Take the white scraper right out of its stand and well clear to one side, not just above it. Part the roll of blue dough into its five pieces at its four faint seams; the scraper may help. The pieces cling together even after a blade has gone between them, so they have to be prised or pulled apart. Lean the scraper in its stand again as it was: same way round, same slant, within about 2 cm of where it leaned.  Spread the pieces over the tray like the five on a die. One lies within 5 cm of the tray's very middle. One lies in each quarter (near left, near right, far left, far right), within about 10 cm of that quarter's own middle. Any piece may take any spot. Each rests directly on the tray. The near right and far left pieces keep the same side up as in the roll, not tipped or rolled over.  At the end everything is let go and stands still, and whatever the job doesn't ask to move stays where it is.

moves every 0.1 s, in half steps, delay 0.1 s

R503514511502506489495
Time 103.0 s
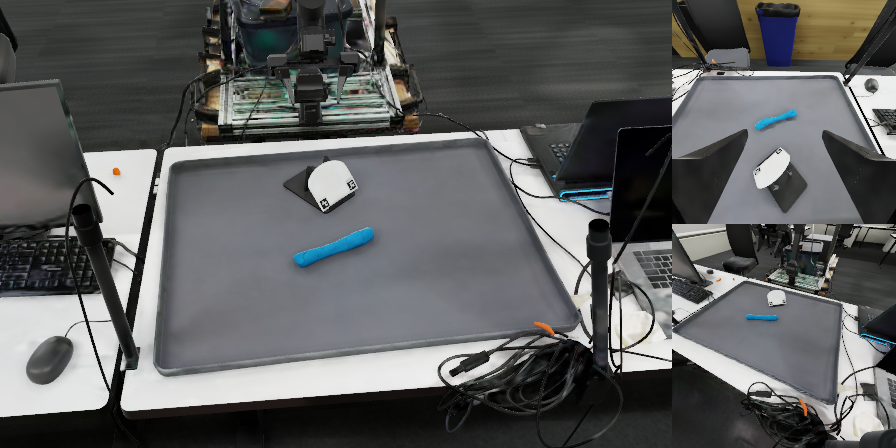C544 R489682527498565424400495499087

R504528521505512480495
R510550534510522464491
R513562545510526455492
R516572551512530449488
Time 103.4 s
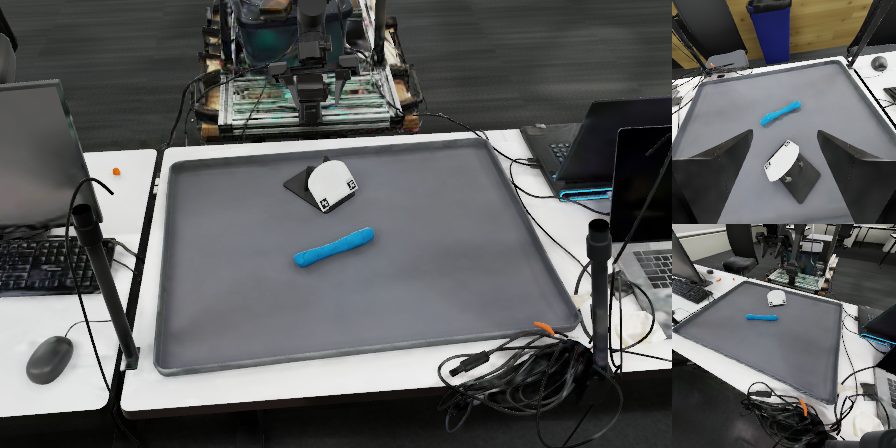C544 R490689532500568427401511510071

R515572553513532447493
R517574554514532445485
R517576554514532445495
R516574551512532444485
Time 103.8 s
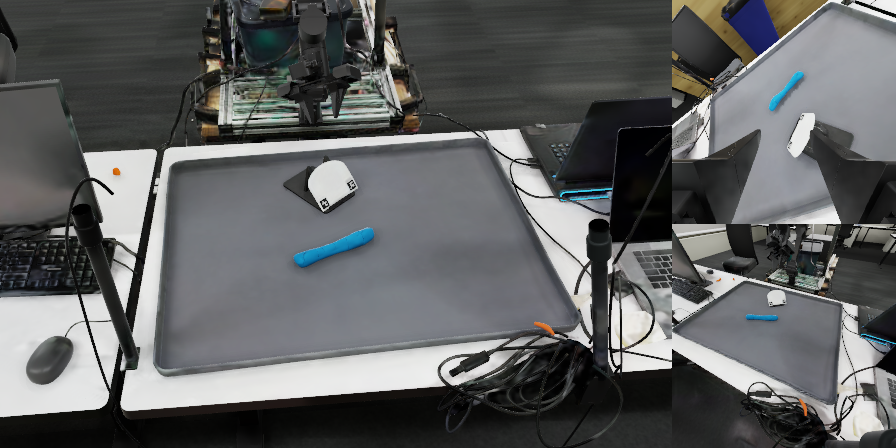C544 R492704543509573432416543534050

R513570549512532444500
R510564541509526457489
R511558532507518469500
R506548517504508486500
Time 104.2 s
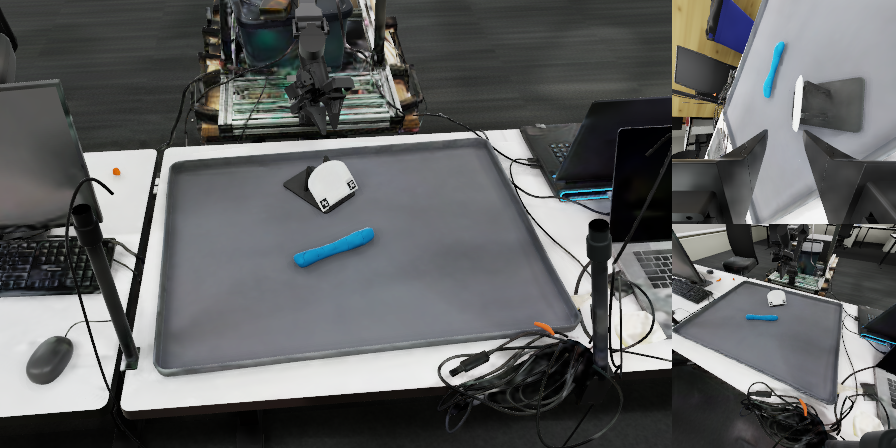C544 R494718553520573434443563553035

R501540505501504494505
R500518500
R500504500
hold
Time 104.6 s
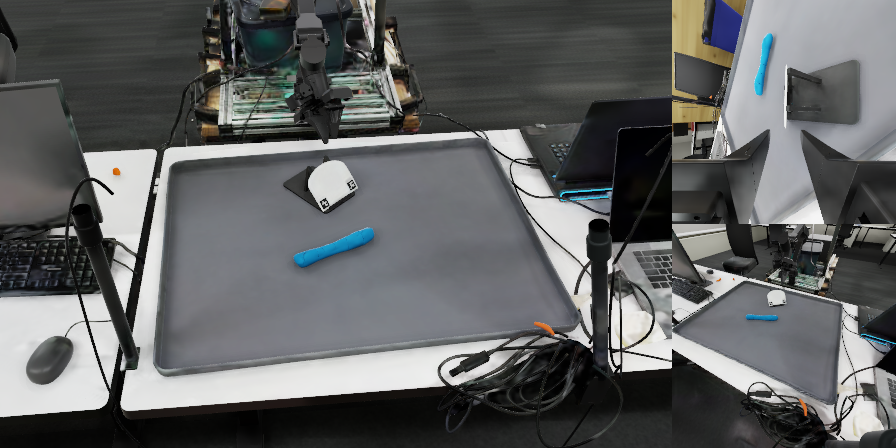C544 R494725554521572434448565555035

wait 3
R512512488501500503500
R521526477504500505500
R527536470506500506500
R529542466506500506500
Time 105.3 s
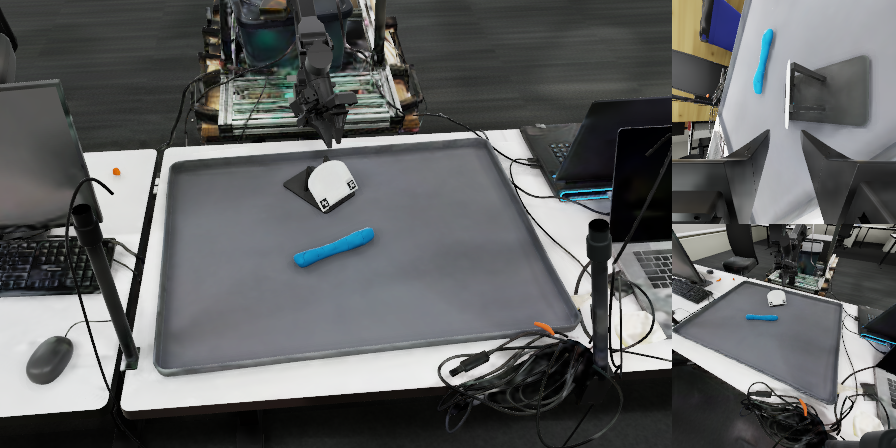C544 R497728551520574435446563556035

R523540465502500504490
R516534465502502501490
R509528473500502500493
R508522479
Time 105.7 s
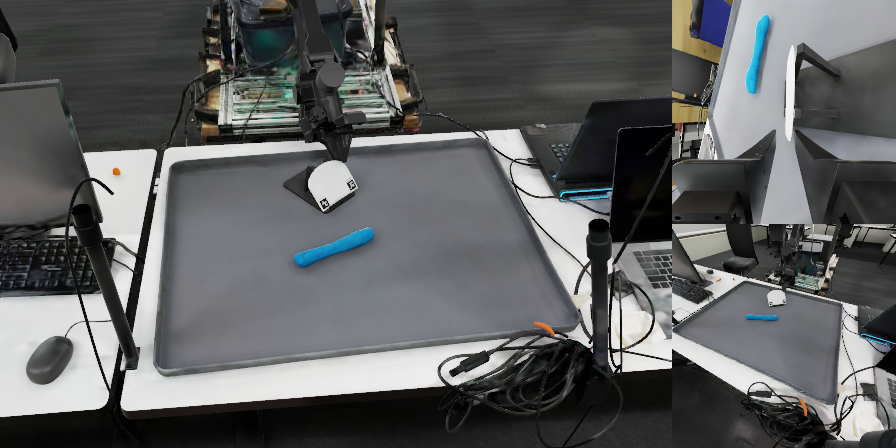C544 R501735545518575437445561557022

R504514489500500500476
R502506497502500501482
R500502500502500501491
hold
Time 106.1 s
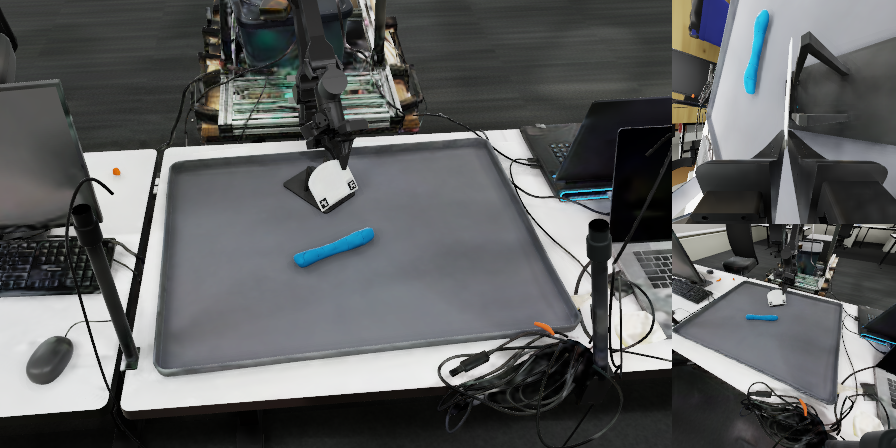C544 R502737543518575437445561557001

hold
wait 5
R499484502
R499466502
R507450484499496502499
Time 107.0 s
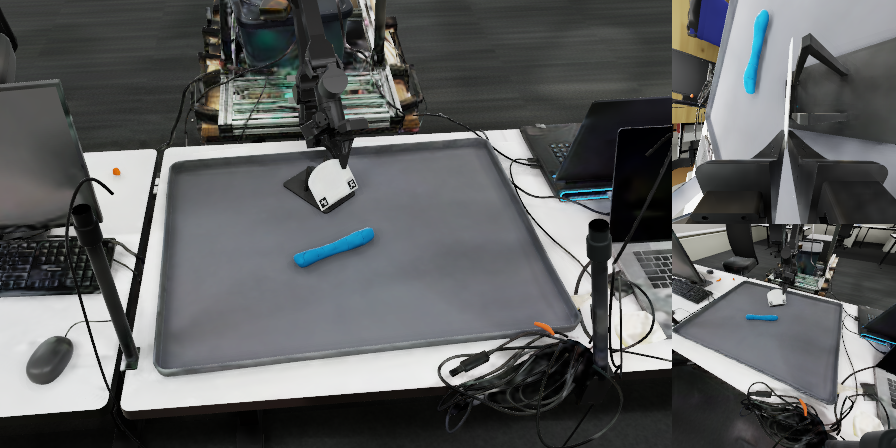C544 R502736543517576437445560558001

R516444465498492503499
R515460455500472516499
R508478451500454528499
R501488447498444534499
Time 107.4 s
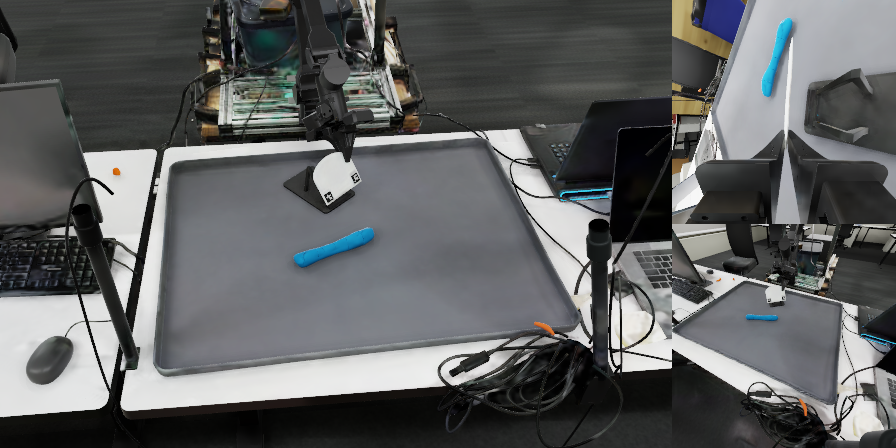C544 R504727536520577440434556550001

R500490444499444532499
R502488443499444532499
R503490441498444534499
R503490441498446534499
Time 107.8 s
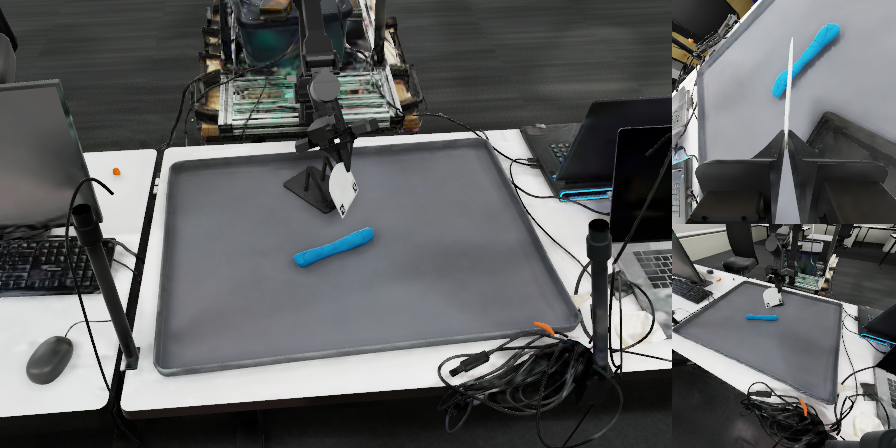C544 R505725524524583449409538519001

R502490443498446534499
R502488443500444535499
R500490442501444533499
R500490442499444532499
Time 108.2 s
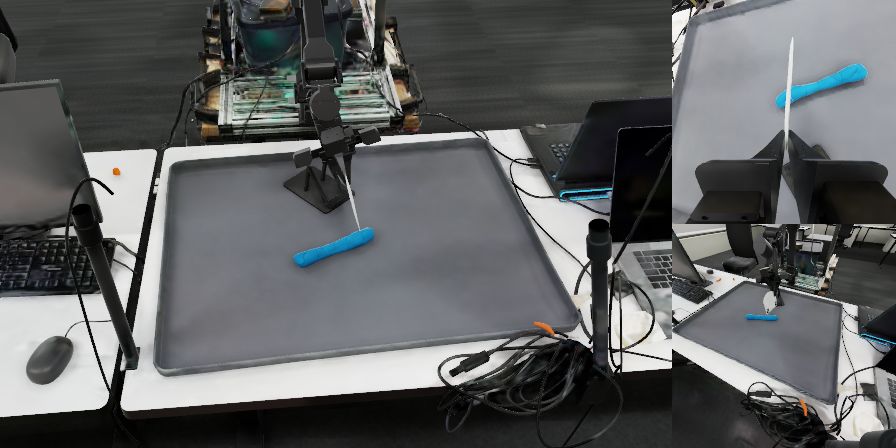C544 R506724513523589460403516481001

R499490443498444534499
R500494453499450532499
R502496462500456528499
R507504469501474514499
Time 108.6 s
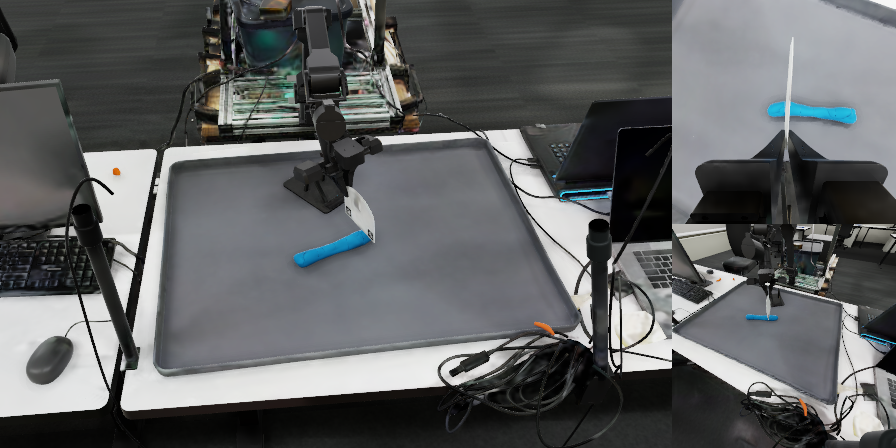C544 R506723503517593468415497447001

R511510474500492504499
R509508485
R503502495
hold
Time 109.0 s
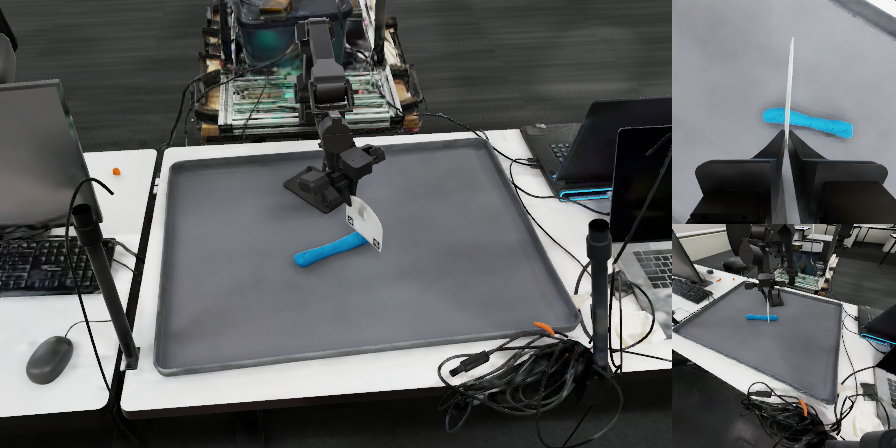C544 R508726499516594469420494441001

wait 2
R511508502
R524520503500502500499
R520532502
R508536502
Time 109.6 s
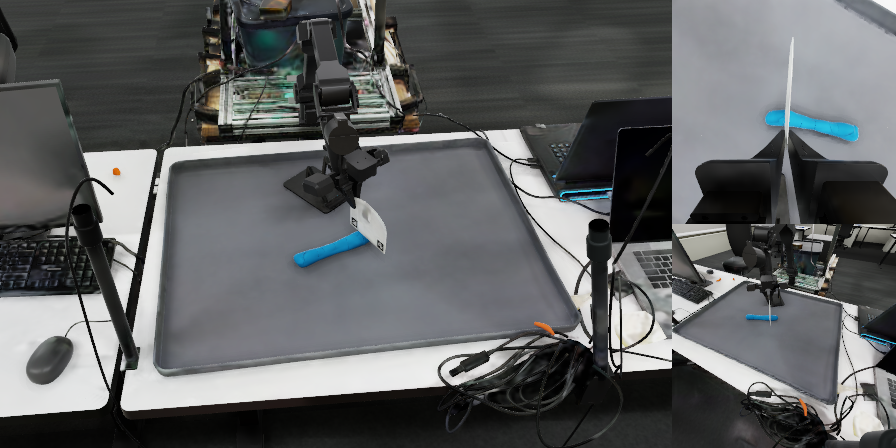C544 R511728499515594469420494441001

R499536502
R500532500
R500526500
R500520500
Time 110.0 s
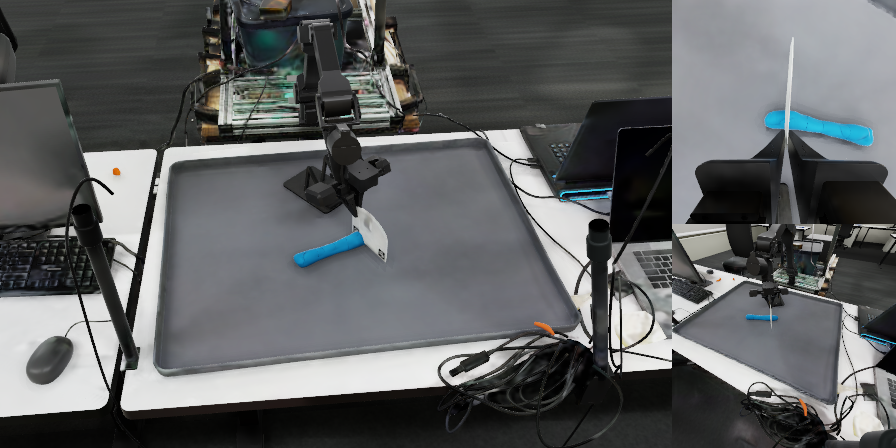C544 R511734499515594469419494442001

R504514505493500508499
R507508509488500516499
R513508513478500529499
R517510515473500537499
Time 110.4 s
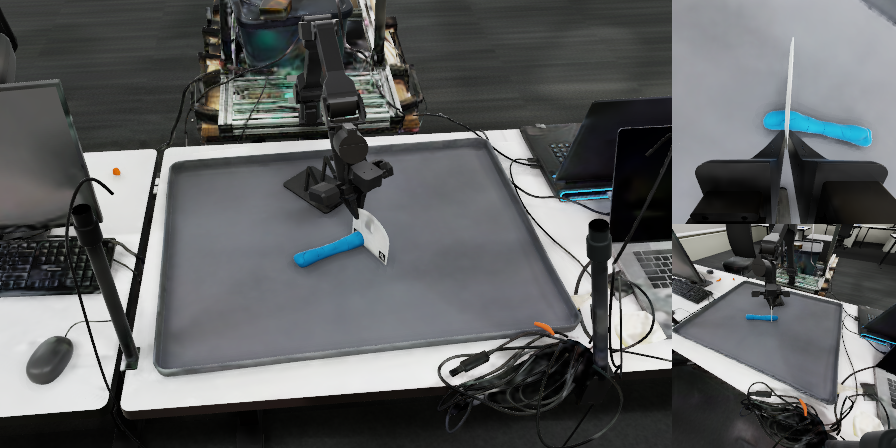C544 R512736500508592462420483442001

R517512515473500537499
R514514515476500532499
R509512512485500521499
R507508509492500514499
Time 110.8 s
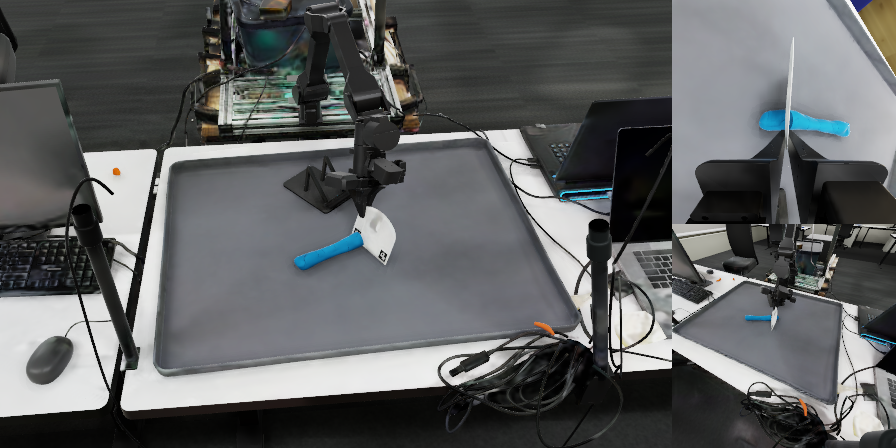C544 R515737502487583446428454447001

R504502505502500497499
R503498507513500487499
R506492506524500472499
R507490504529500464499
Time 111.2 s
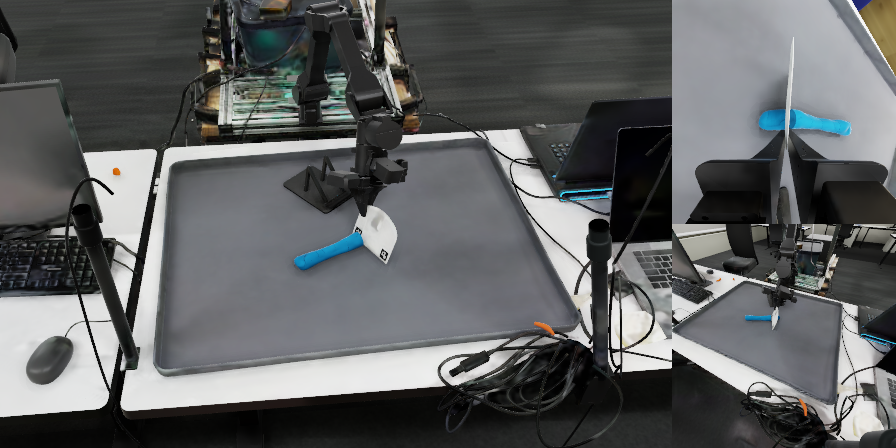C544 R516737503490585449427459446001

R507490504529500464499
R507492504527500467499
R504496505518500478499
R502496501511500486499
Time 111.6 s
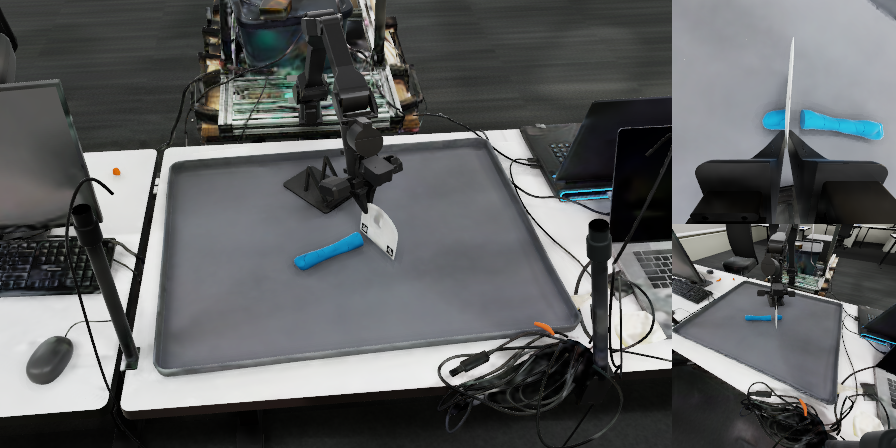C544 R516735504510593465420487442001

R494480499504500493499
R486462496
R468446491500504500499
R456440483500510500499
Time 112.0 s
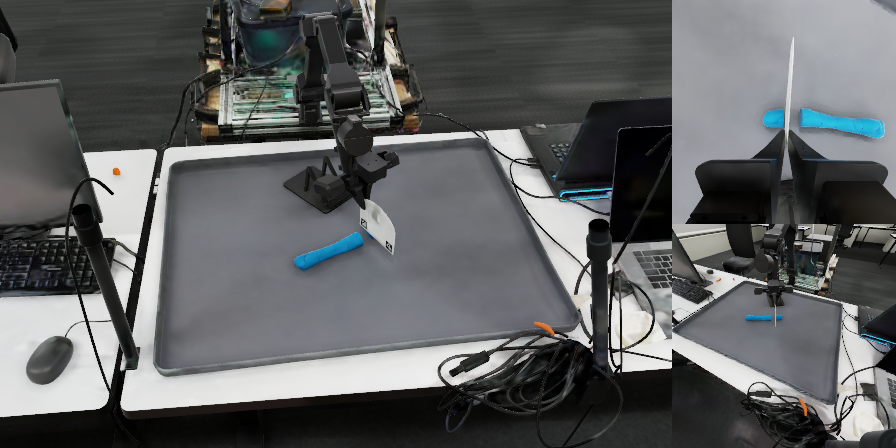C544 R514730503514594468418493443001

R446464473500518500499
R440492464500524500499
R453506470500520500499
R468502479500514500499
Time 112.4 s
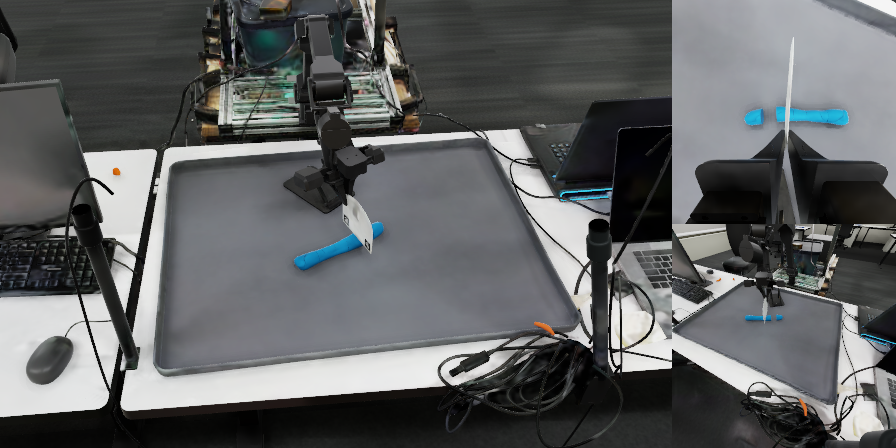C544 R504725497510594467412493453001

R486500492
hold
hold
hold
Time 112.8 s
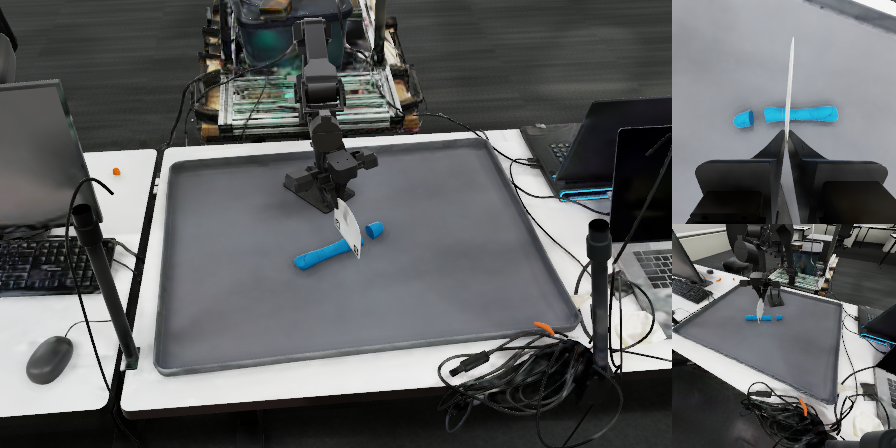C544 R501725495509594466410493457001

hold
R510512494500494500499
R521524489500488500499
R518534492502492501499
R508536498
R502534501
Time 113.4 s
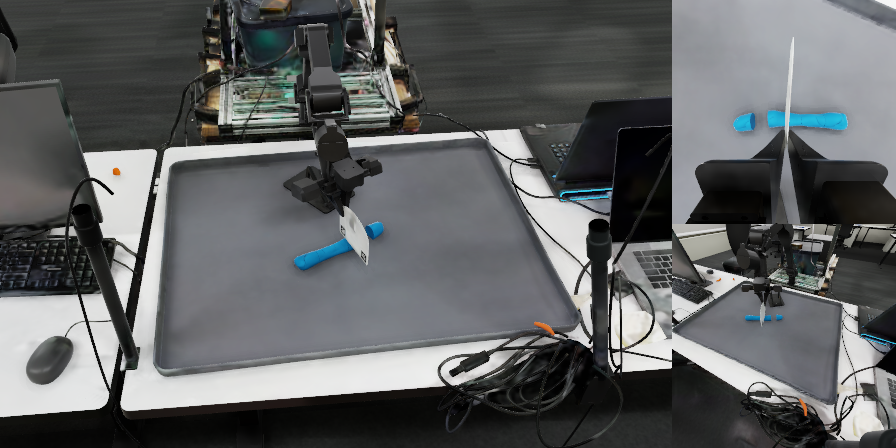C544 R504730494510594467413493452001

R500532500
R500526500
R500522500
R503514502495500509499
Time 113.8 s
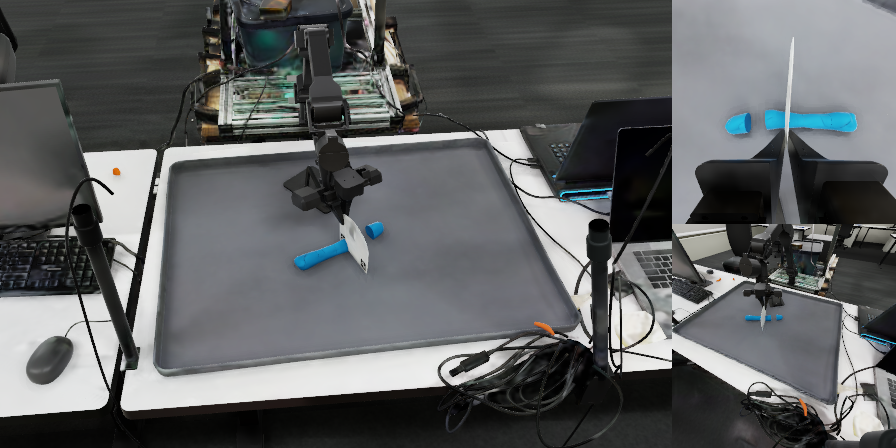C544 R504735494510594467412493452001

R505506503489500519499
R509508508481500533499
R509508508475500541499
R509510508474500543499
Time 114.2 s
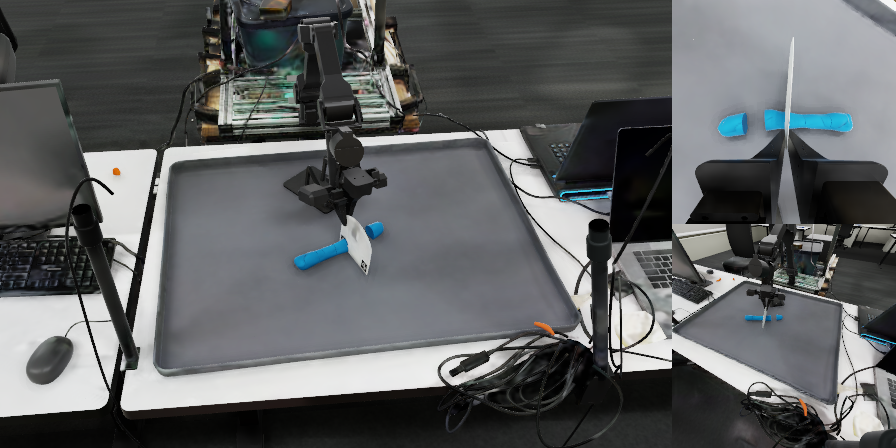C544 R505737495496591458415475453001

R508510507478500541499
R506508506485500529499
R501506503491500518499
R490500497501500498499
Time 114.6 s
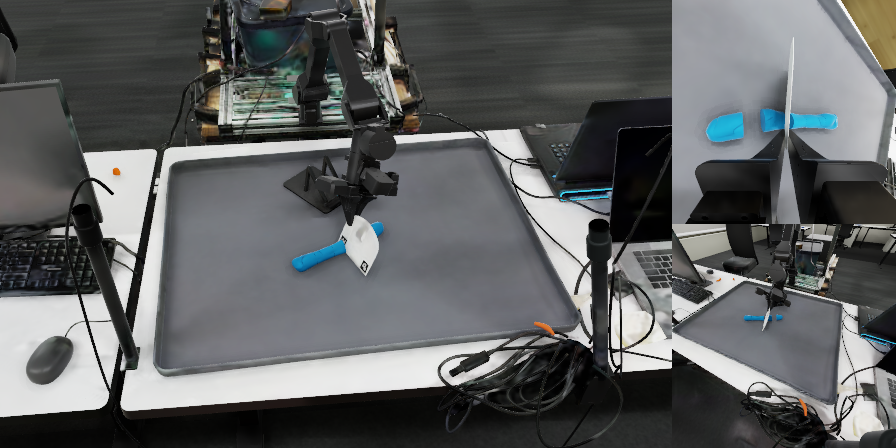C544 R508738496476581446425449458001

R484494493510500483499
R473488484520500466499
R467488481526500457499
R466488480525500459499
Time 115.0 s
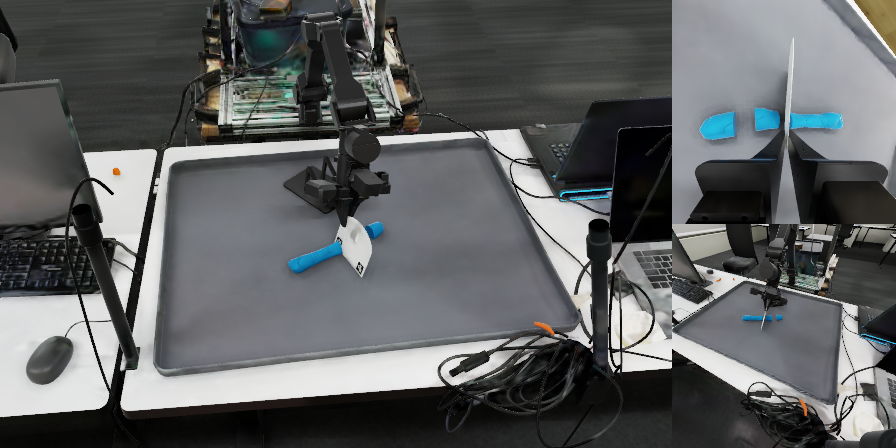C544 R504737494488588454418465455001

R469490482523500462499
R480494486516500473499
R486496492510500483499
R499484502504500493499
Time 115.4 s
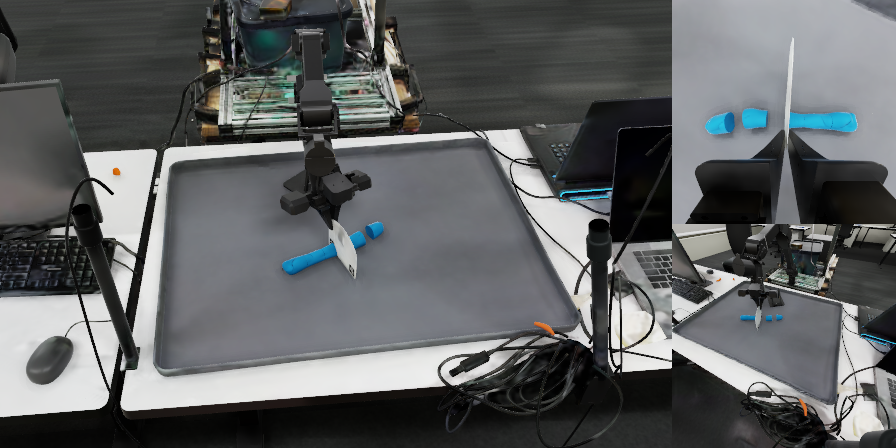C544 R498735491509594466412492453001

R507468511
R498448508
R485434502498498499499
R463456487498496499499
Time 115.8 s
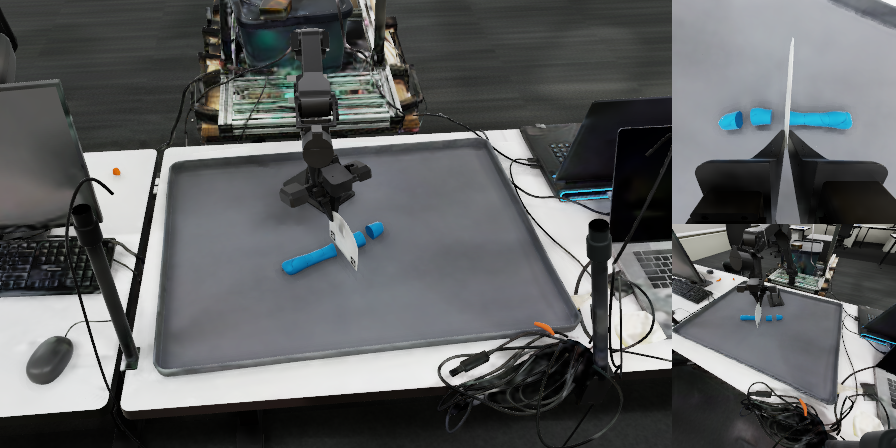C544 R498728492510594467412493453001

R450486475500494500499
R459504475
R474502485500496500499
R492500493
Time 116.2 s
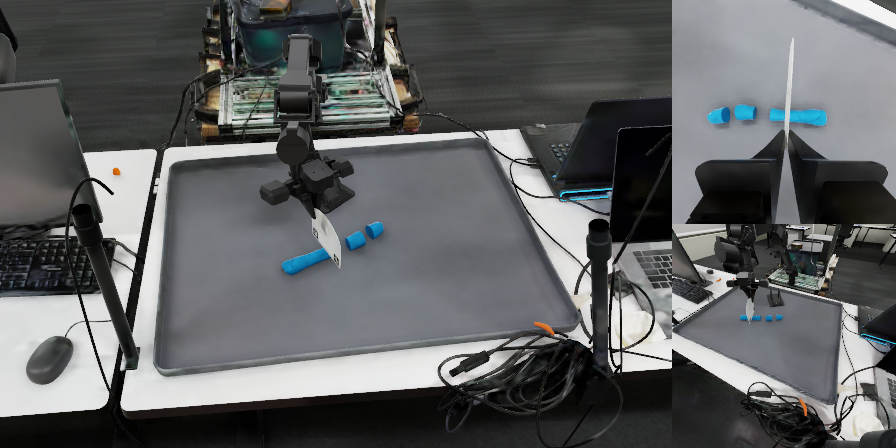C544 R489725488512594468413494450001

hold
hold
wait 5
R510512499
R520524498503502499499
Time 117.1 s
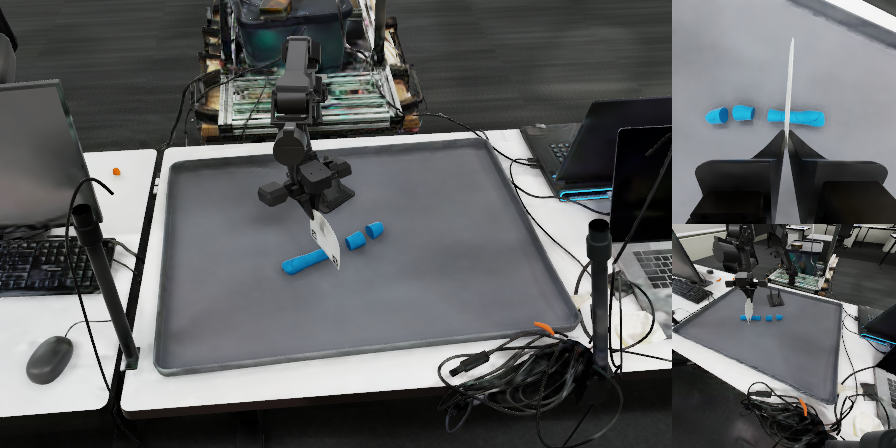C544 R489725487512594467414494449001

R516534500
R507536500
R500536500
R500530500
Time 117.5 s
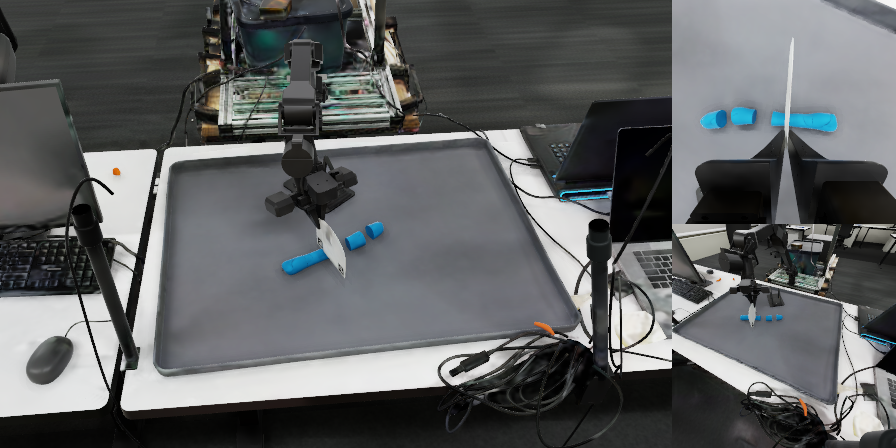C544 R491732487512594469414495450001

R500524500
R500520500
R502514504494500510499
R506508506488500521499
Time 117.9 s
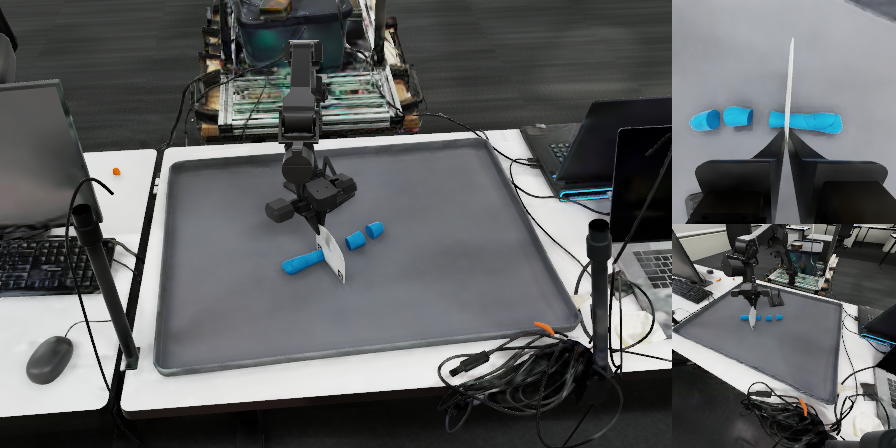C544 R491736487512594467414493450001

R510508506481500533499
R510508506475500541499
R509510508474500543499
R509512508476500540499
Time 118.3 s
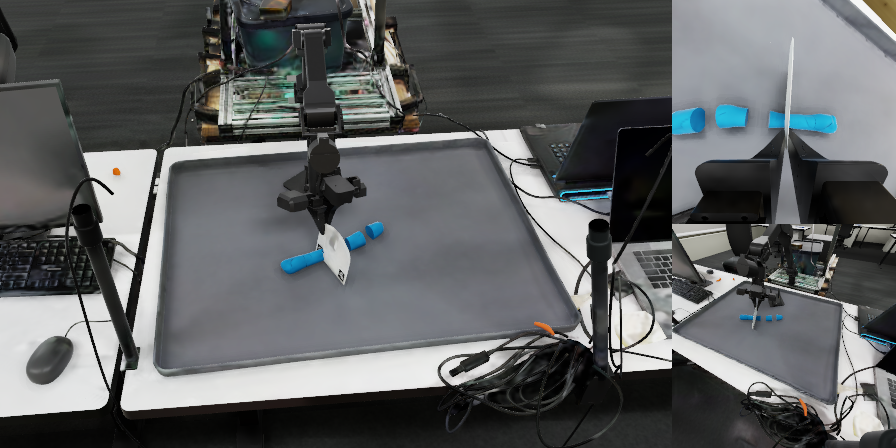C544 R494737489491588454419467452001

R504508505484500527499
R501506503490500517499
R490500497501502498499
R484496493512500484499
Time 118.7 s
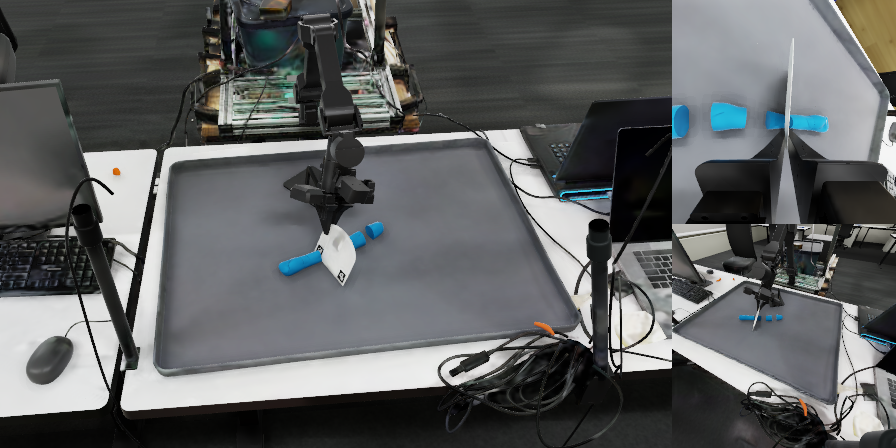C544 R495738489478581445426449455001

R471488483519502467499
R466486480526500457499
R466488480527500458499
R469490482524500463499
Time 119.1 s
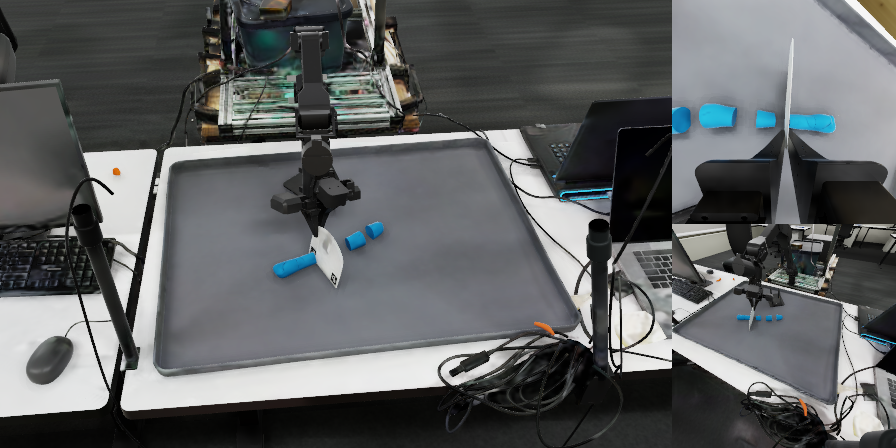C544 R489736486497591458416474451001

R482496487517500475499
R486498492510500483499
R499480502504500493499
R506462510
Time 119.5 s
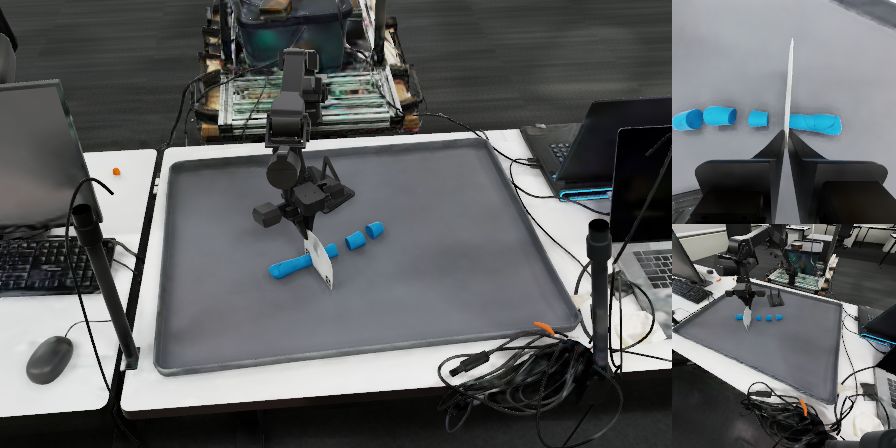C544 R485735484512594468413494450001

R485444510495500497499
R465436505488500493499
R436460494479500488499
R426486488476500486499
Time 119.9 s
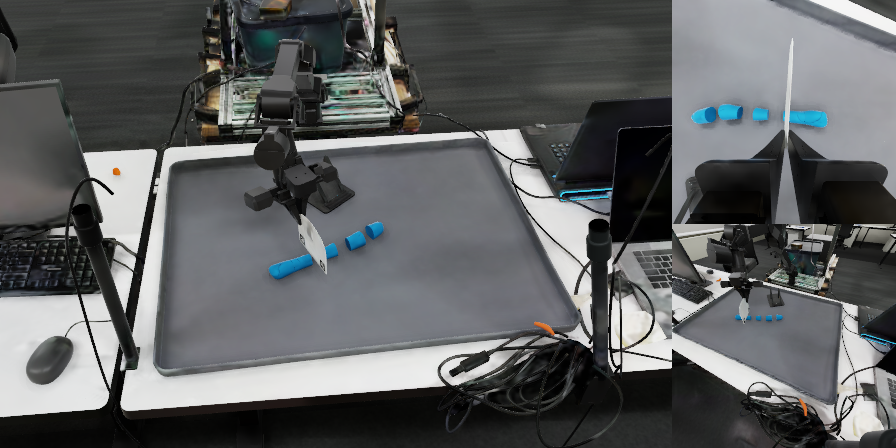C544 R481725485515592463413495451001

R442500489480498486499
R460500493486500492499
R486496496493498496499
hold
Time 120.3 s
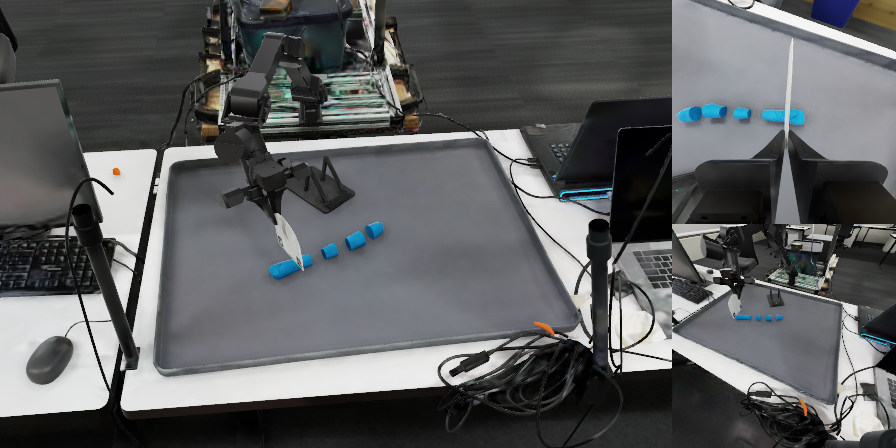C544 R470724483522585452413496452001

hold
hold
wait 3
R517508487500502500499
R534514474499504502499
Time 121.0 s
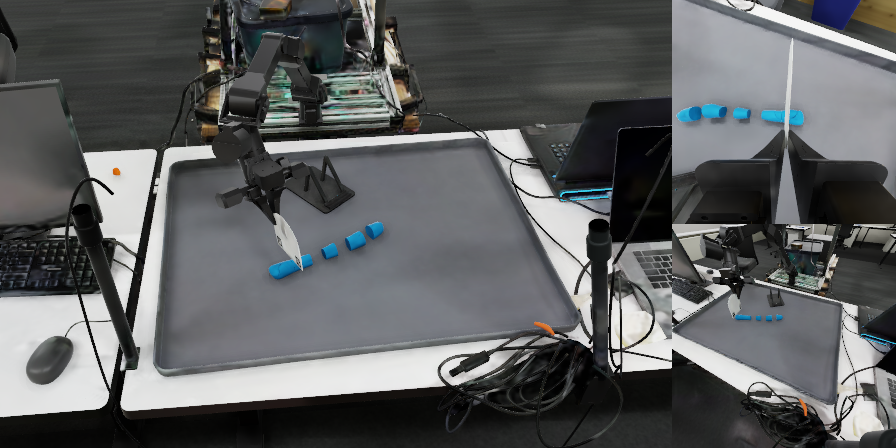C544 R470724483523585452413496451001

R531526475
R520534482500504500499
R507540492
R501542498
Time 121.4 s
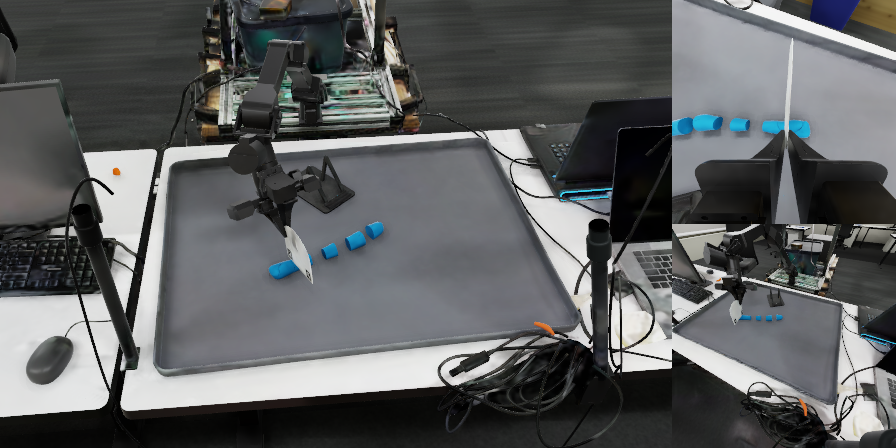C544 R475730479521585451412495453001

R500534500
R501530503
R502522504499504509499
R505512503494510518499
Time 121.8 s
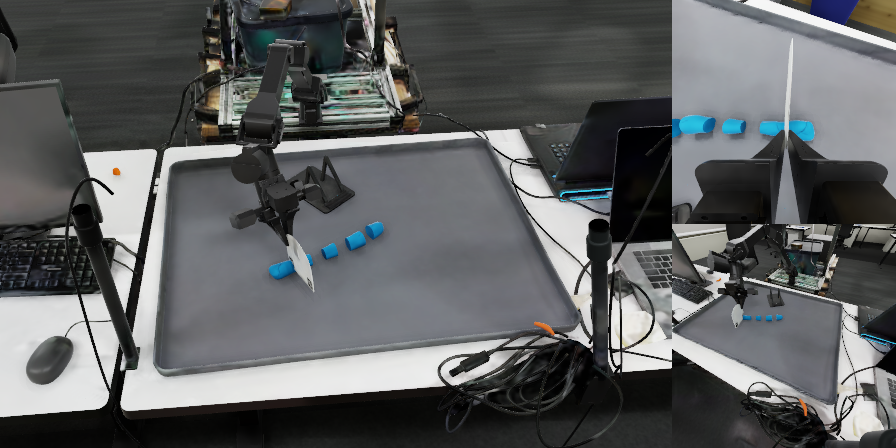C544 R476734478521584450412494454001

R510506503490516529499
R511508504486520536499
R514510504483522541499
R511512504482524543499
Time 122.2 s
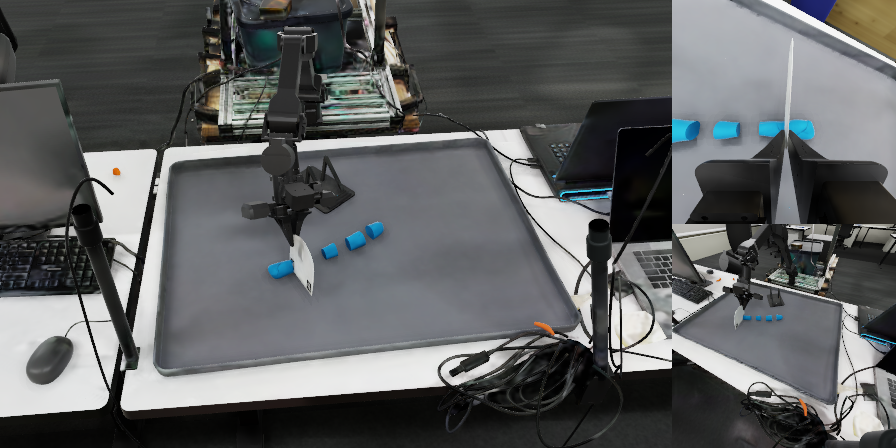C544 R478736479498582442411472464001

R511510502486520536499
R506510501488516528499
R493502496494508515499
R484500493
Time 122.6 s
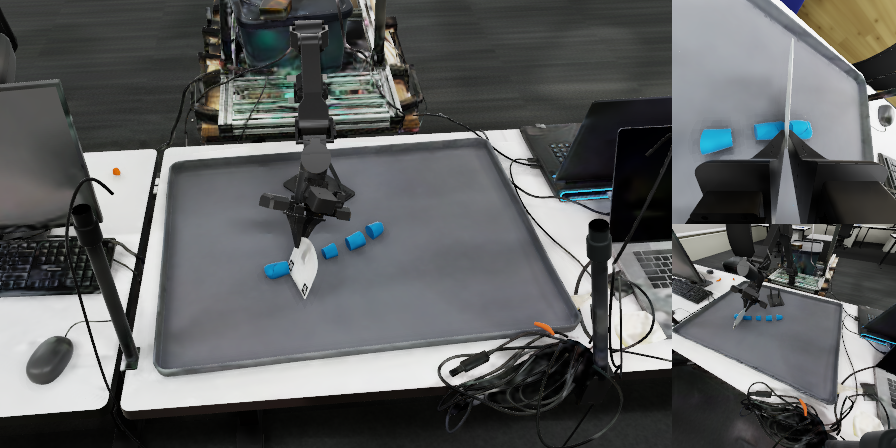C544 R481738479472572436417449478001

R479496492506494490499
R481492493510490480499
R476488493516482465499
R470488492519476456499
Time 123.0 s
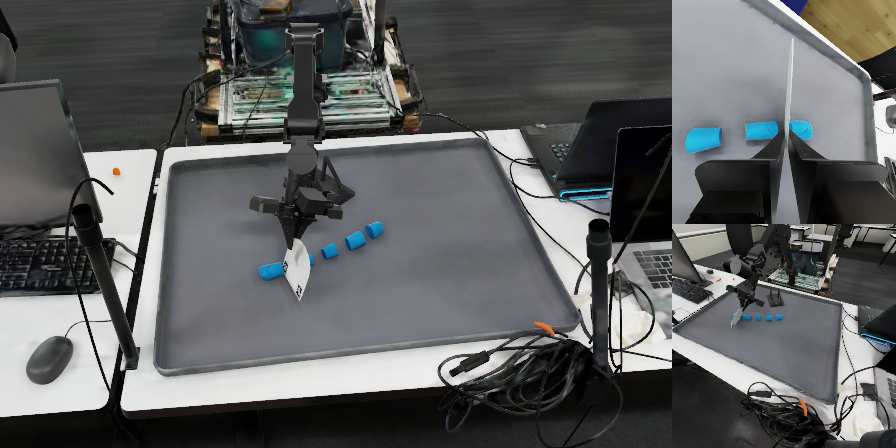C544 R477737477482577439414458473001

R468488491520476454499
R471492490518478457499
R482496491513484470499
R490498494507490481499
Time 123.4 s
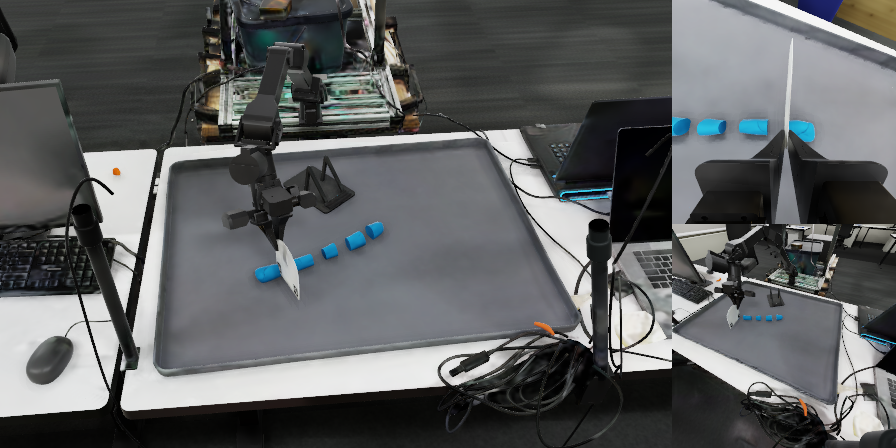C544 R470735475515585449410489457001

R502496501504494493499
R507492504
R505494503
R502496501
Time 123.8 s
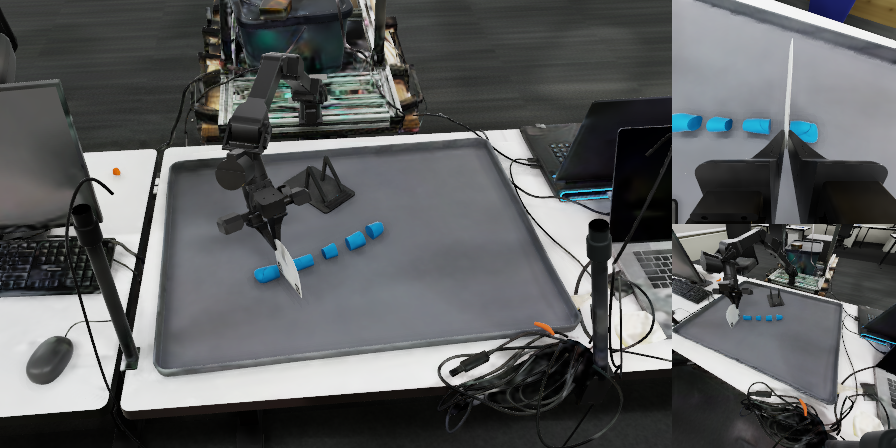C544 R470734475521585452412496453001

hold
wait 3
R500478504
R499454509
R509444531500512493499
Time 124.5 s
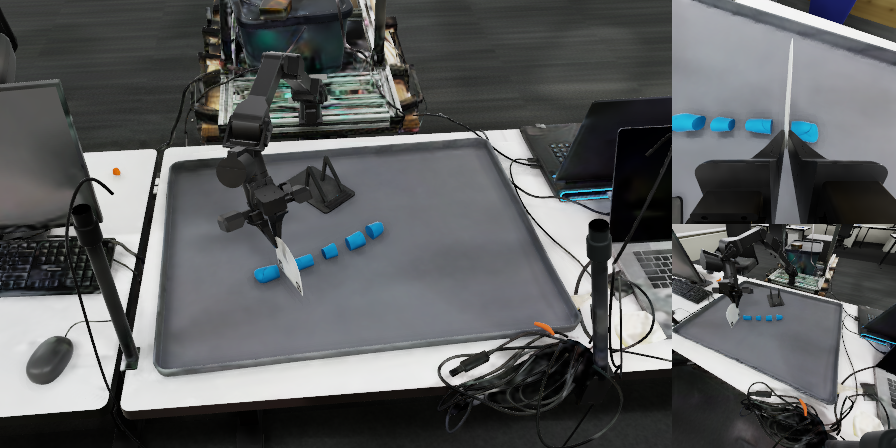C544 R470732476521585452412496453001

R523448551500524484499
R542474574505538473499
R553496587507546465499
R556508598507552460499
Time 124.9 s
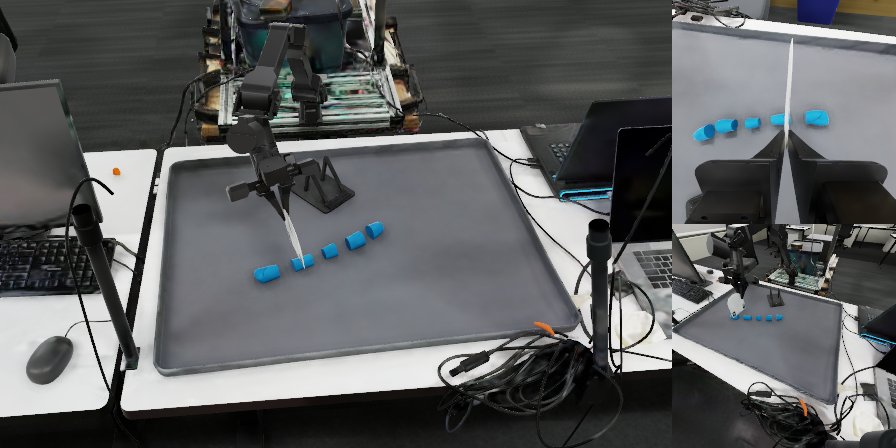C544 R476723487522583449404508471001

R558508598507552460499
R558508598506552462499
R557510599506552462499
R558510602506552462499
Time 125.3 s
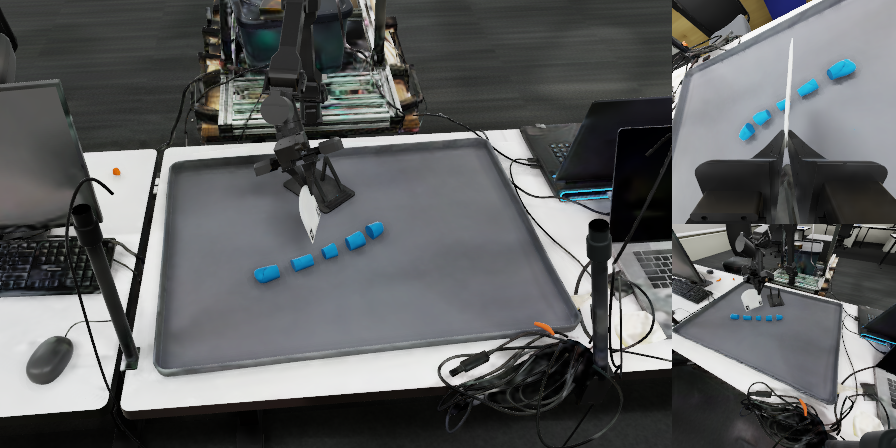C544 R487724507523580445406533508001

R561510601508552463499
R561512601508552463499
R560512603506552462499
R547514593505544468499
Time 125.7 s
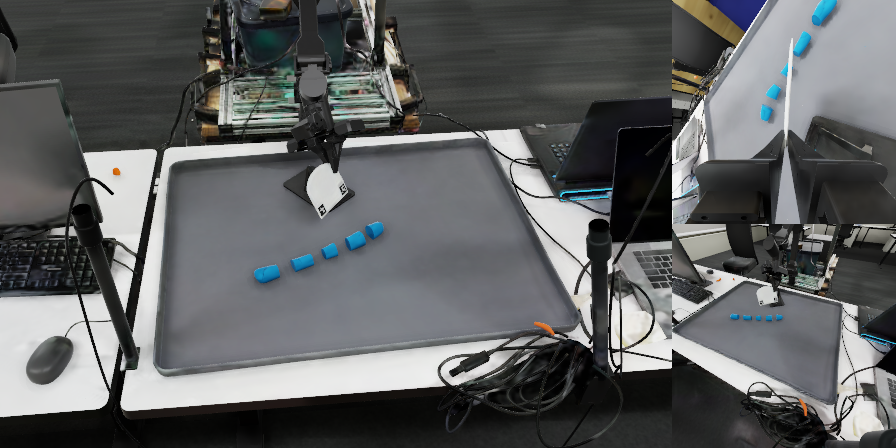C544 R499726528521577440426553542001

R535514582505538473499
R506514552504520486499
R486516531500508496499
R486510512
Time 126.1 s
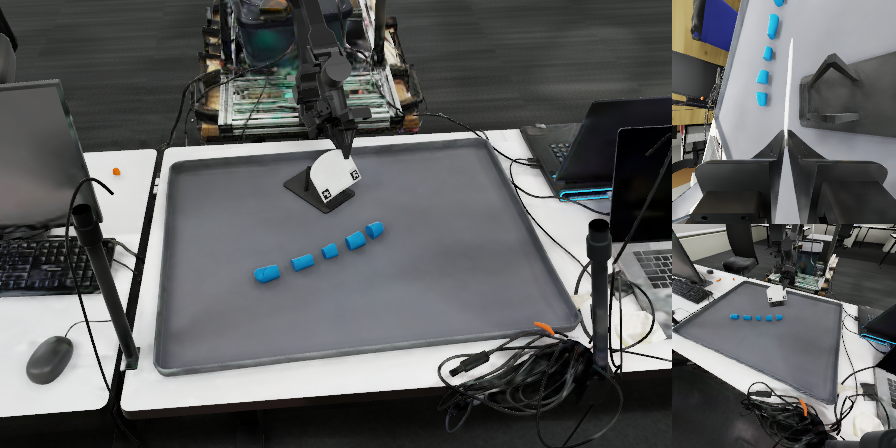C544 R503729542518576437446561558001

R499504506
hold
hold
hold
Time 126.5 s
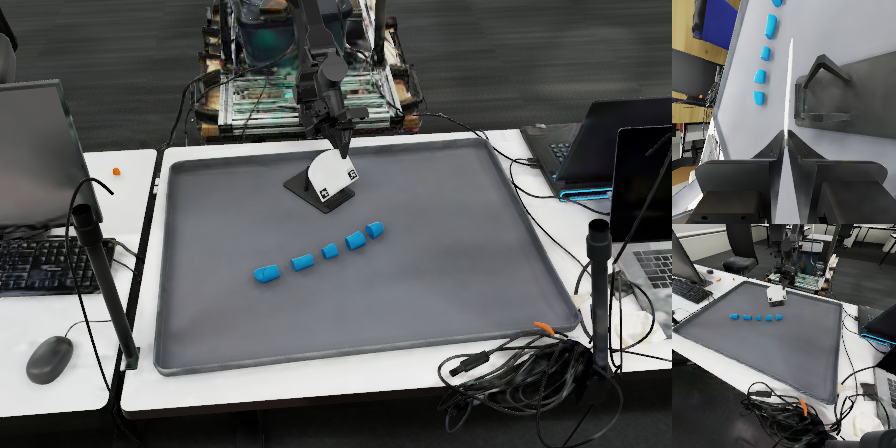C544 R502729543518575437445561557001

hold
R496516502
R494530506499502502499
R497534505
R500526500
R502522497
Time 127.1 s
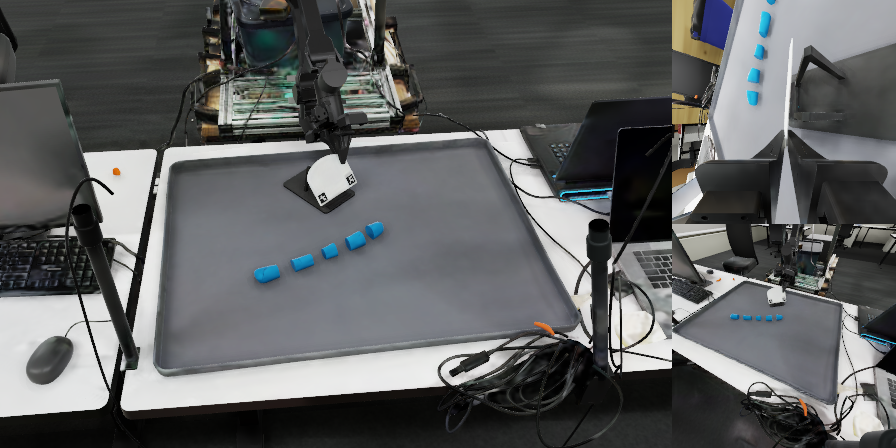C544 R501734544517575436445561557001

R503520495
R504512498
R503504499
R500500500499502502522
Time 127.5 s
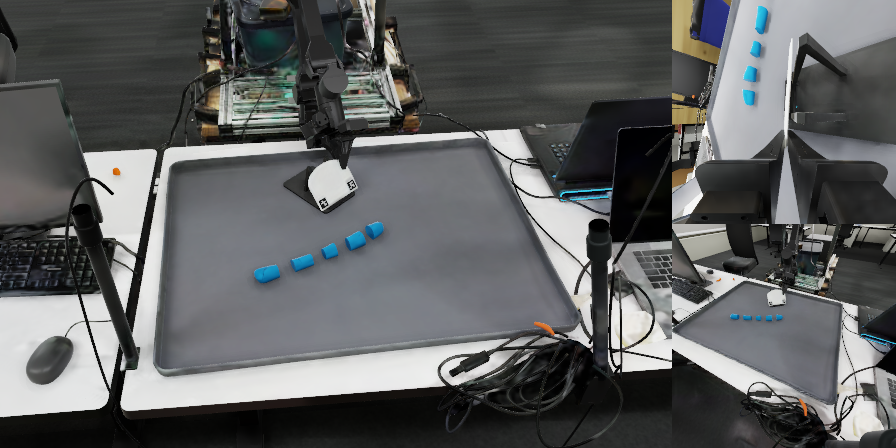C544 R502737543517575436445561557001

R500500500500502500522
R500500500500500500517
hold
hold
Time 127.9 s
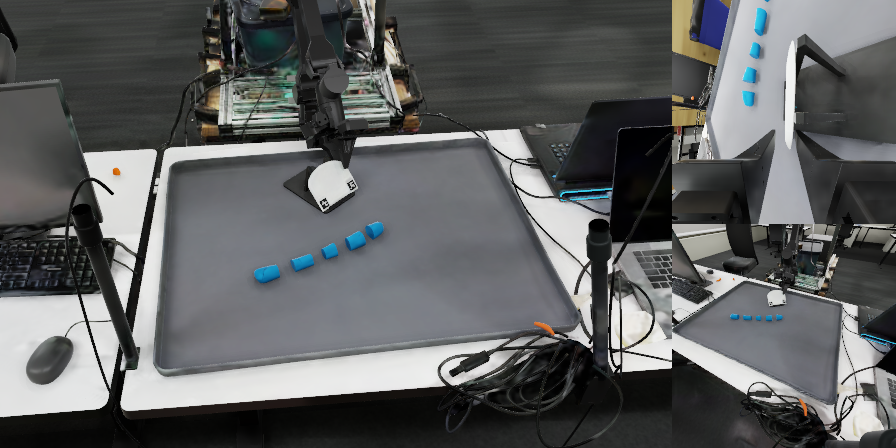C544 R502737543516575436445561558022

hold
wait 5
R495484516
R489468533
R487446546
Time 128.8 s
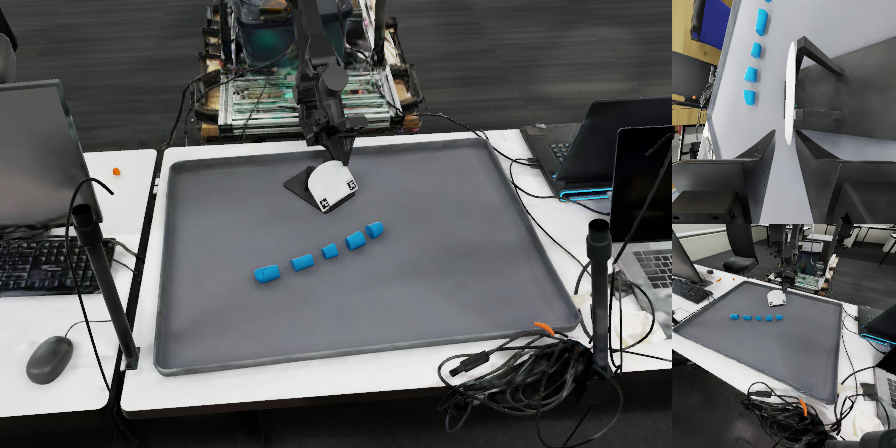C544 R501735545516575436445561557021

R486430547
R486428503498488508507
R483436458498478515507
R477462414496462526508
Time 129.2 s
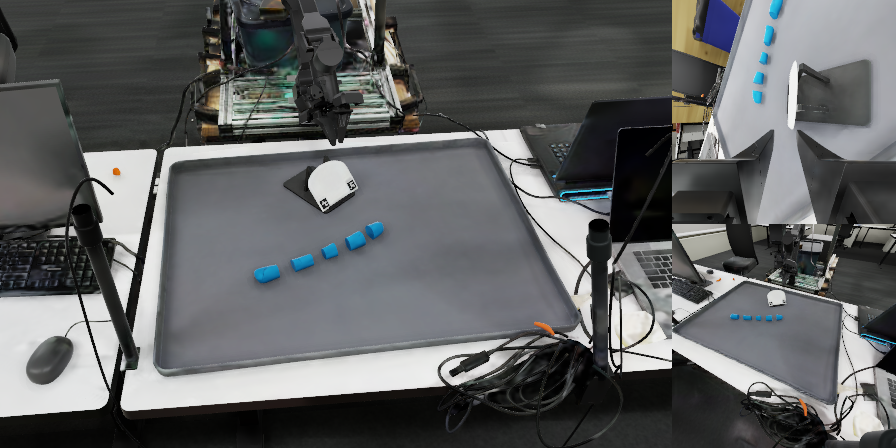C544 R498723549516576437441559555027

R473486393497452533505
R469498384498446538509
R472494383496446537505
R471496385497446536508
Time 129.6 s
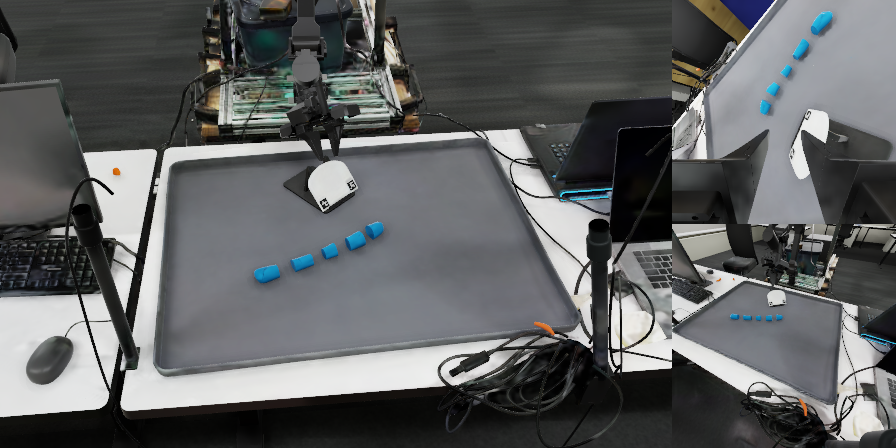C544 R493720528520579442415543530038

R469498384497448536505
R467496383496448537508
R470496382496448537505
R469496384497446536509
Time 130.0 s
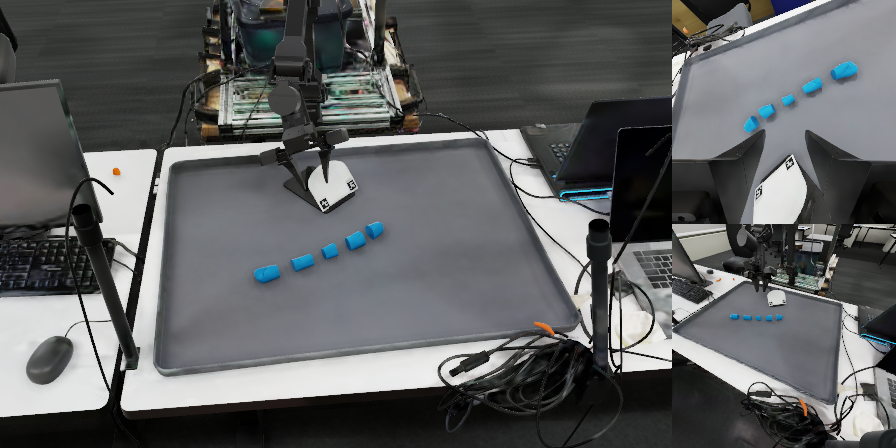C544 R487720504521584449402521495047

R467494383497446536505
R471514397497452533507
R476534411496458530500
R487564451500478516500
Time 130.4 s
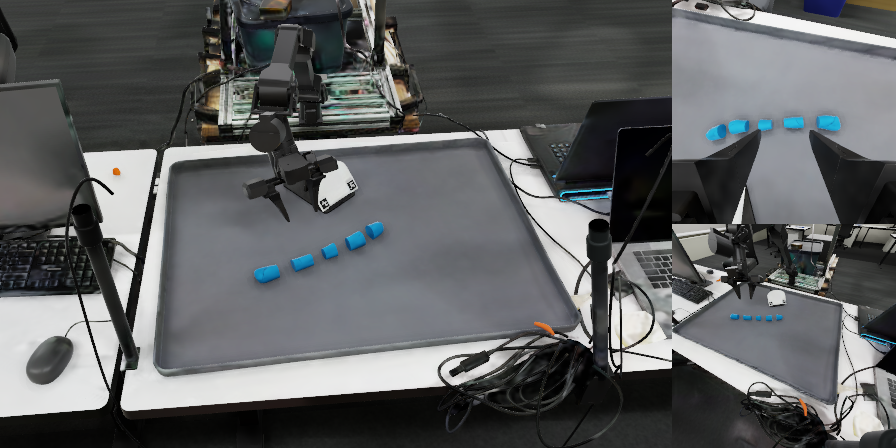C544 R482722483519587455408499460057

R495580481501492505500
R498566496
R501544498
R500514500
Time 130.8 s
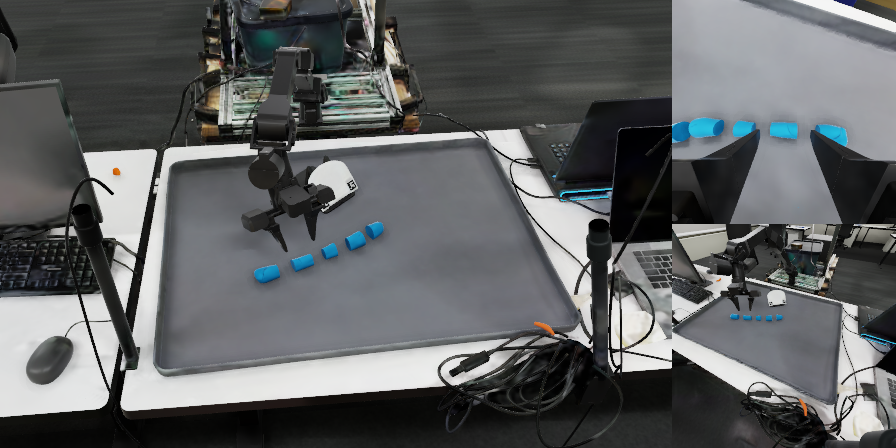C544 R481736479518589457411496454058

hold
hold
hold
hold
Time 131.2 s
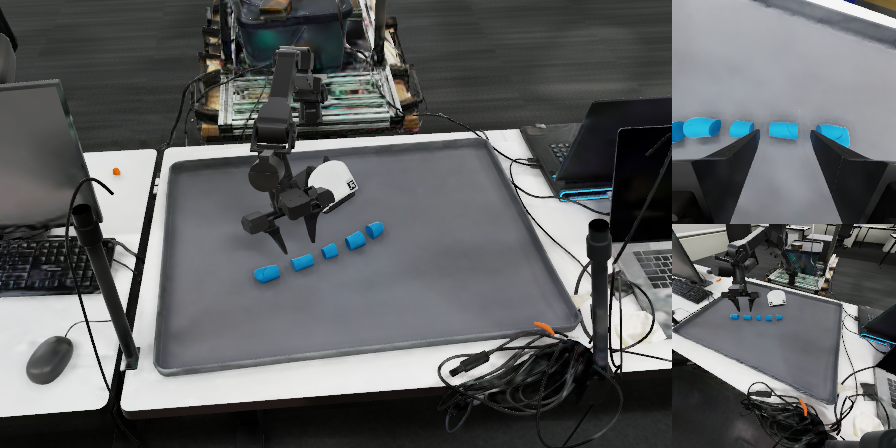C544 R481737479518589457411495454058

R503518499499502502500
R504534498497504501500
R507542497
R506540494
R504534493
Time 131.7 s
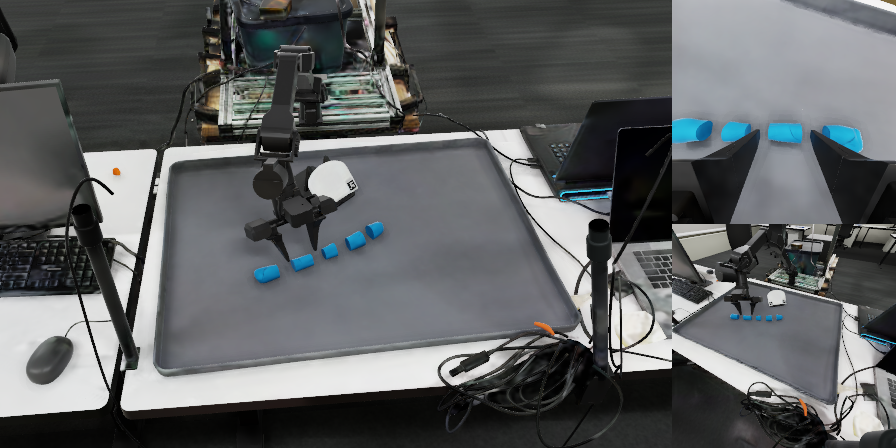C544 R482743478517588456411494455058

R504530493
R500518496502502501471
R500506500502502501471
R500500500500500500485
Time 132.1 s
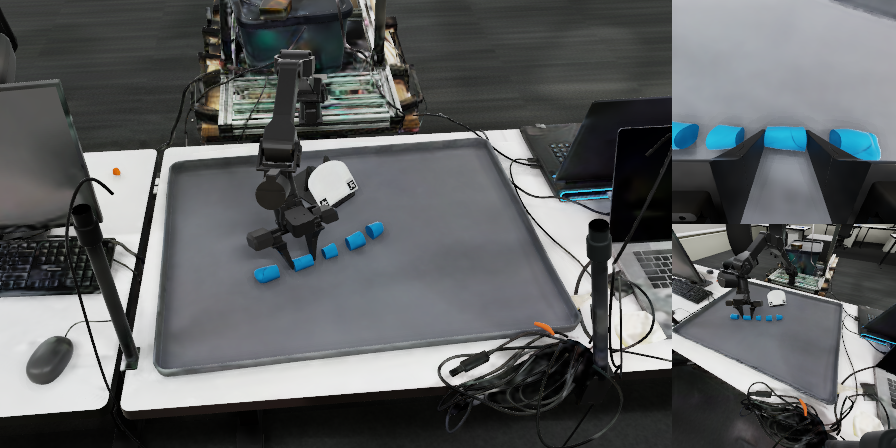C544 R482748477516588456411494455039

hold
hold
hold
hold
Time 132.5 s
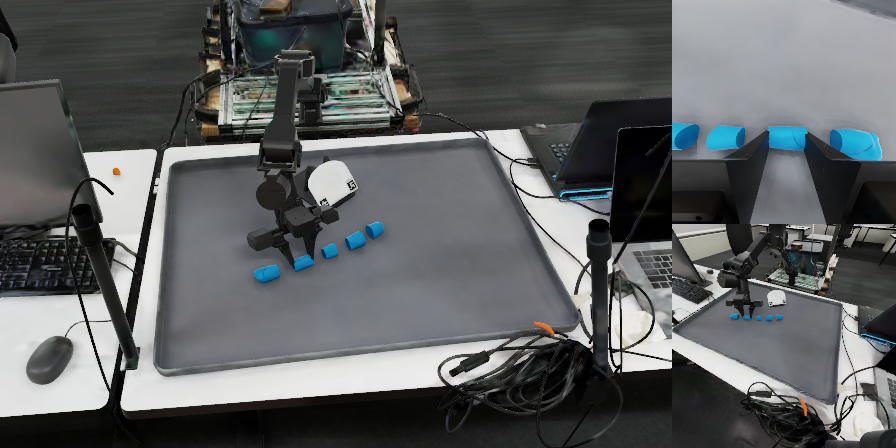C544 R483748477516588456411494455034

R500500500500500500507
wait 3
R500476500
R500454500
R482444526498510499500
R463450557498520499500
R444478590500530500500
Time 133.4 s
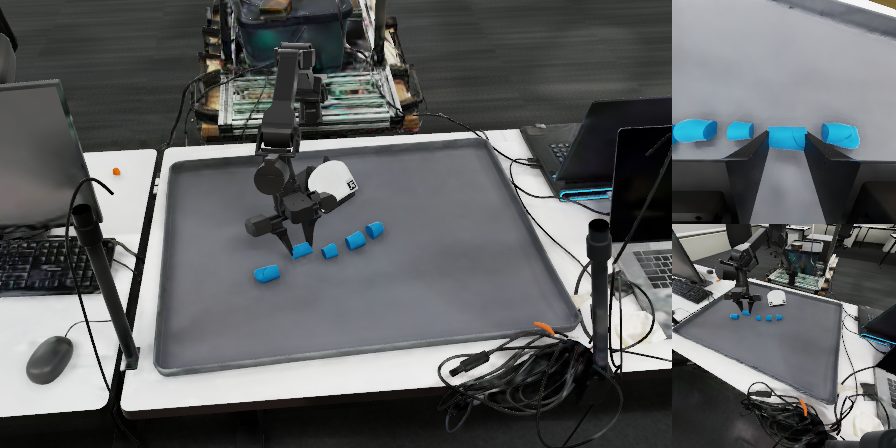C544 R481739481515588455409495459034

R436494604500534500500
R432506611500536500500
R432506611500538500500
R432504611500538500500
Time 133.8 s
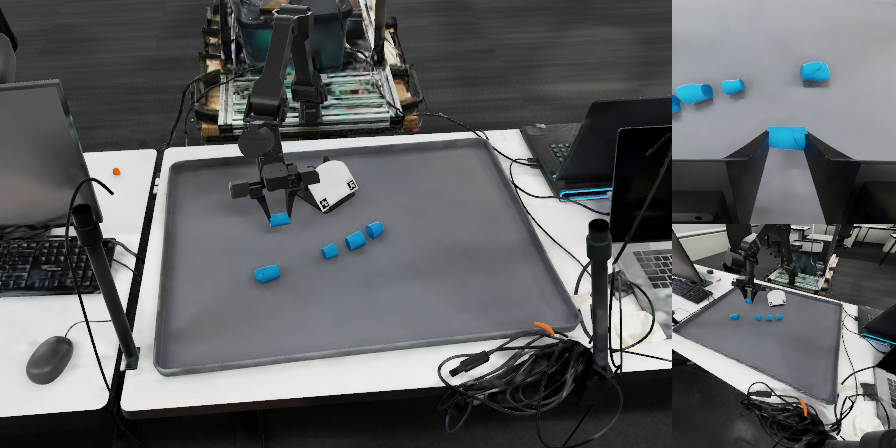C544 R468737501503588453402494481034

R432504611500538500500
R443516596500530500500
R452526581500526500500
R474536543500514500500
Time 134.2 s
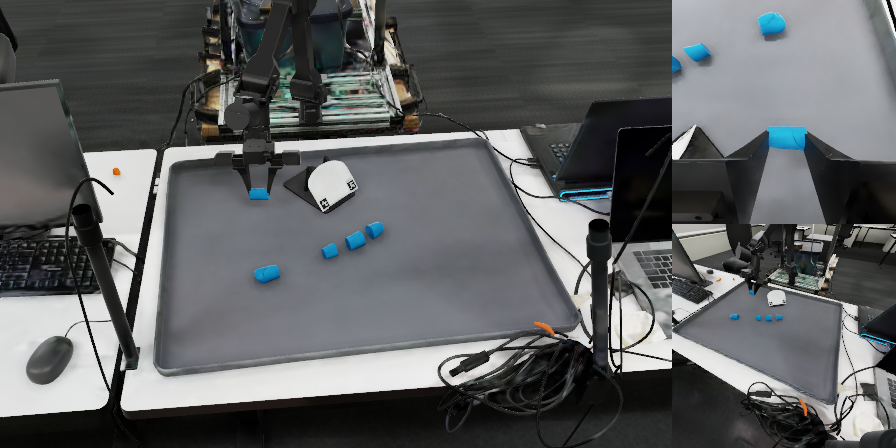C544 R456739522492588453400494505034

R490540513
R501536498
R500532500
R500518500
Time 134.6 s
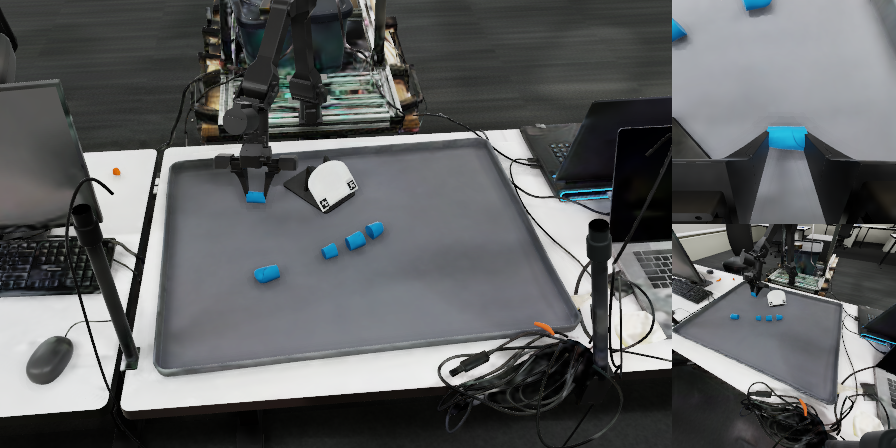C544 R454746526490588453401493509034

R500506500
R501500498500500500517
R498500499500500500517
R498500499500500500509
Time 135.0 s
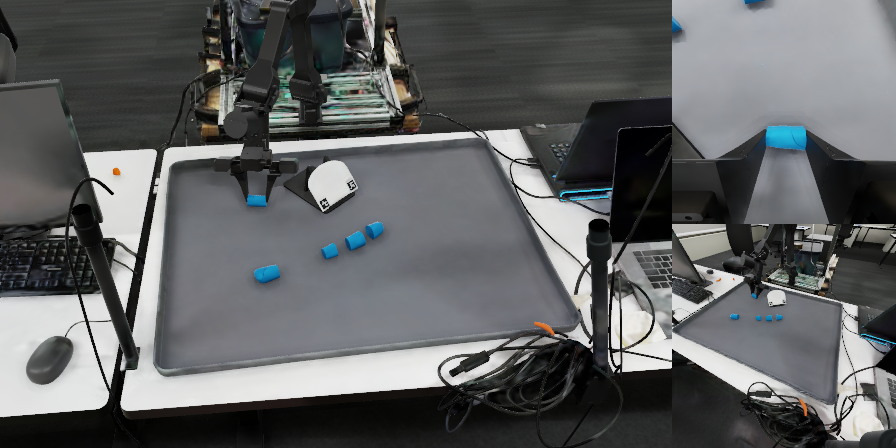C544 R454747526490588454401493509047

hold
hold
hold
hold
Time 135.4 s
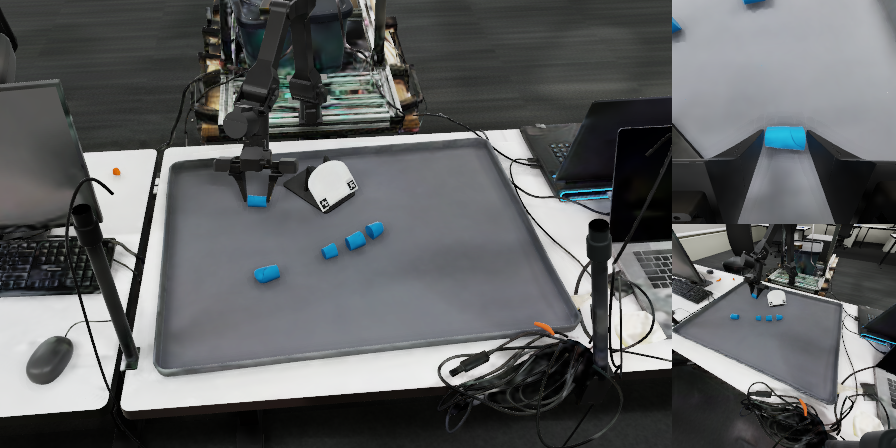C544 R454747526490588453401493509049

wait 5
R500478504
R499456509
R519444488497492501500
R539446465496482500500
R568466436492468498500
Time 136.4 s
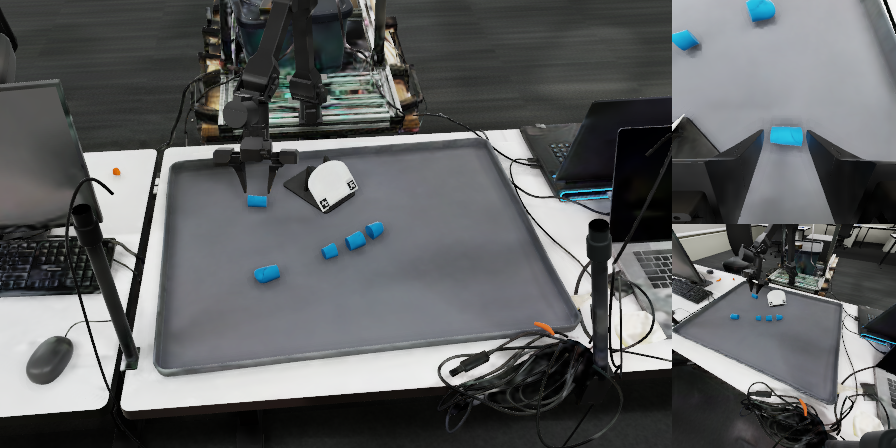C544 R456739524491588453400493506049

R586486418491460495500
R595498410490456497500
R593496411490456497500
R591496410490456497500
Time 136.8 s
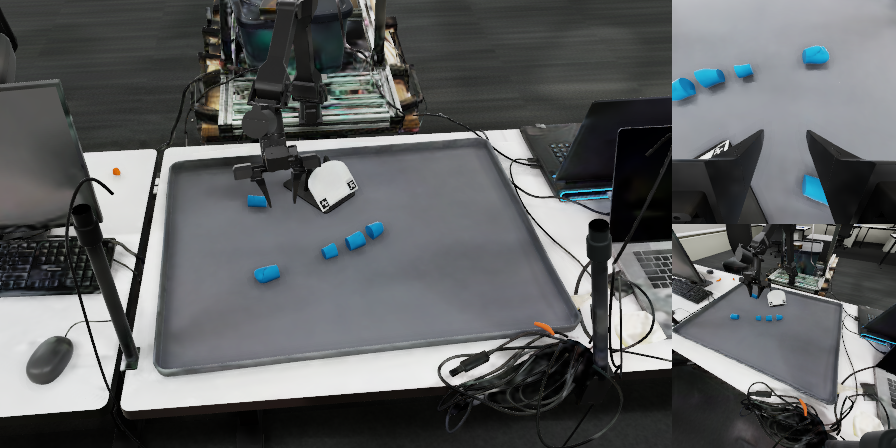C544 R472736508507585447402495479049

R593498411490456497500
R581498423492460498500
R569500434492464498500
R544502457494478499500
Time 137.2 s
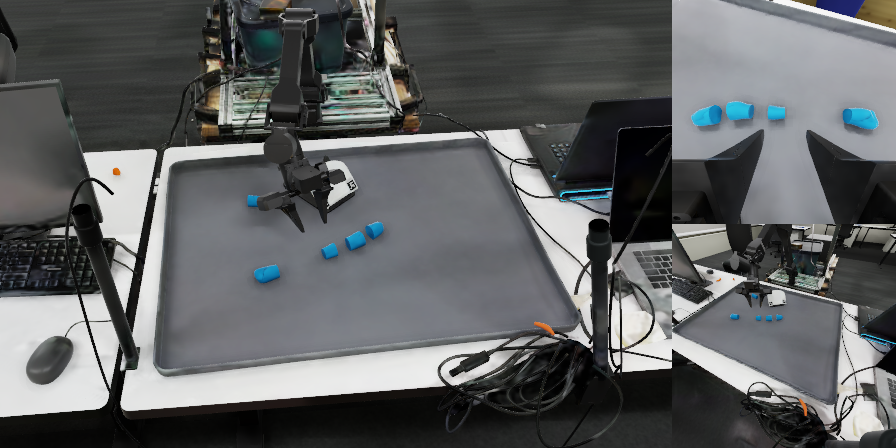C544 R489736492525581447412496452049

R530506473498490499500
R514504488
R505502496
hold
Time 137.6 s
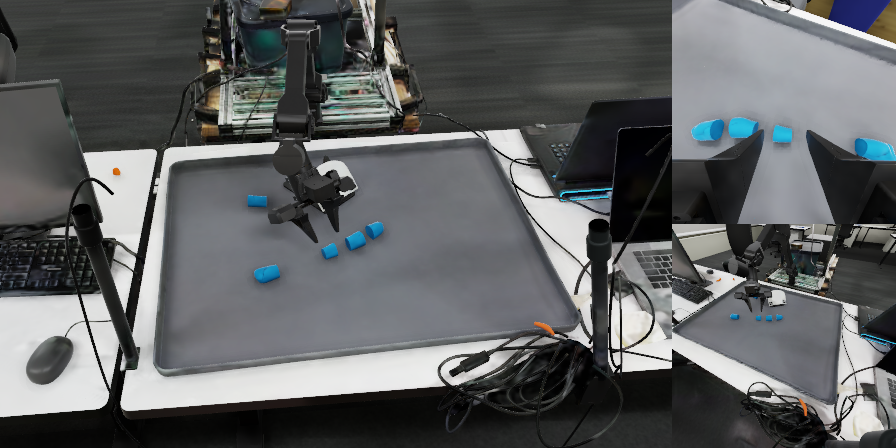C544 R495737487530580447416495445049

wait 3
R502516501500510500500
R505532503500522500500
R508540498500518500495
R509538493500510500495
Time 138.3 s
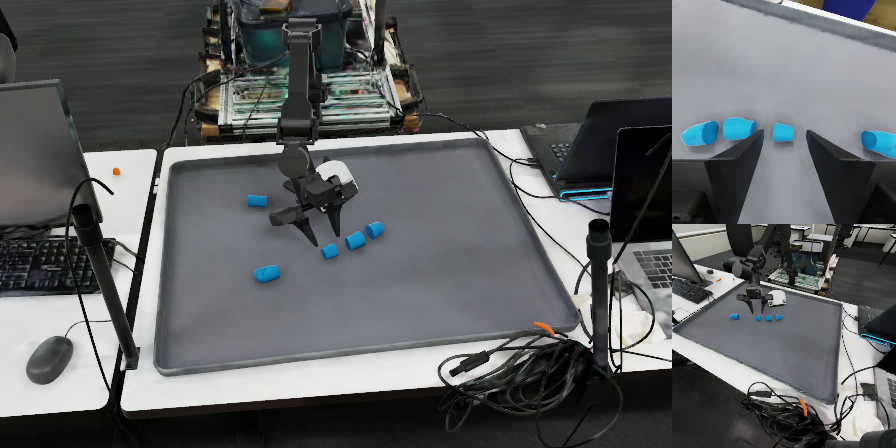C544 R495741487525580445412495453048

R508530491500502500494
R507528492
R503516495500502500472
R499504497500502500477
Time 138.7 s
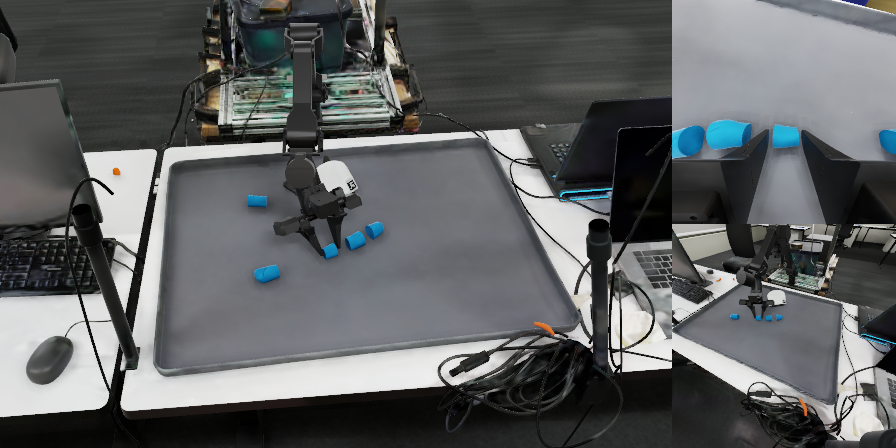C544 R496747486523580445411495455033

R500498500500500500486
hold
hold
hold
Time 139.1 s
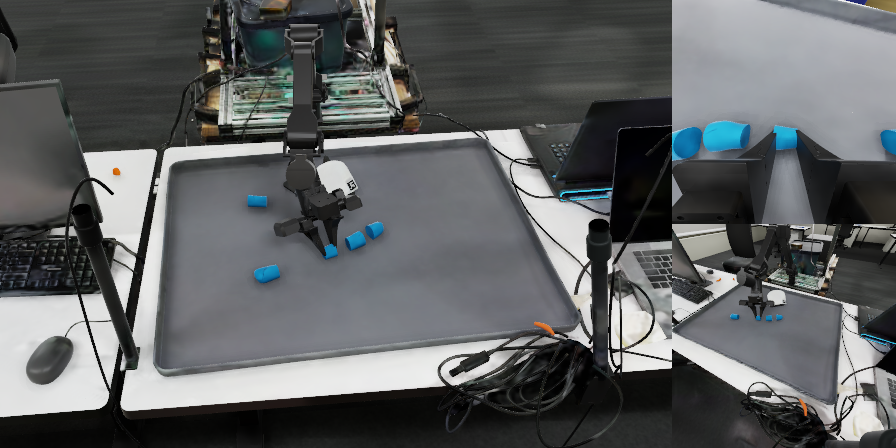C544 R496748486523580445410495456018

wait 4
R501478498
R500460500
R526444495
R552444491
R589466488500502500500
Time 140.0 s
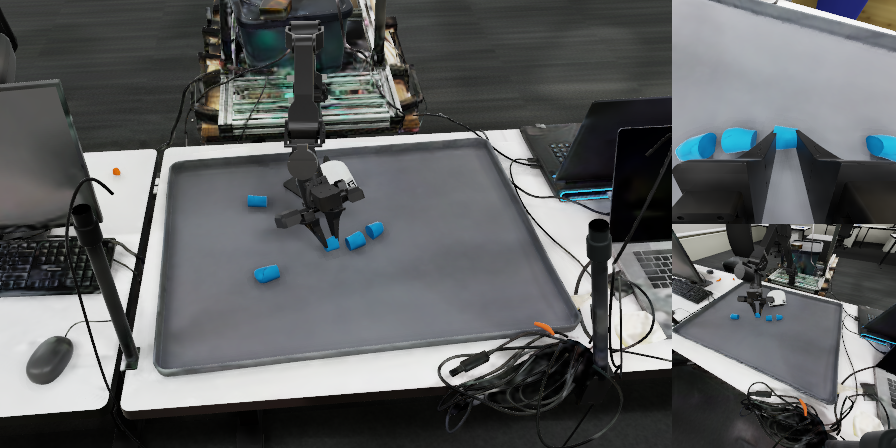C544 R499740485523580445411495455018

R608486483
R621496481
R618500482500504500500
R616496481
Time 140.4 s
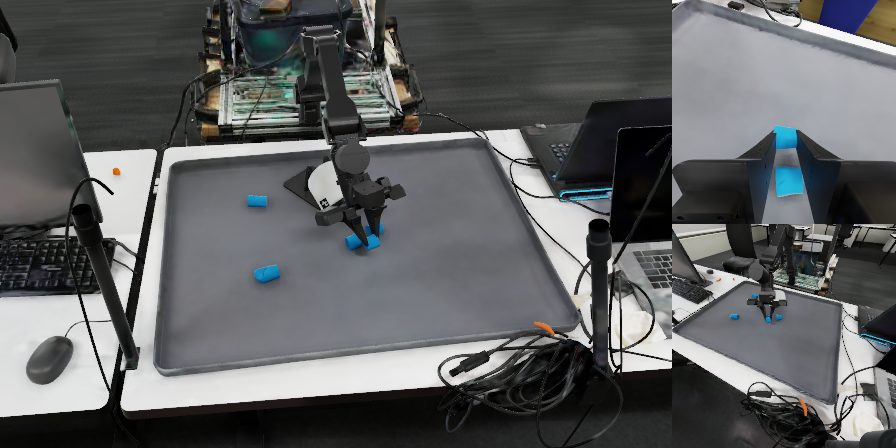C544 R521737481522580444410494456018

R618498482
R617498483
R615498482500504500500
R592516487
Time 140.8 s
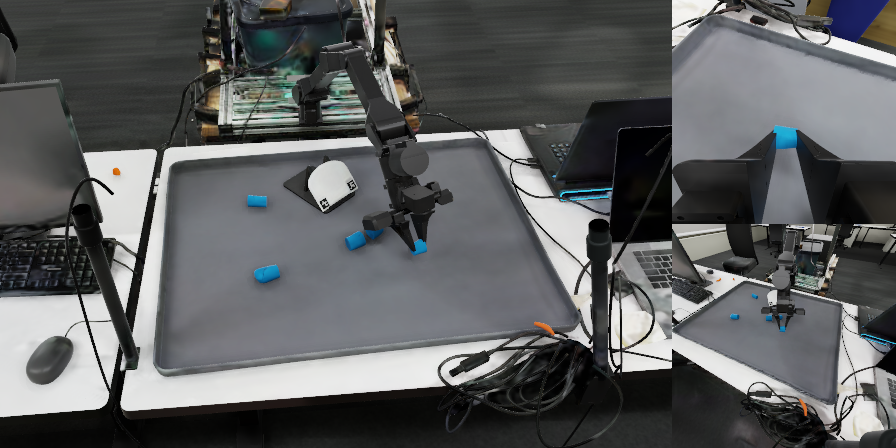C544 R545736477521580444410494457018

R569528490
R532540493
R508538498
R497534501
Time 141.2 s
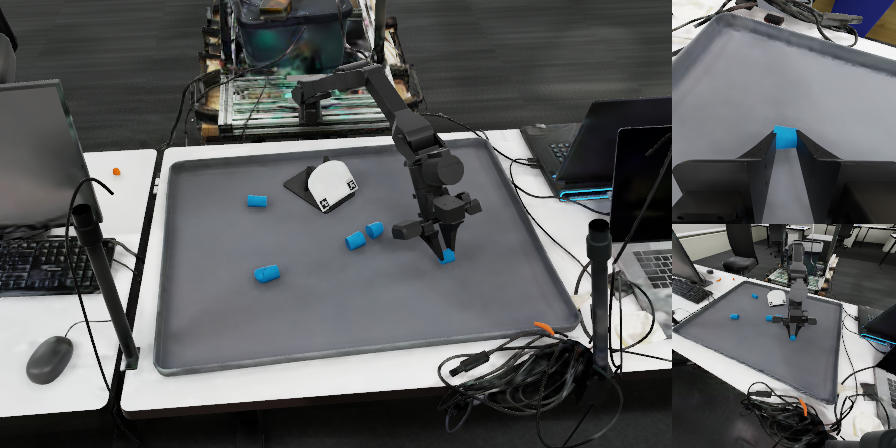C544 R556742476520580444409493458018

R498530499
R500516500
R500506500
R500502500502500501517
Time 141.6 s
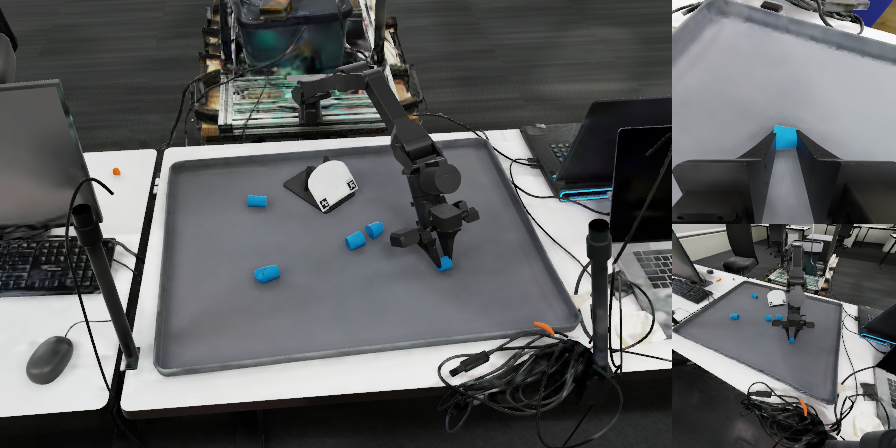C544 R556747476520580444409493459018

R500500500500500500517
R500500500500500500509
hold
hold
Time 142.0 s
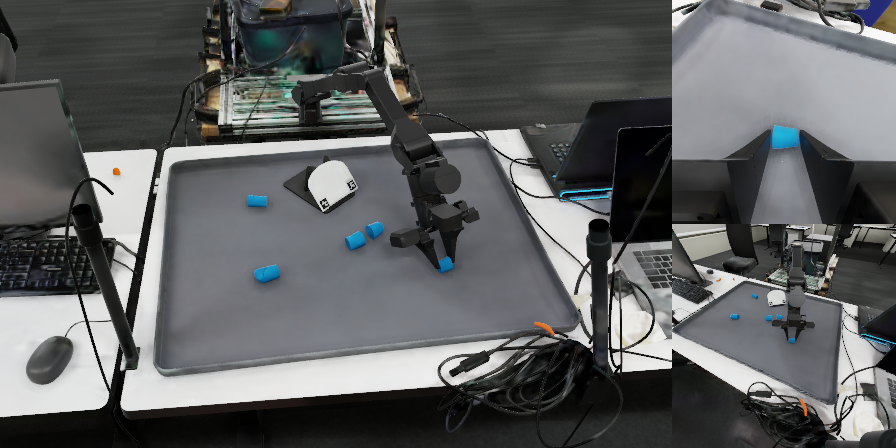C544 R556747476520580444409493459033

hold
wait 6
R497478505
R496456511
R470448527503496502505
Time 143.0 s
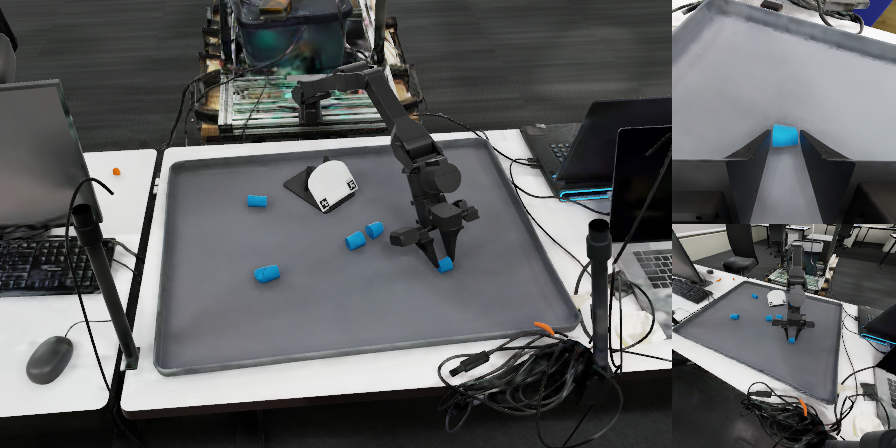C544 R555745476520581444409493459033

R449448539507492504505
R420476560513486510508
R403498573516482512506
R397508579516480512509
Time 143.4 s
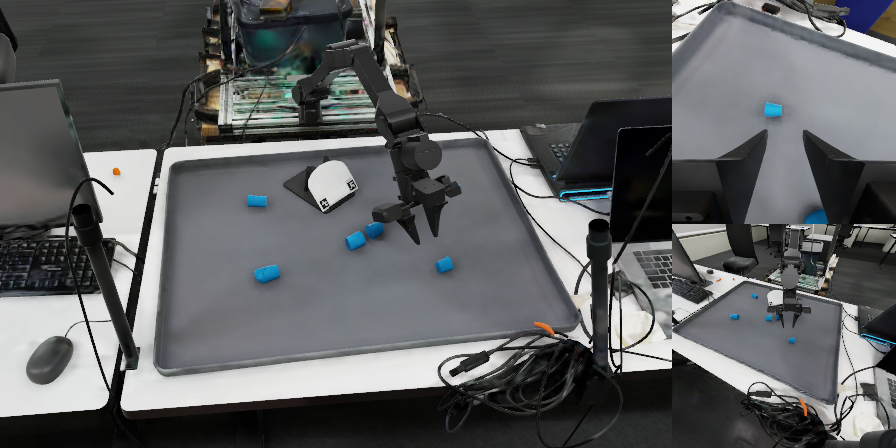C544 R544736485520584450412492453043

R397508576517480510506
R416504564514484508507
R431504554512486507500
R457504537509490505500
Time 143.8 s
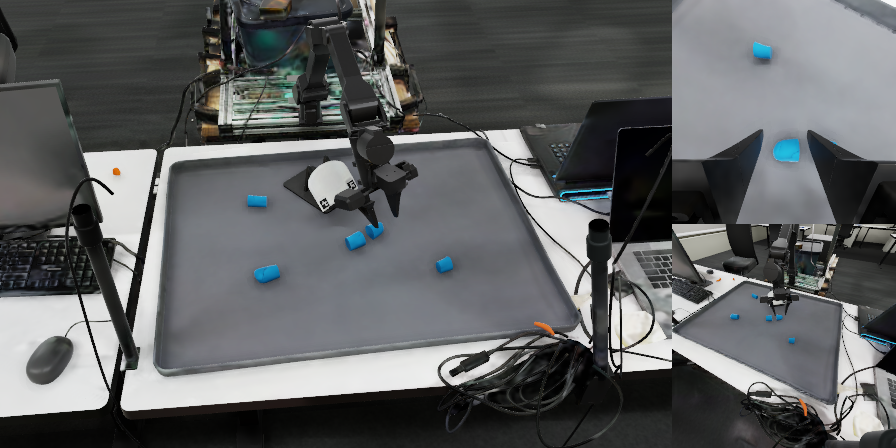C544 R525737499520590462419493441052

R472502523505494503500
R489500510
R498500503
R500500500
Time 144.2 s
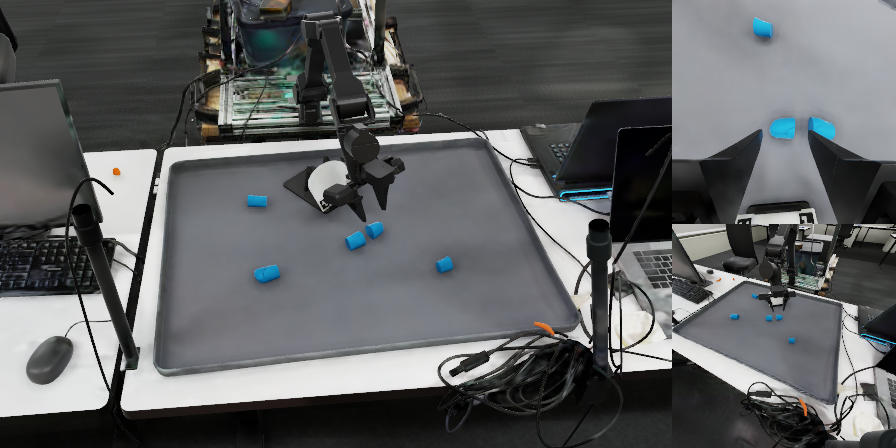C544 R520737503519592466421494438053

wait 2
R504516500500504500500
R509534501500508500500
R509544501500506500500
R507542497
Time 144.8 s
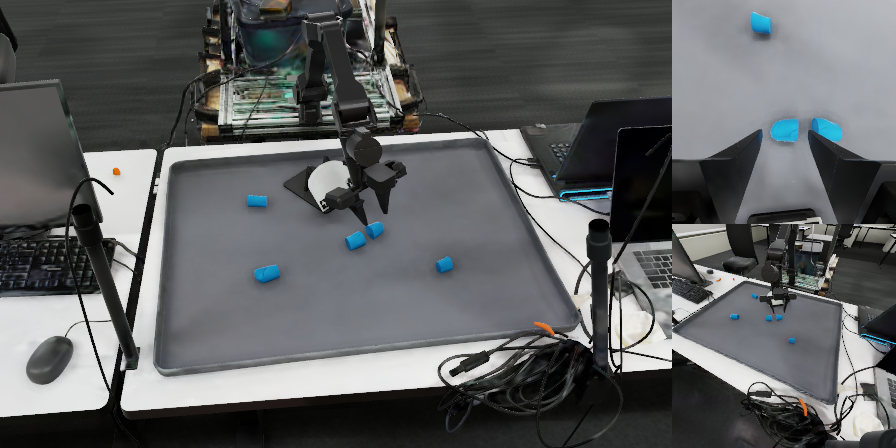C544 R521741503519592465420494441053

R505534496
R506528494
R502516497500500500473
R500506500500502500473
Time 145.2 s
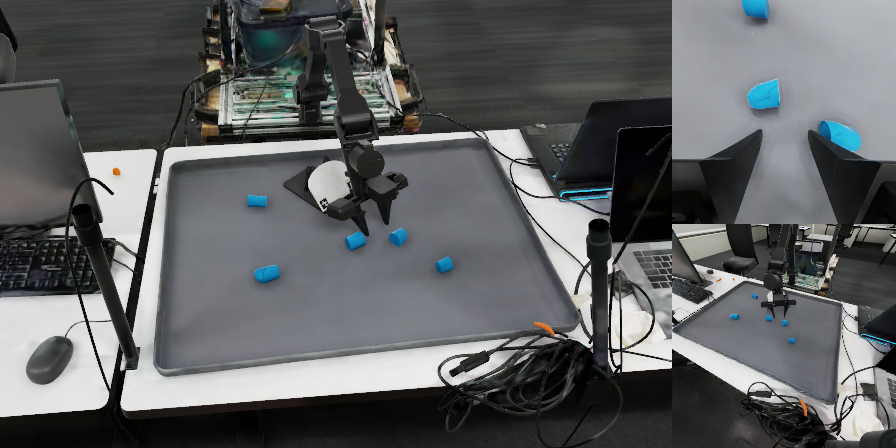C544 R522748503518592465420494441046

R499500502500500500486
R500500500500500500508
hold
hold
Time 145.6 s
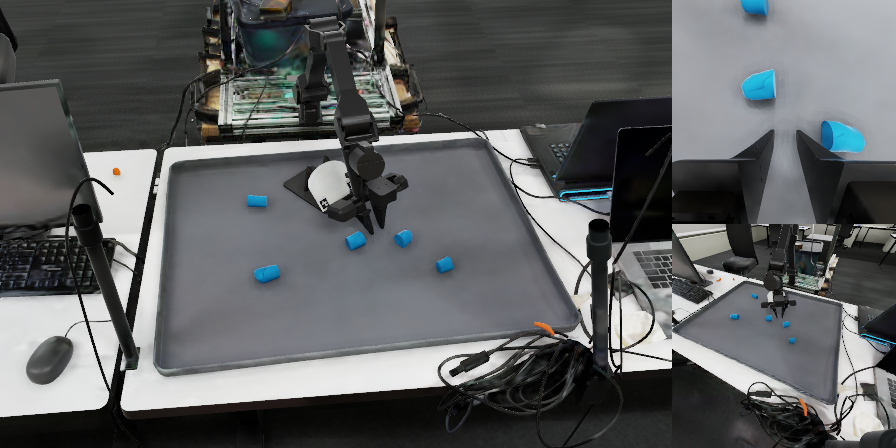C544 R522748503518592465419494441025

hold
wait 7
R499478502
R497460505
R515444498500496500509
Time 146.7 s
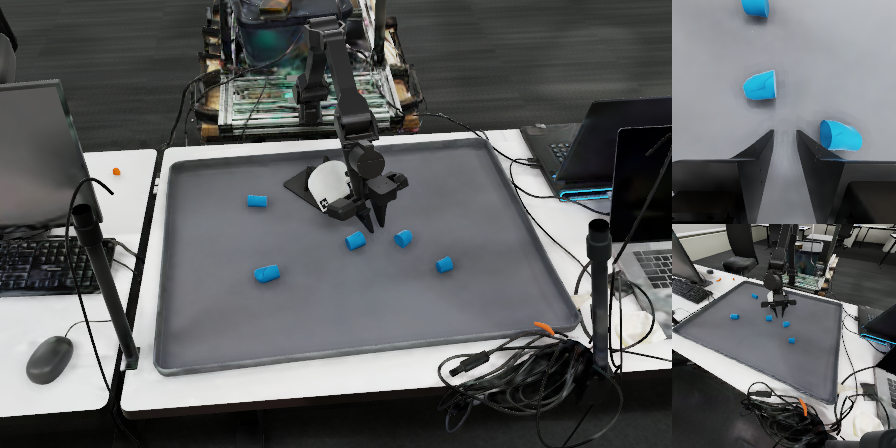C544 R522746503518592465419494441025

R534440490500494500509
R555462482500490500519
R565486476500486500514
R552500482500490500512
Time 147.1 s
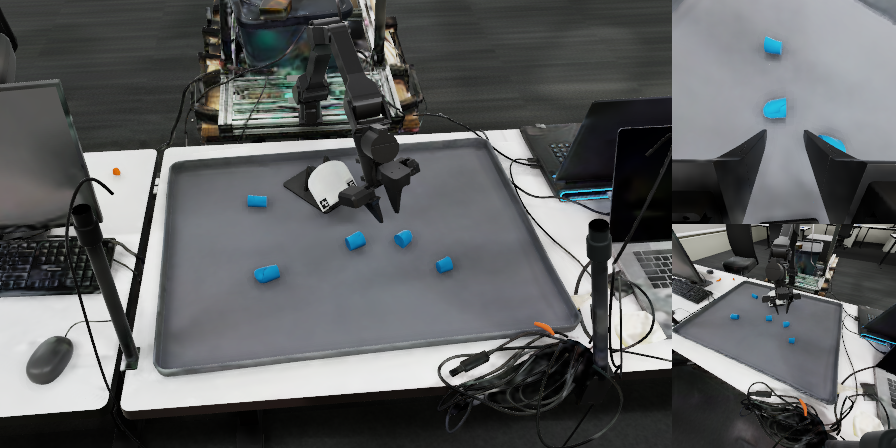C544 R530736500520592466423493437048

R534502490500494500500
R515502495
R504502498
hold
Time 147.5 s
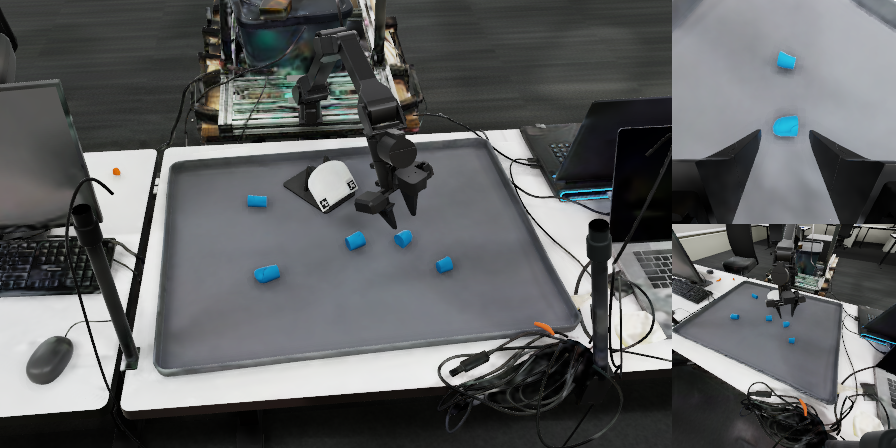C544 R536737498522592467425493434055

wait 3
R502520497500494500500
R504536493500490500500
R506544494502492501500
R506542494
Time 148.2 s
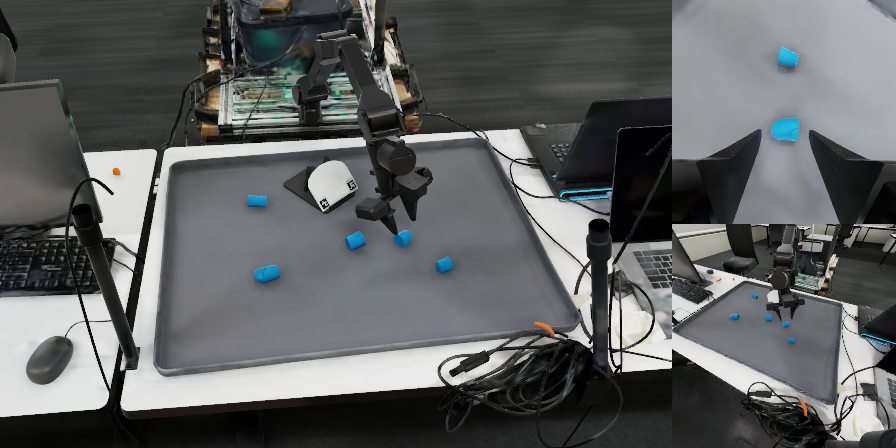C544 R536741497523592468428493431055

R508534495
R505530496
R501516498500500500471
R500506500500500500471
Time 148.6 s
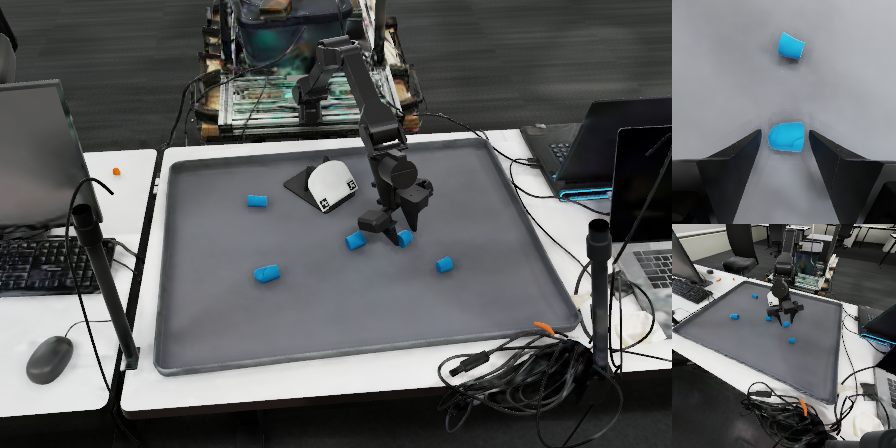C544 R537747496523592468429493430048

R499500502500500500486
hold
hold
hold
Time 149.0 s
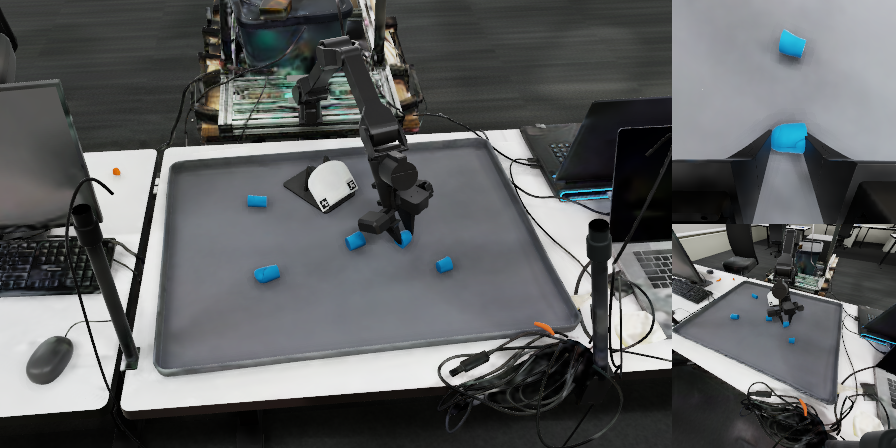C544 R538748496523592468429493430030

R500500500500500500507
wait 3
R500482500
R500460500
R508448521
R516446544500502500500
R525470580500506500500
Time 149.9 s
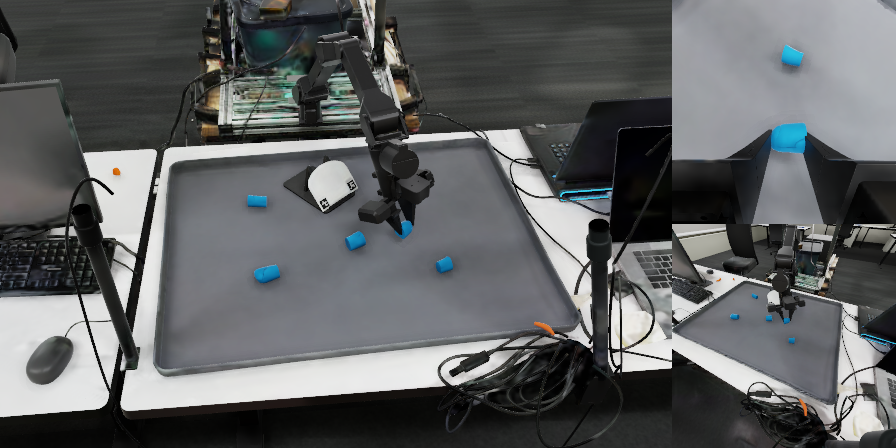C544 R538740499523592468429493430030

R532492603500508500500
R536504612500506500500
R537502610500506500500
R534502607500506500500
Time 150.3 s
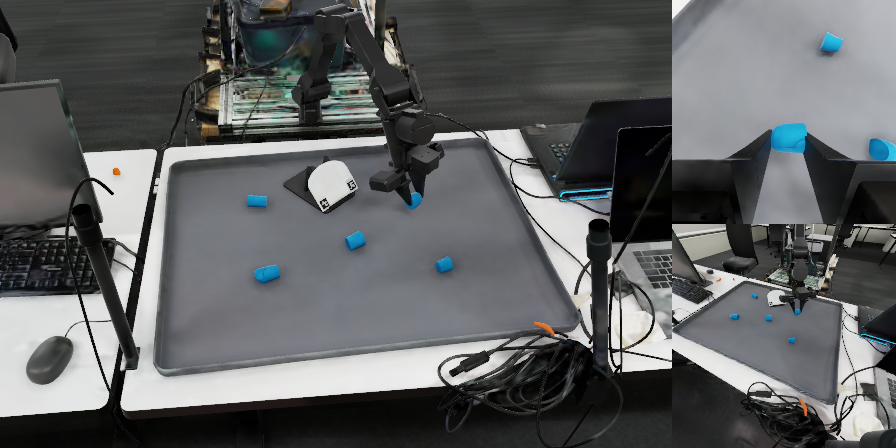C544 R545738519521592467426493433030

R534502607500508500500
R525518583
R517532557
R506538525
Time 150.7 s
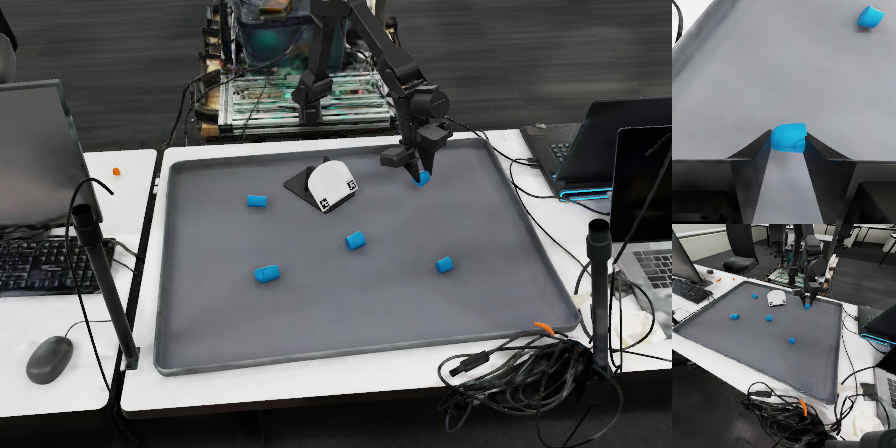C544 R551740537519592466423492436030

R502536508
R501528498
R500526500
R500516500
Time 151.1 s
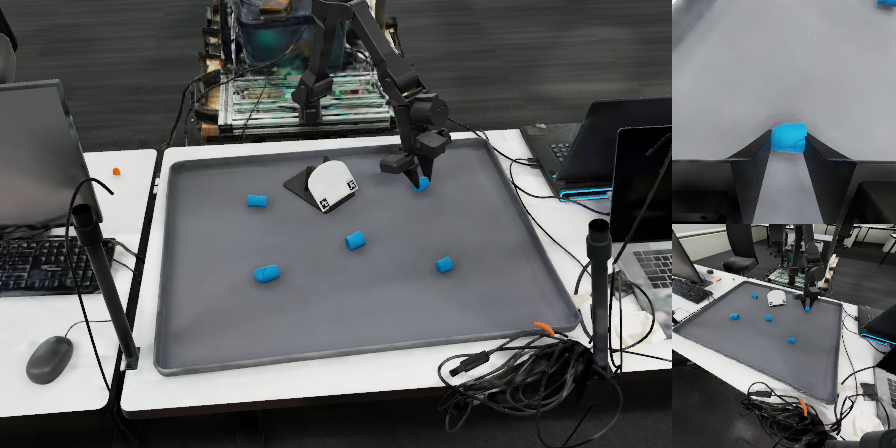C544 R551746540519592466423492436030

R500506500
R500500500500502500517
R500500500500502500517
R500500500500500500509
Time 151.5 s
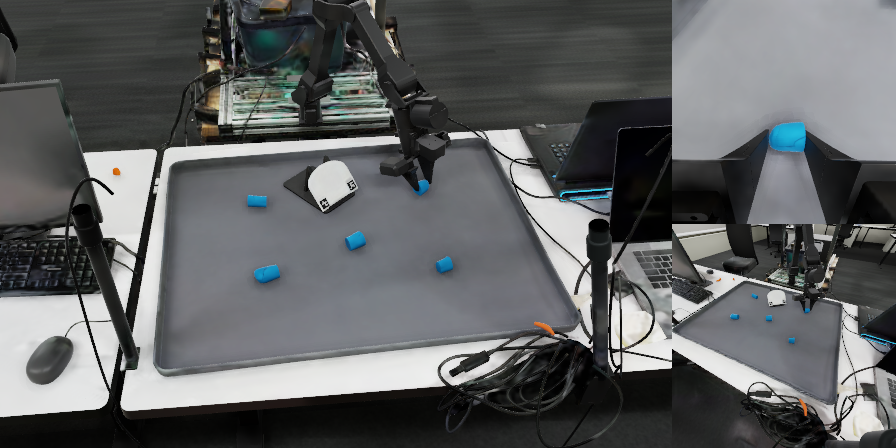C544 R551747540519592466423492437044

hold
hold
hold
hold
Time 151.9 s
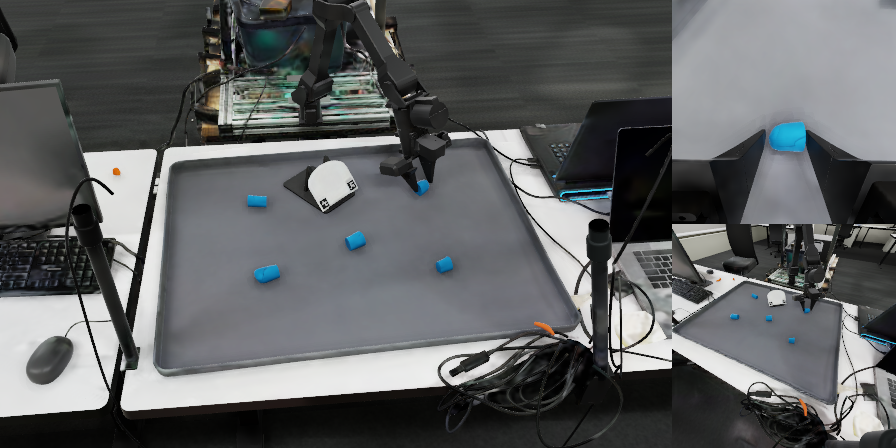C544 R551747540519592465423492437045

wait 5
R498482503500500500510
R496464507500500500510
R493438508498500499507
R493422508
R492422509
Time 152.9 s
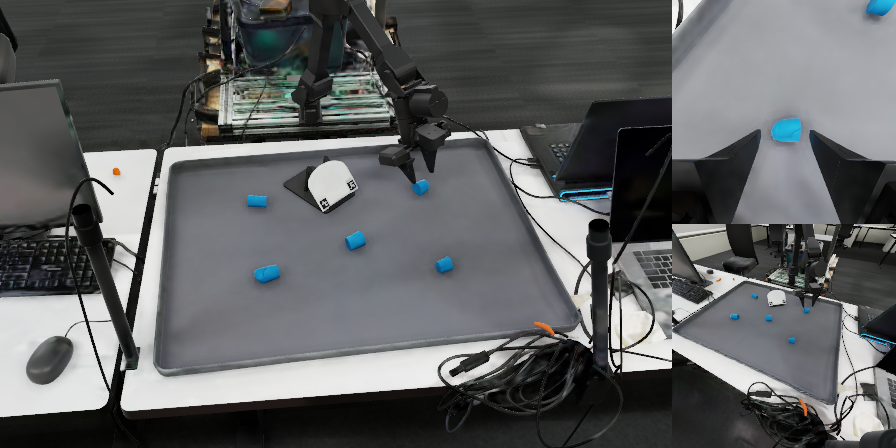C544 R550739541519592465423492437057

R493430508
R496450507
R495468504
R497486501
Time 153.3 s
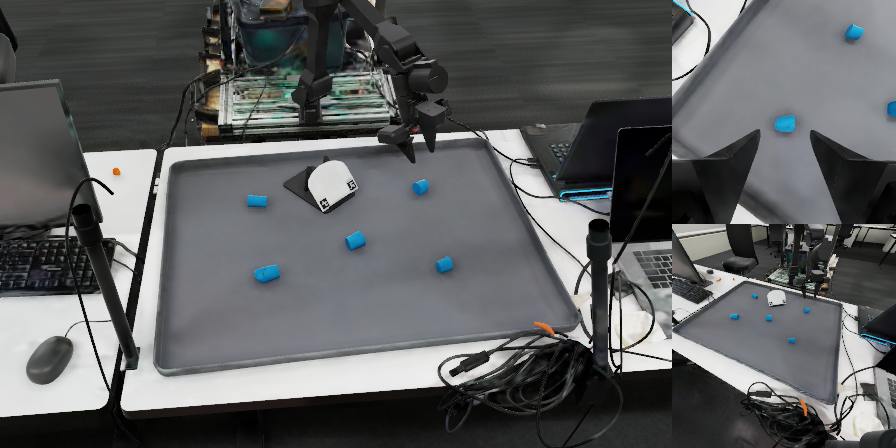C544 R549727542519592465423492437058

R500494500
hold
hold
hold
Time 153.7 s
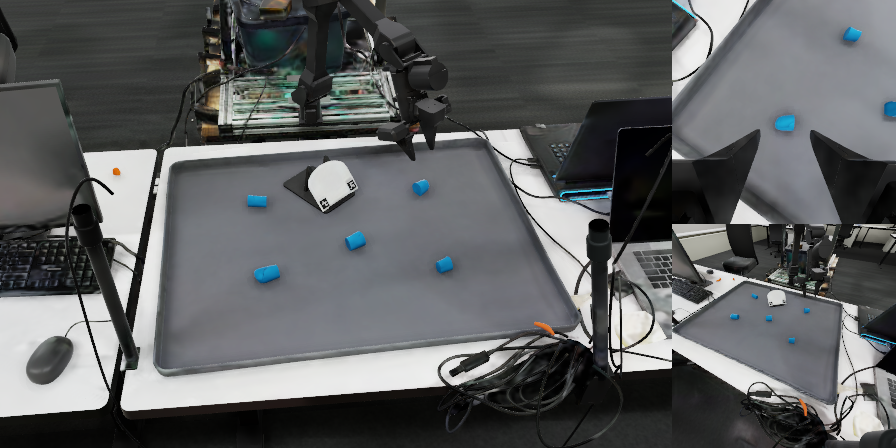C544 R549726542519592465423492437058

hold
hold
hold
hold
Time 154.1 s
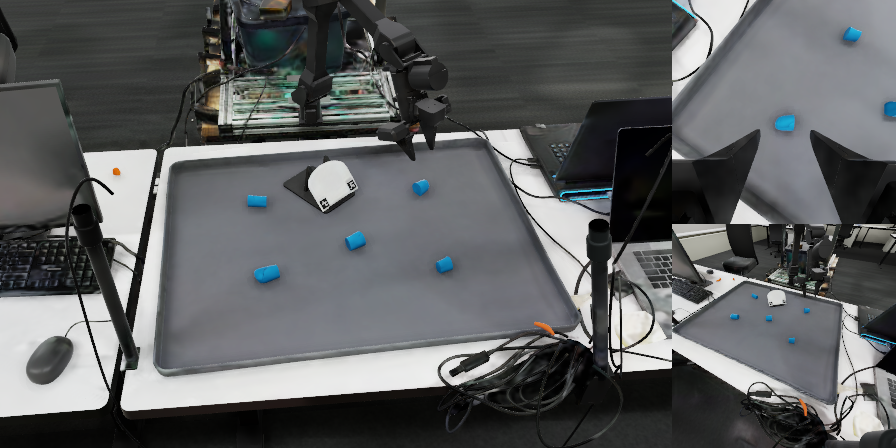C544 R549726542519592465423492437058

hold
hold
hold
hold
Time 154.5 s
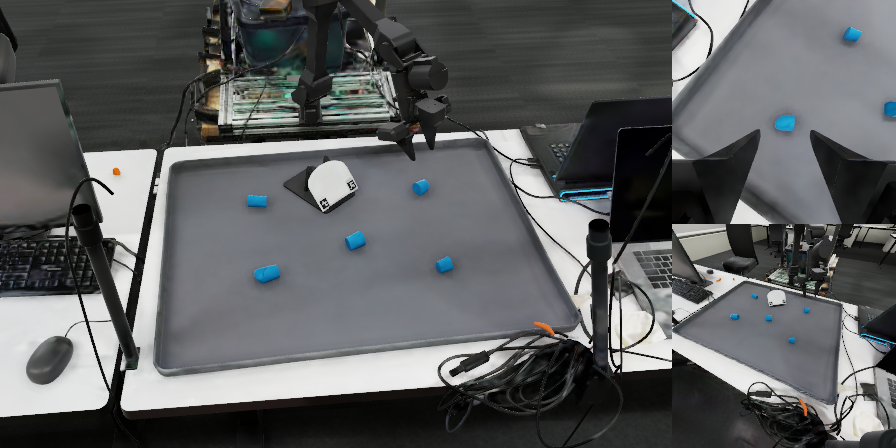C544 R549726542519592465423492437058

hold
hold
hold
hold
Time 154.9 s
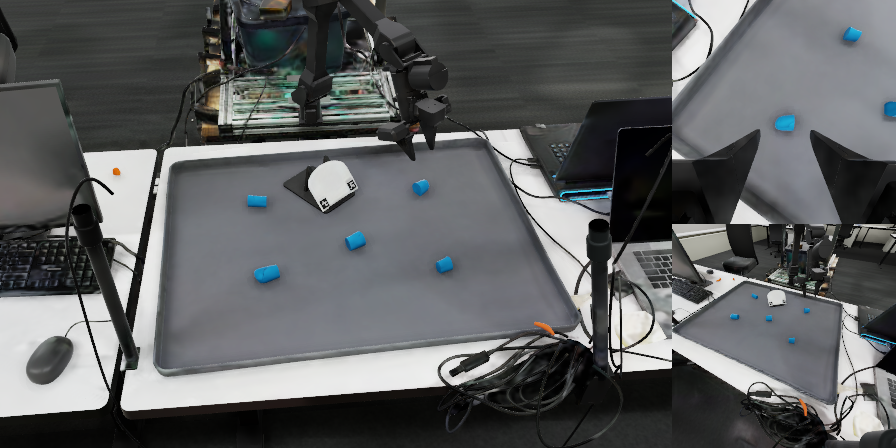C544 R549726542519592465423492437058

done
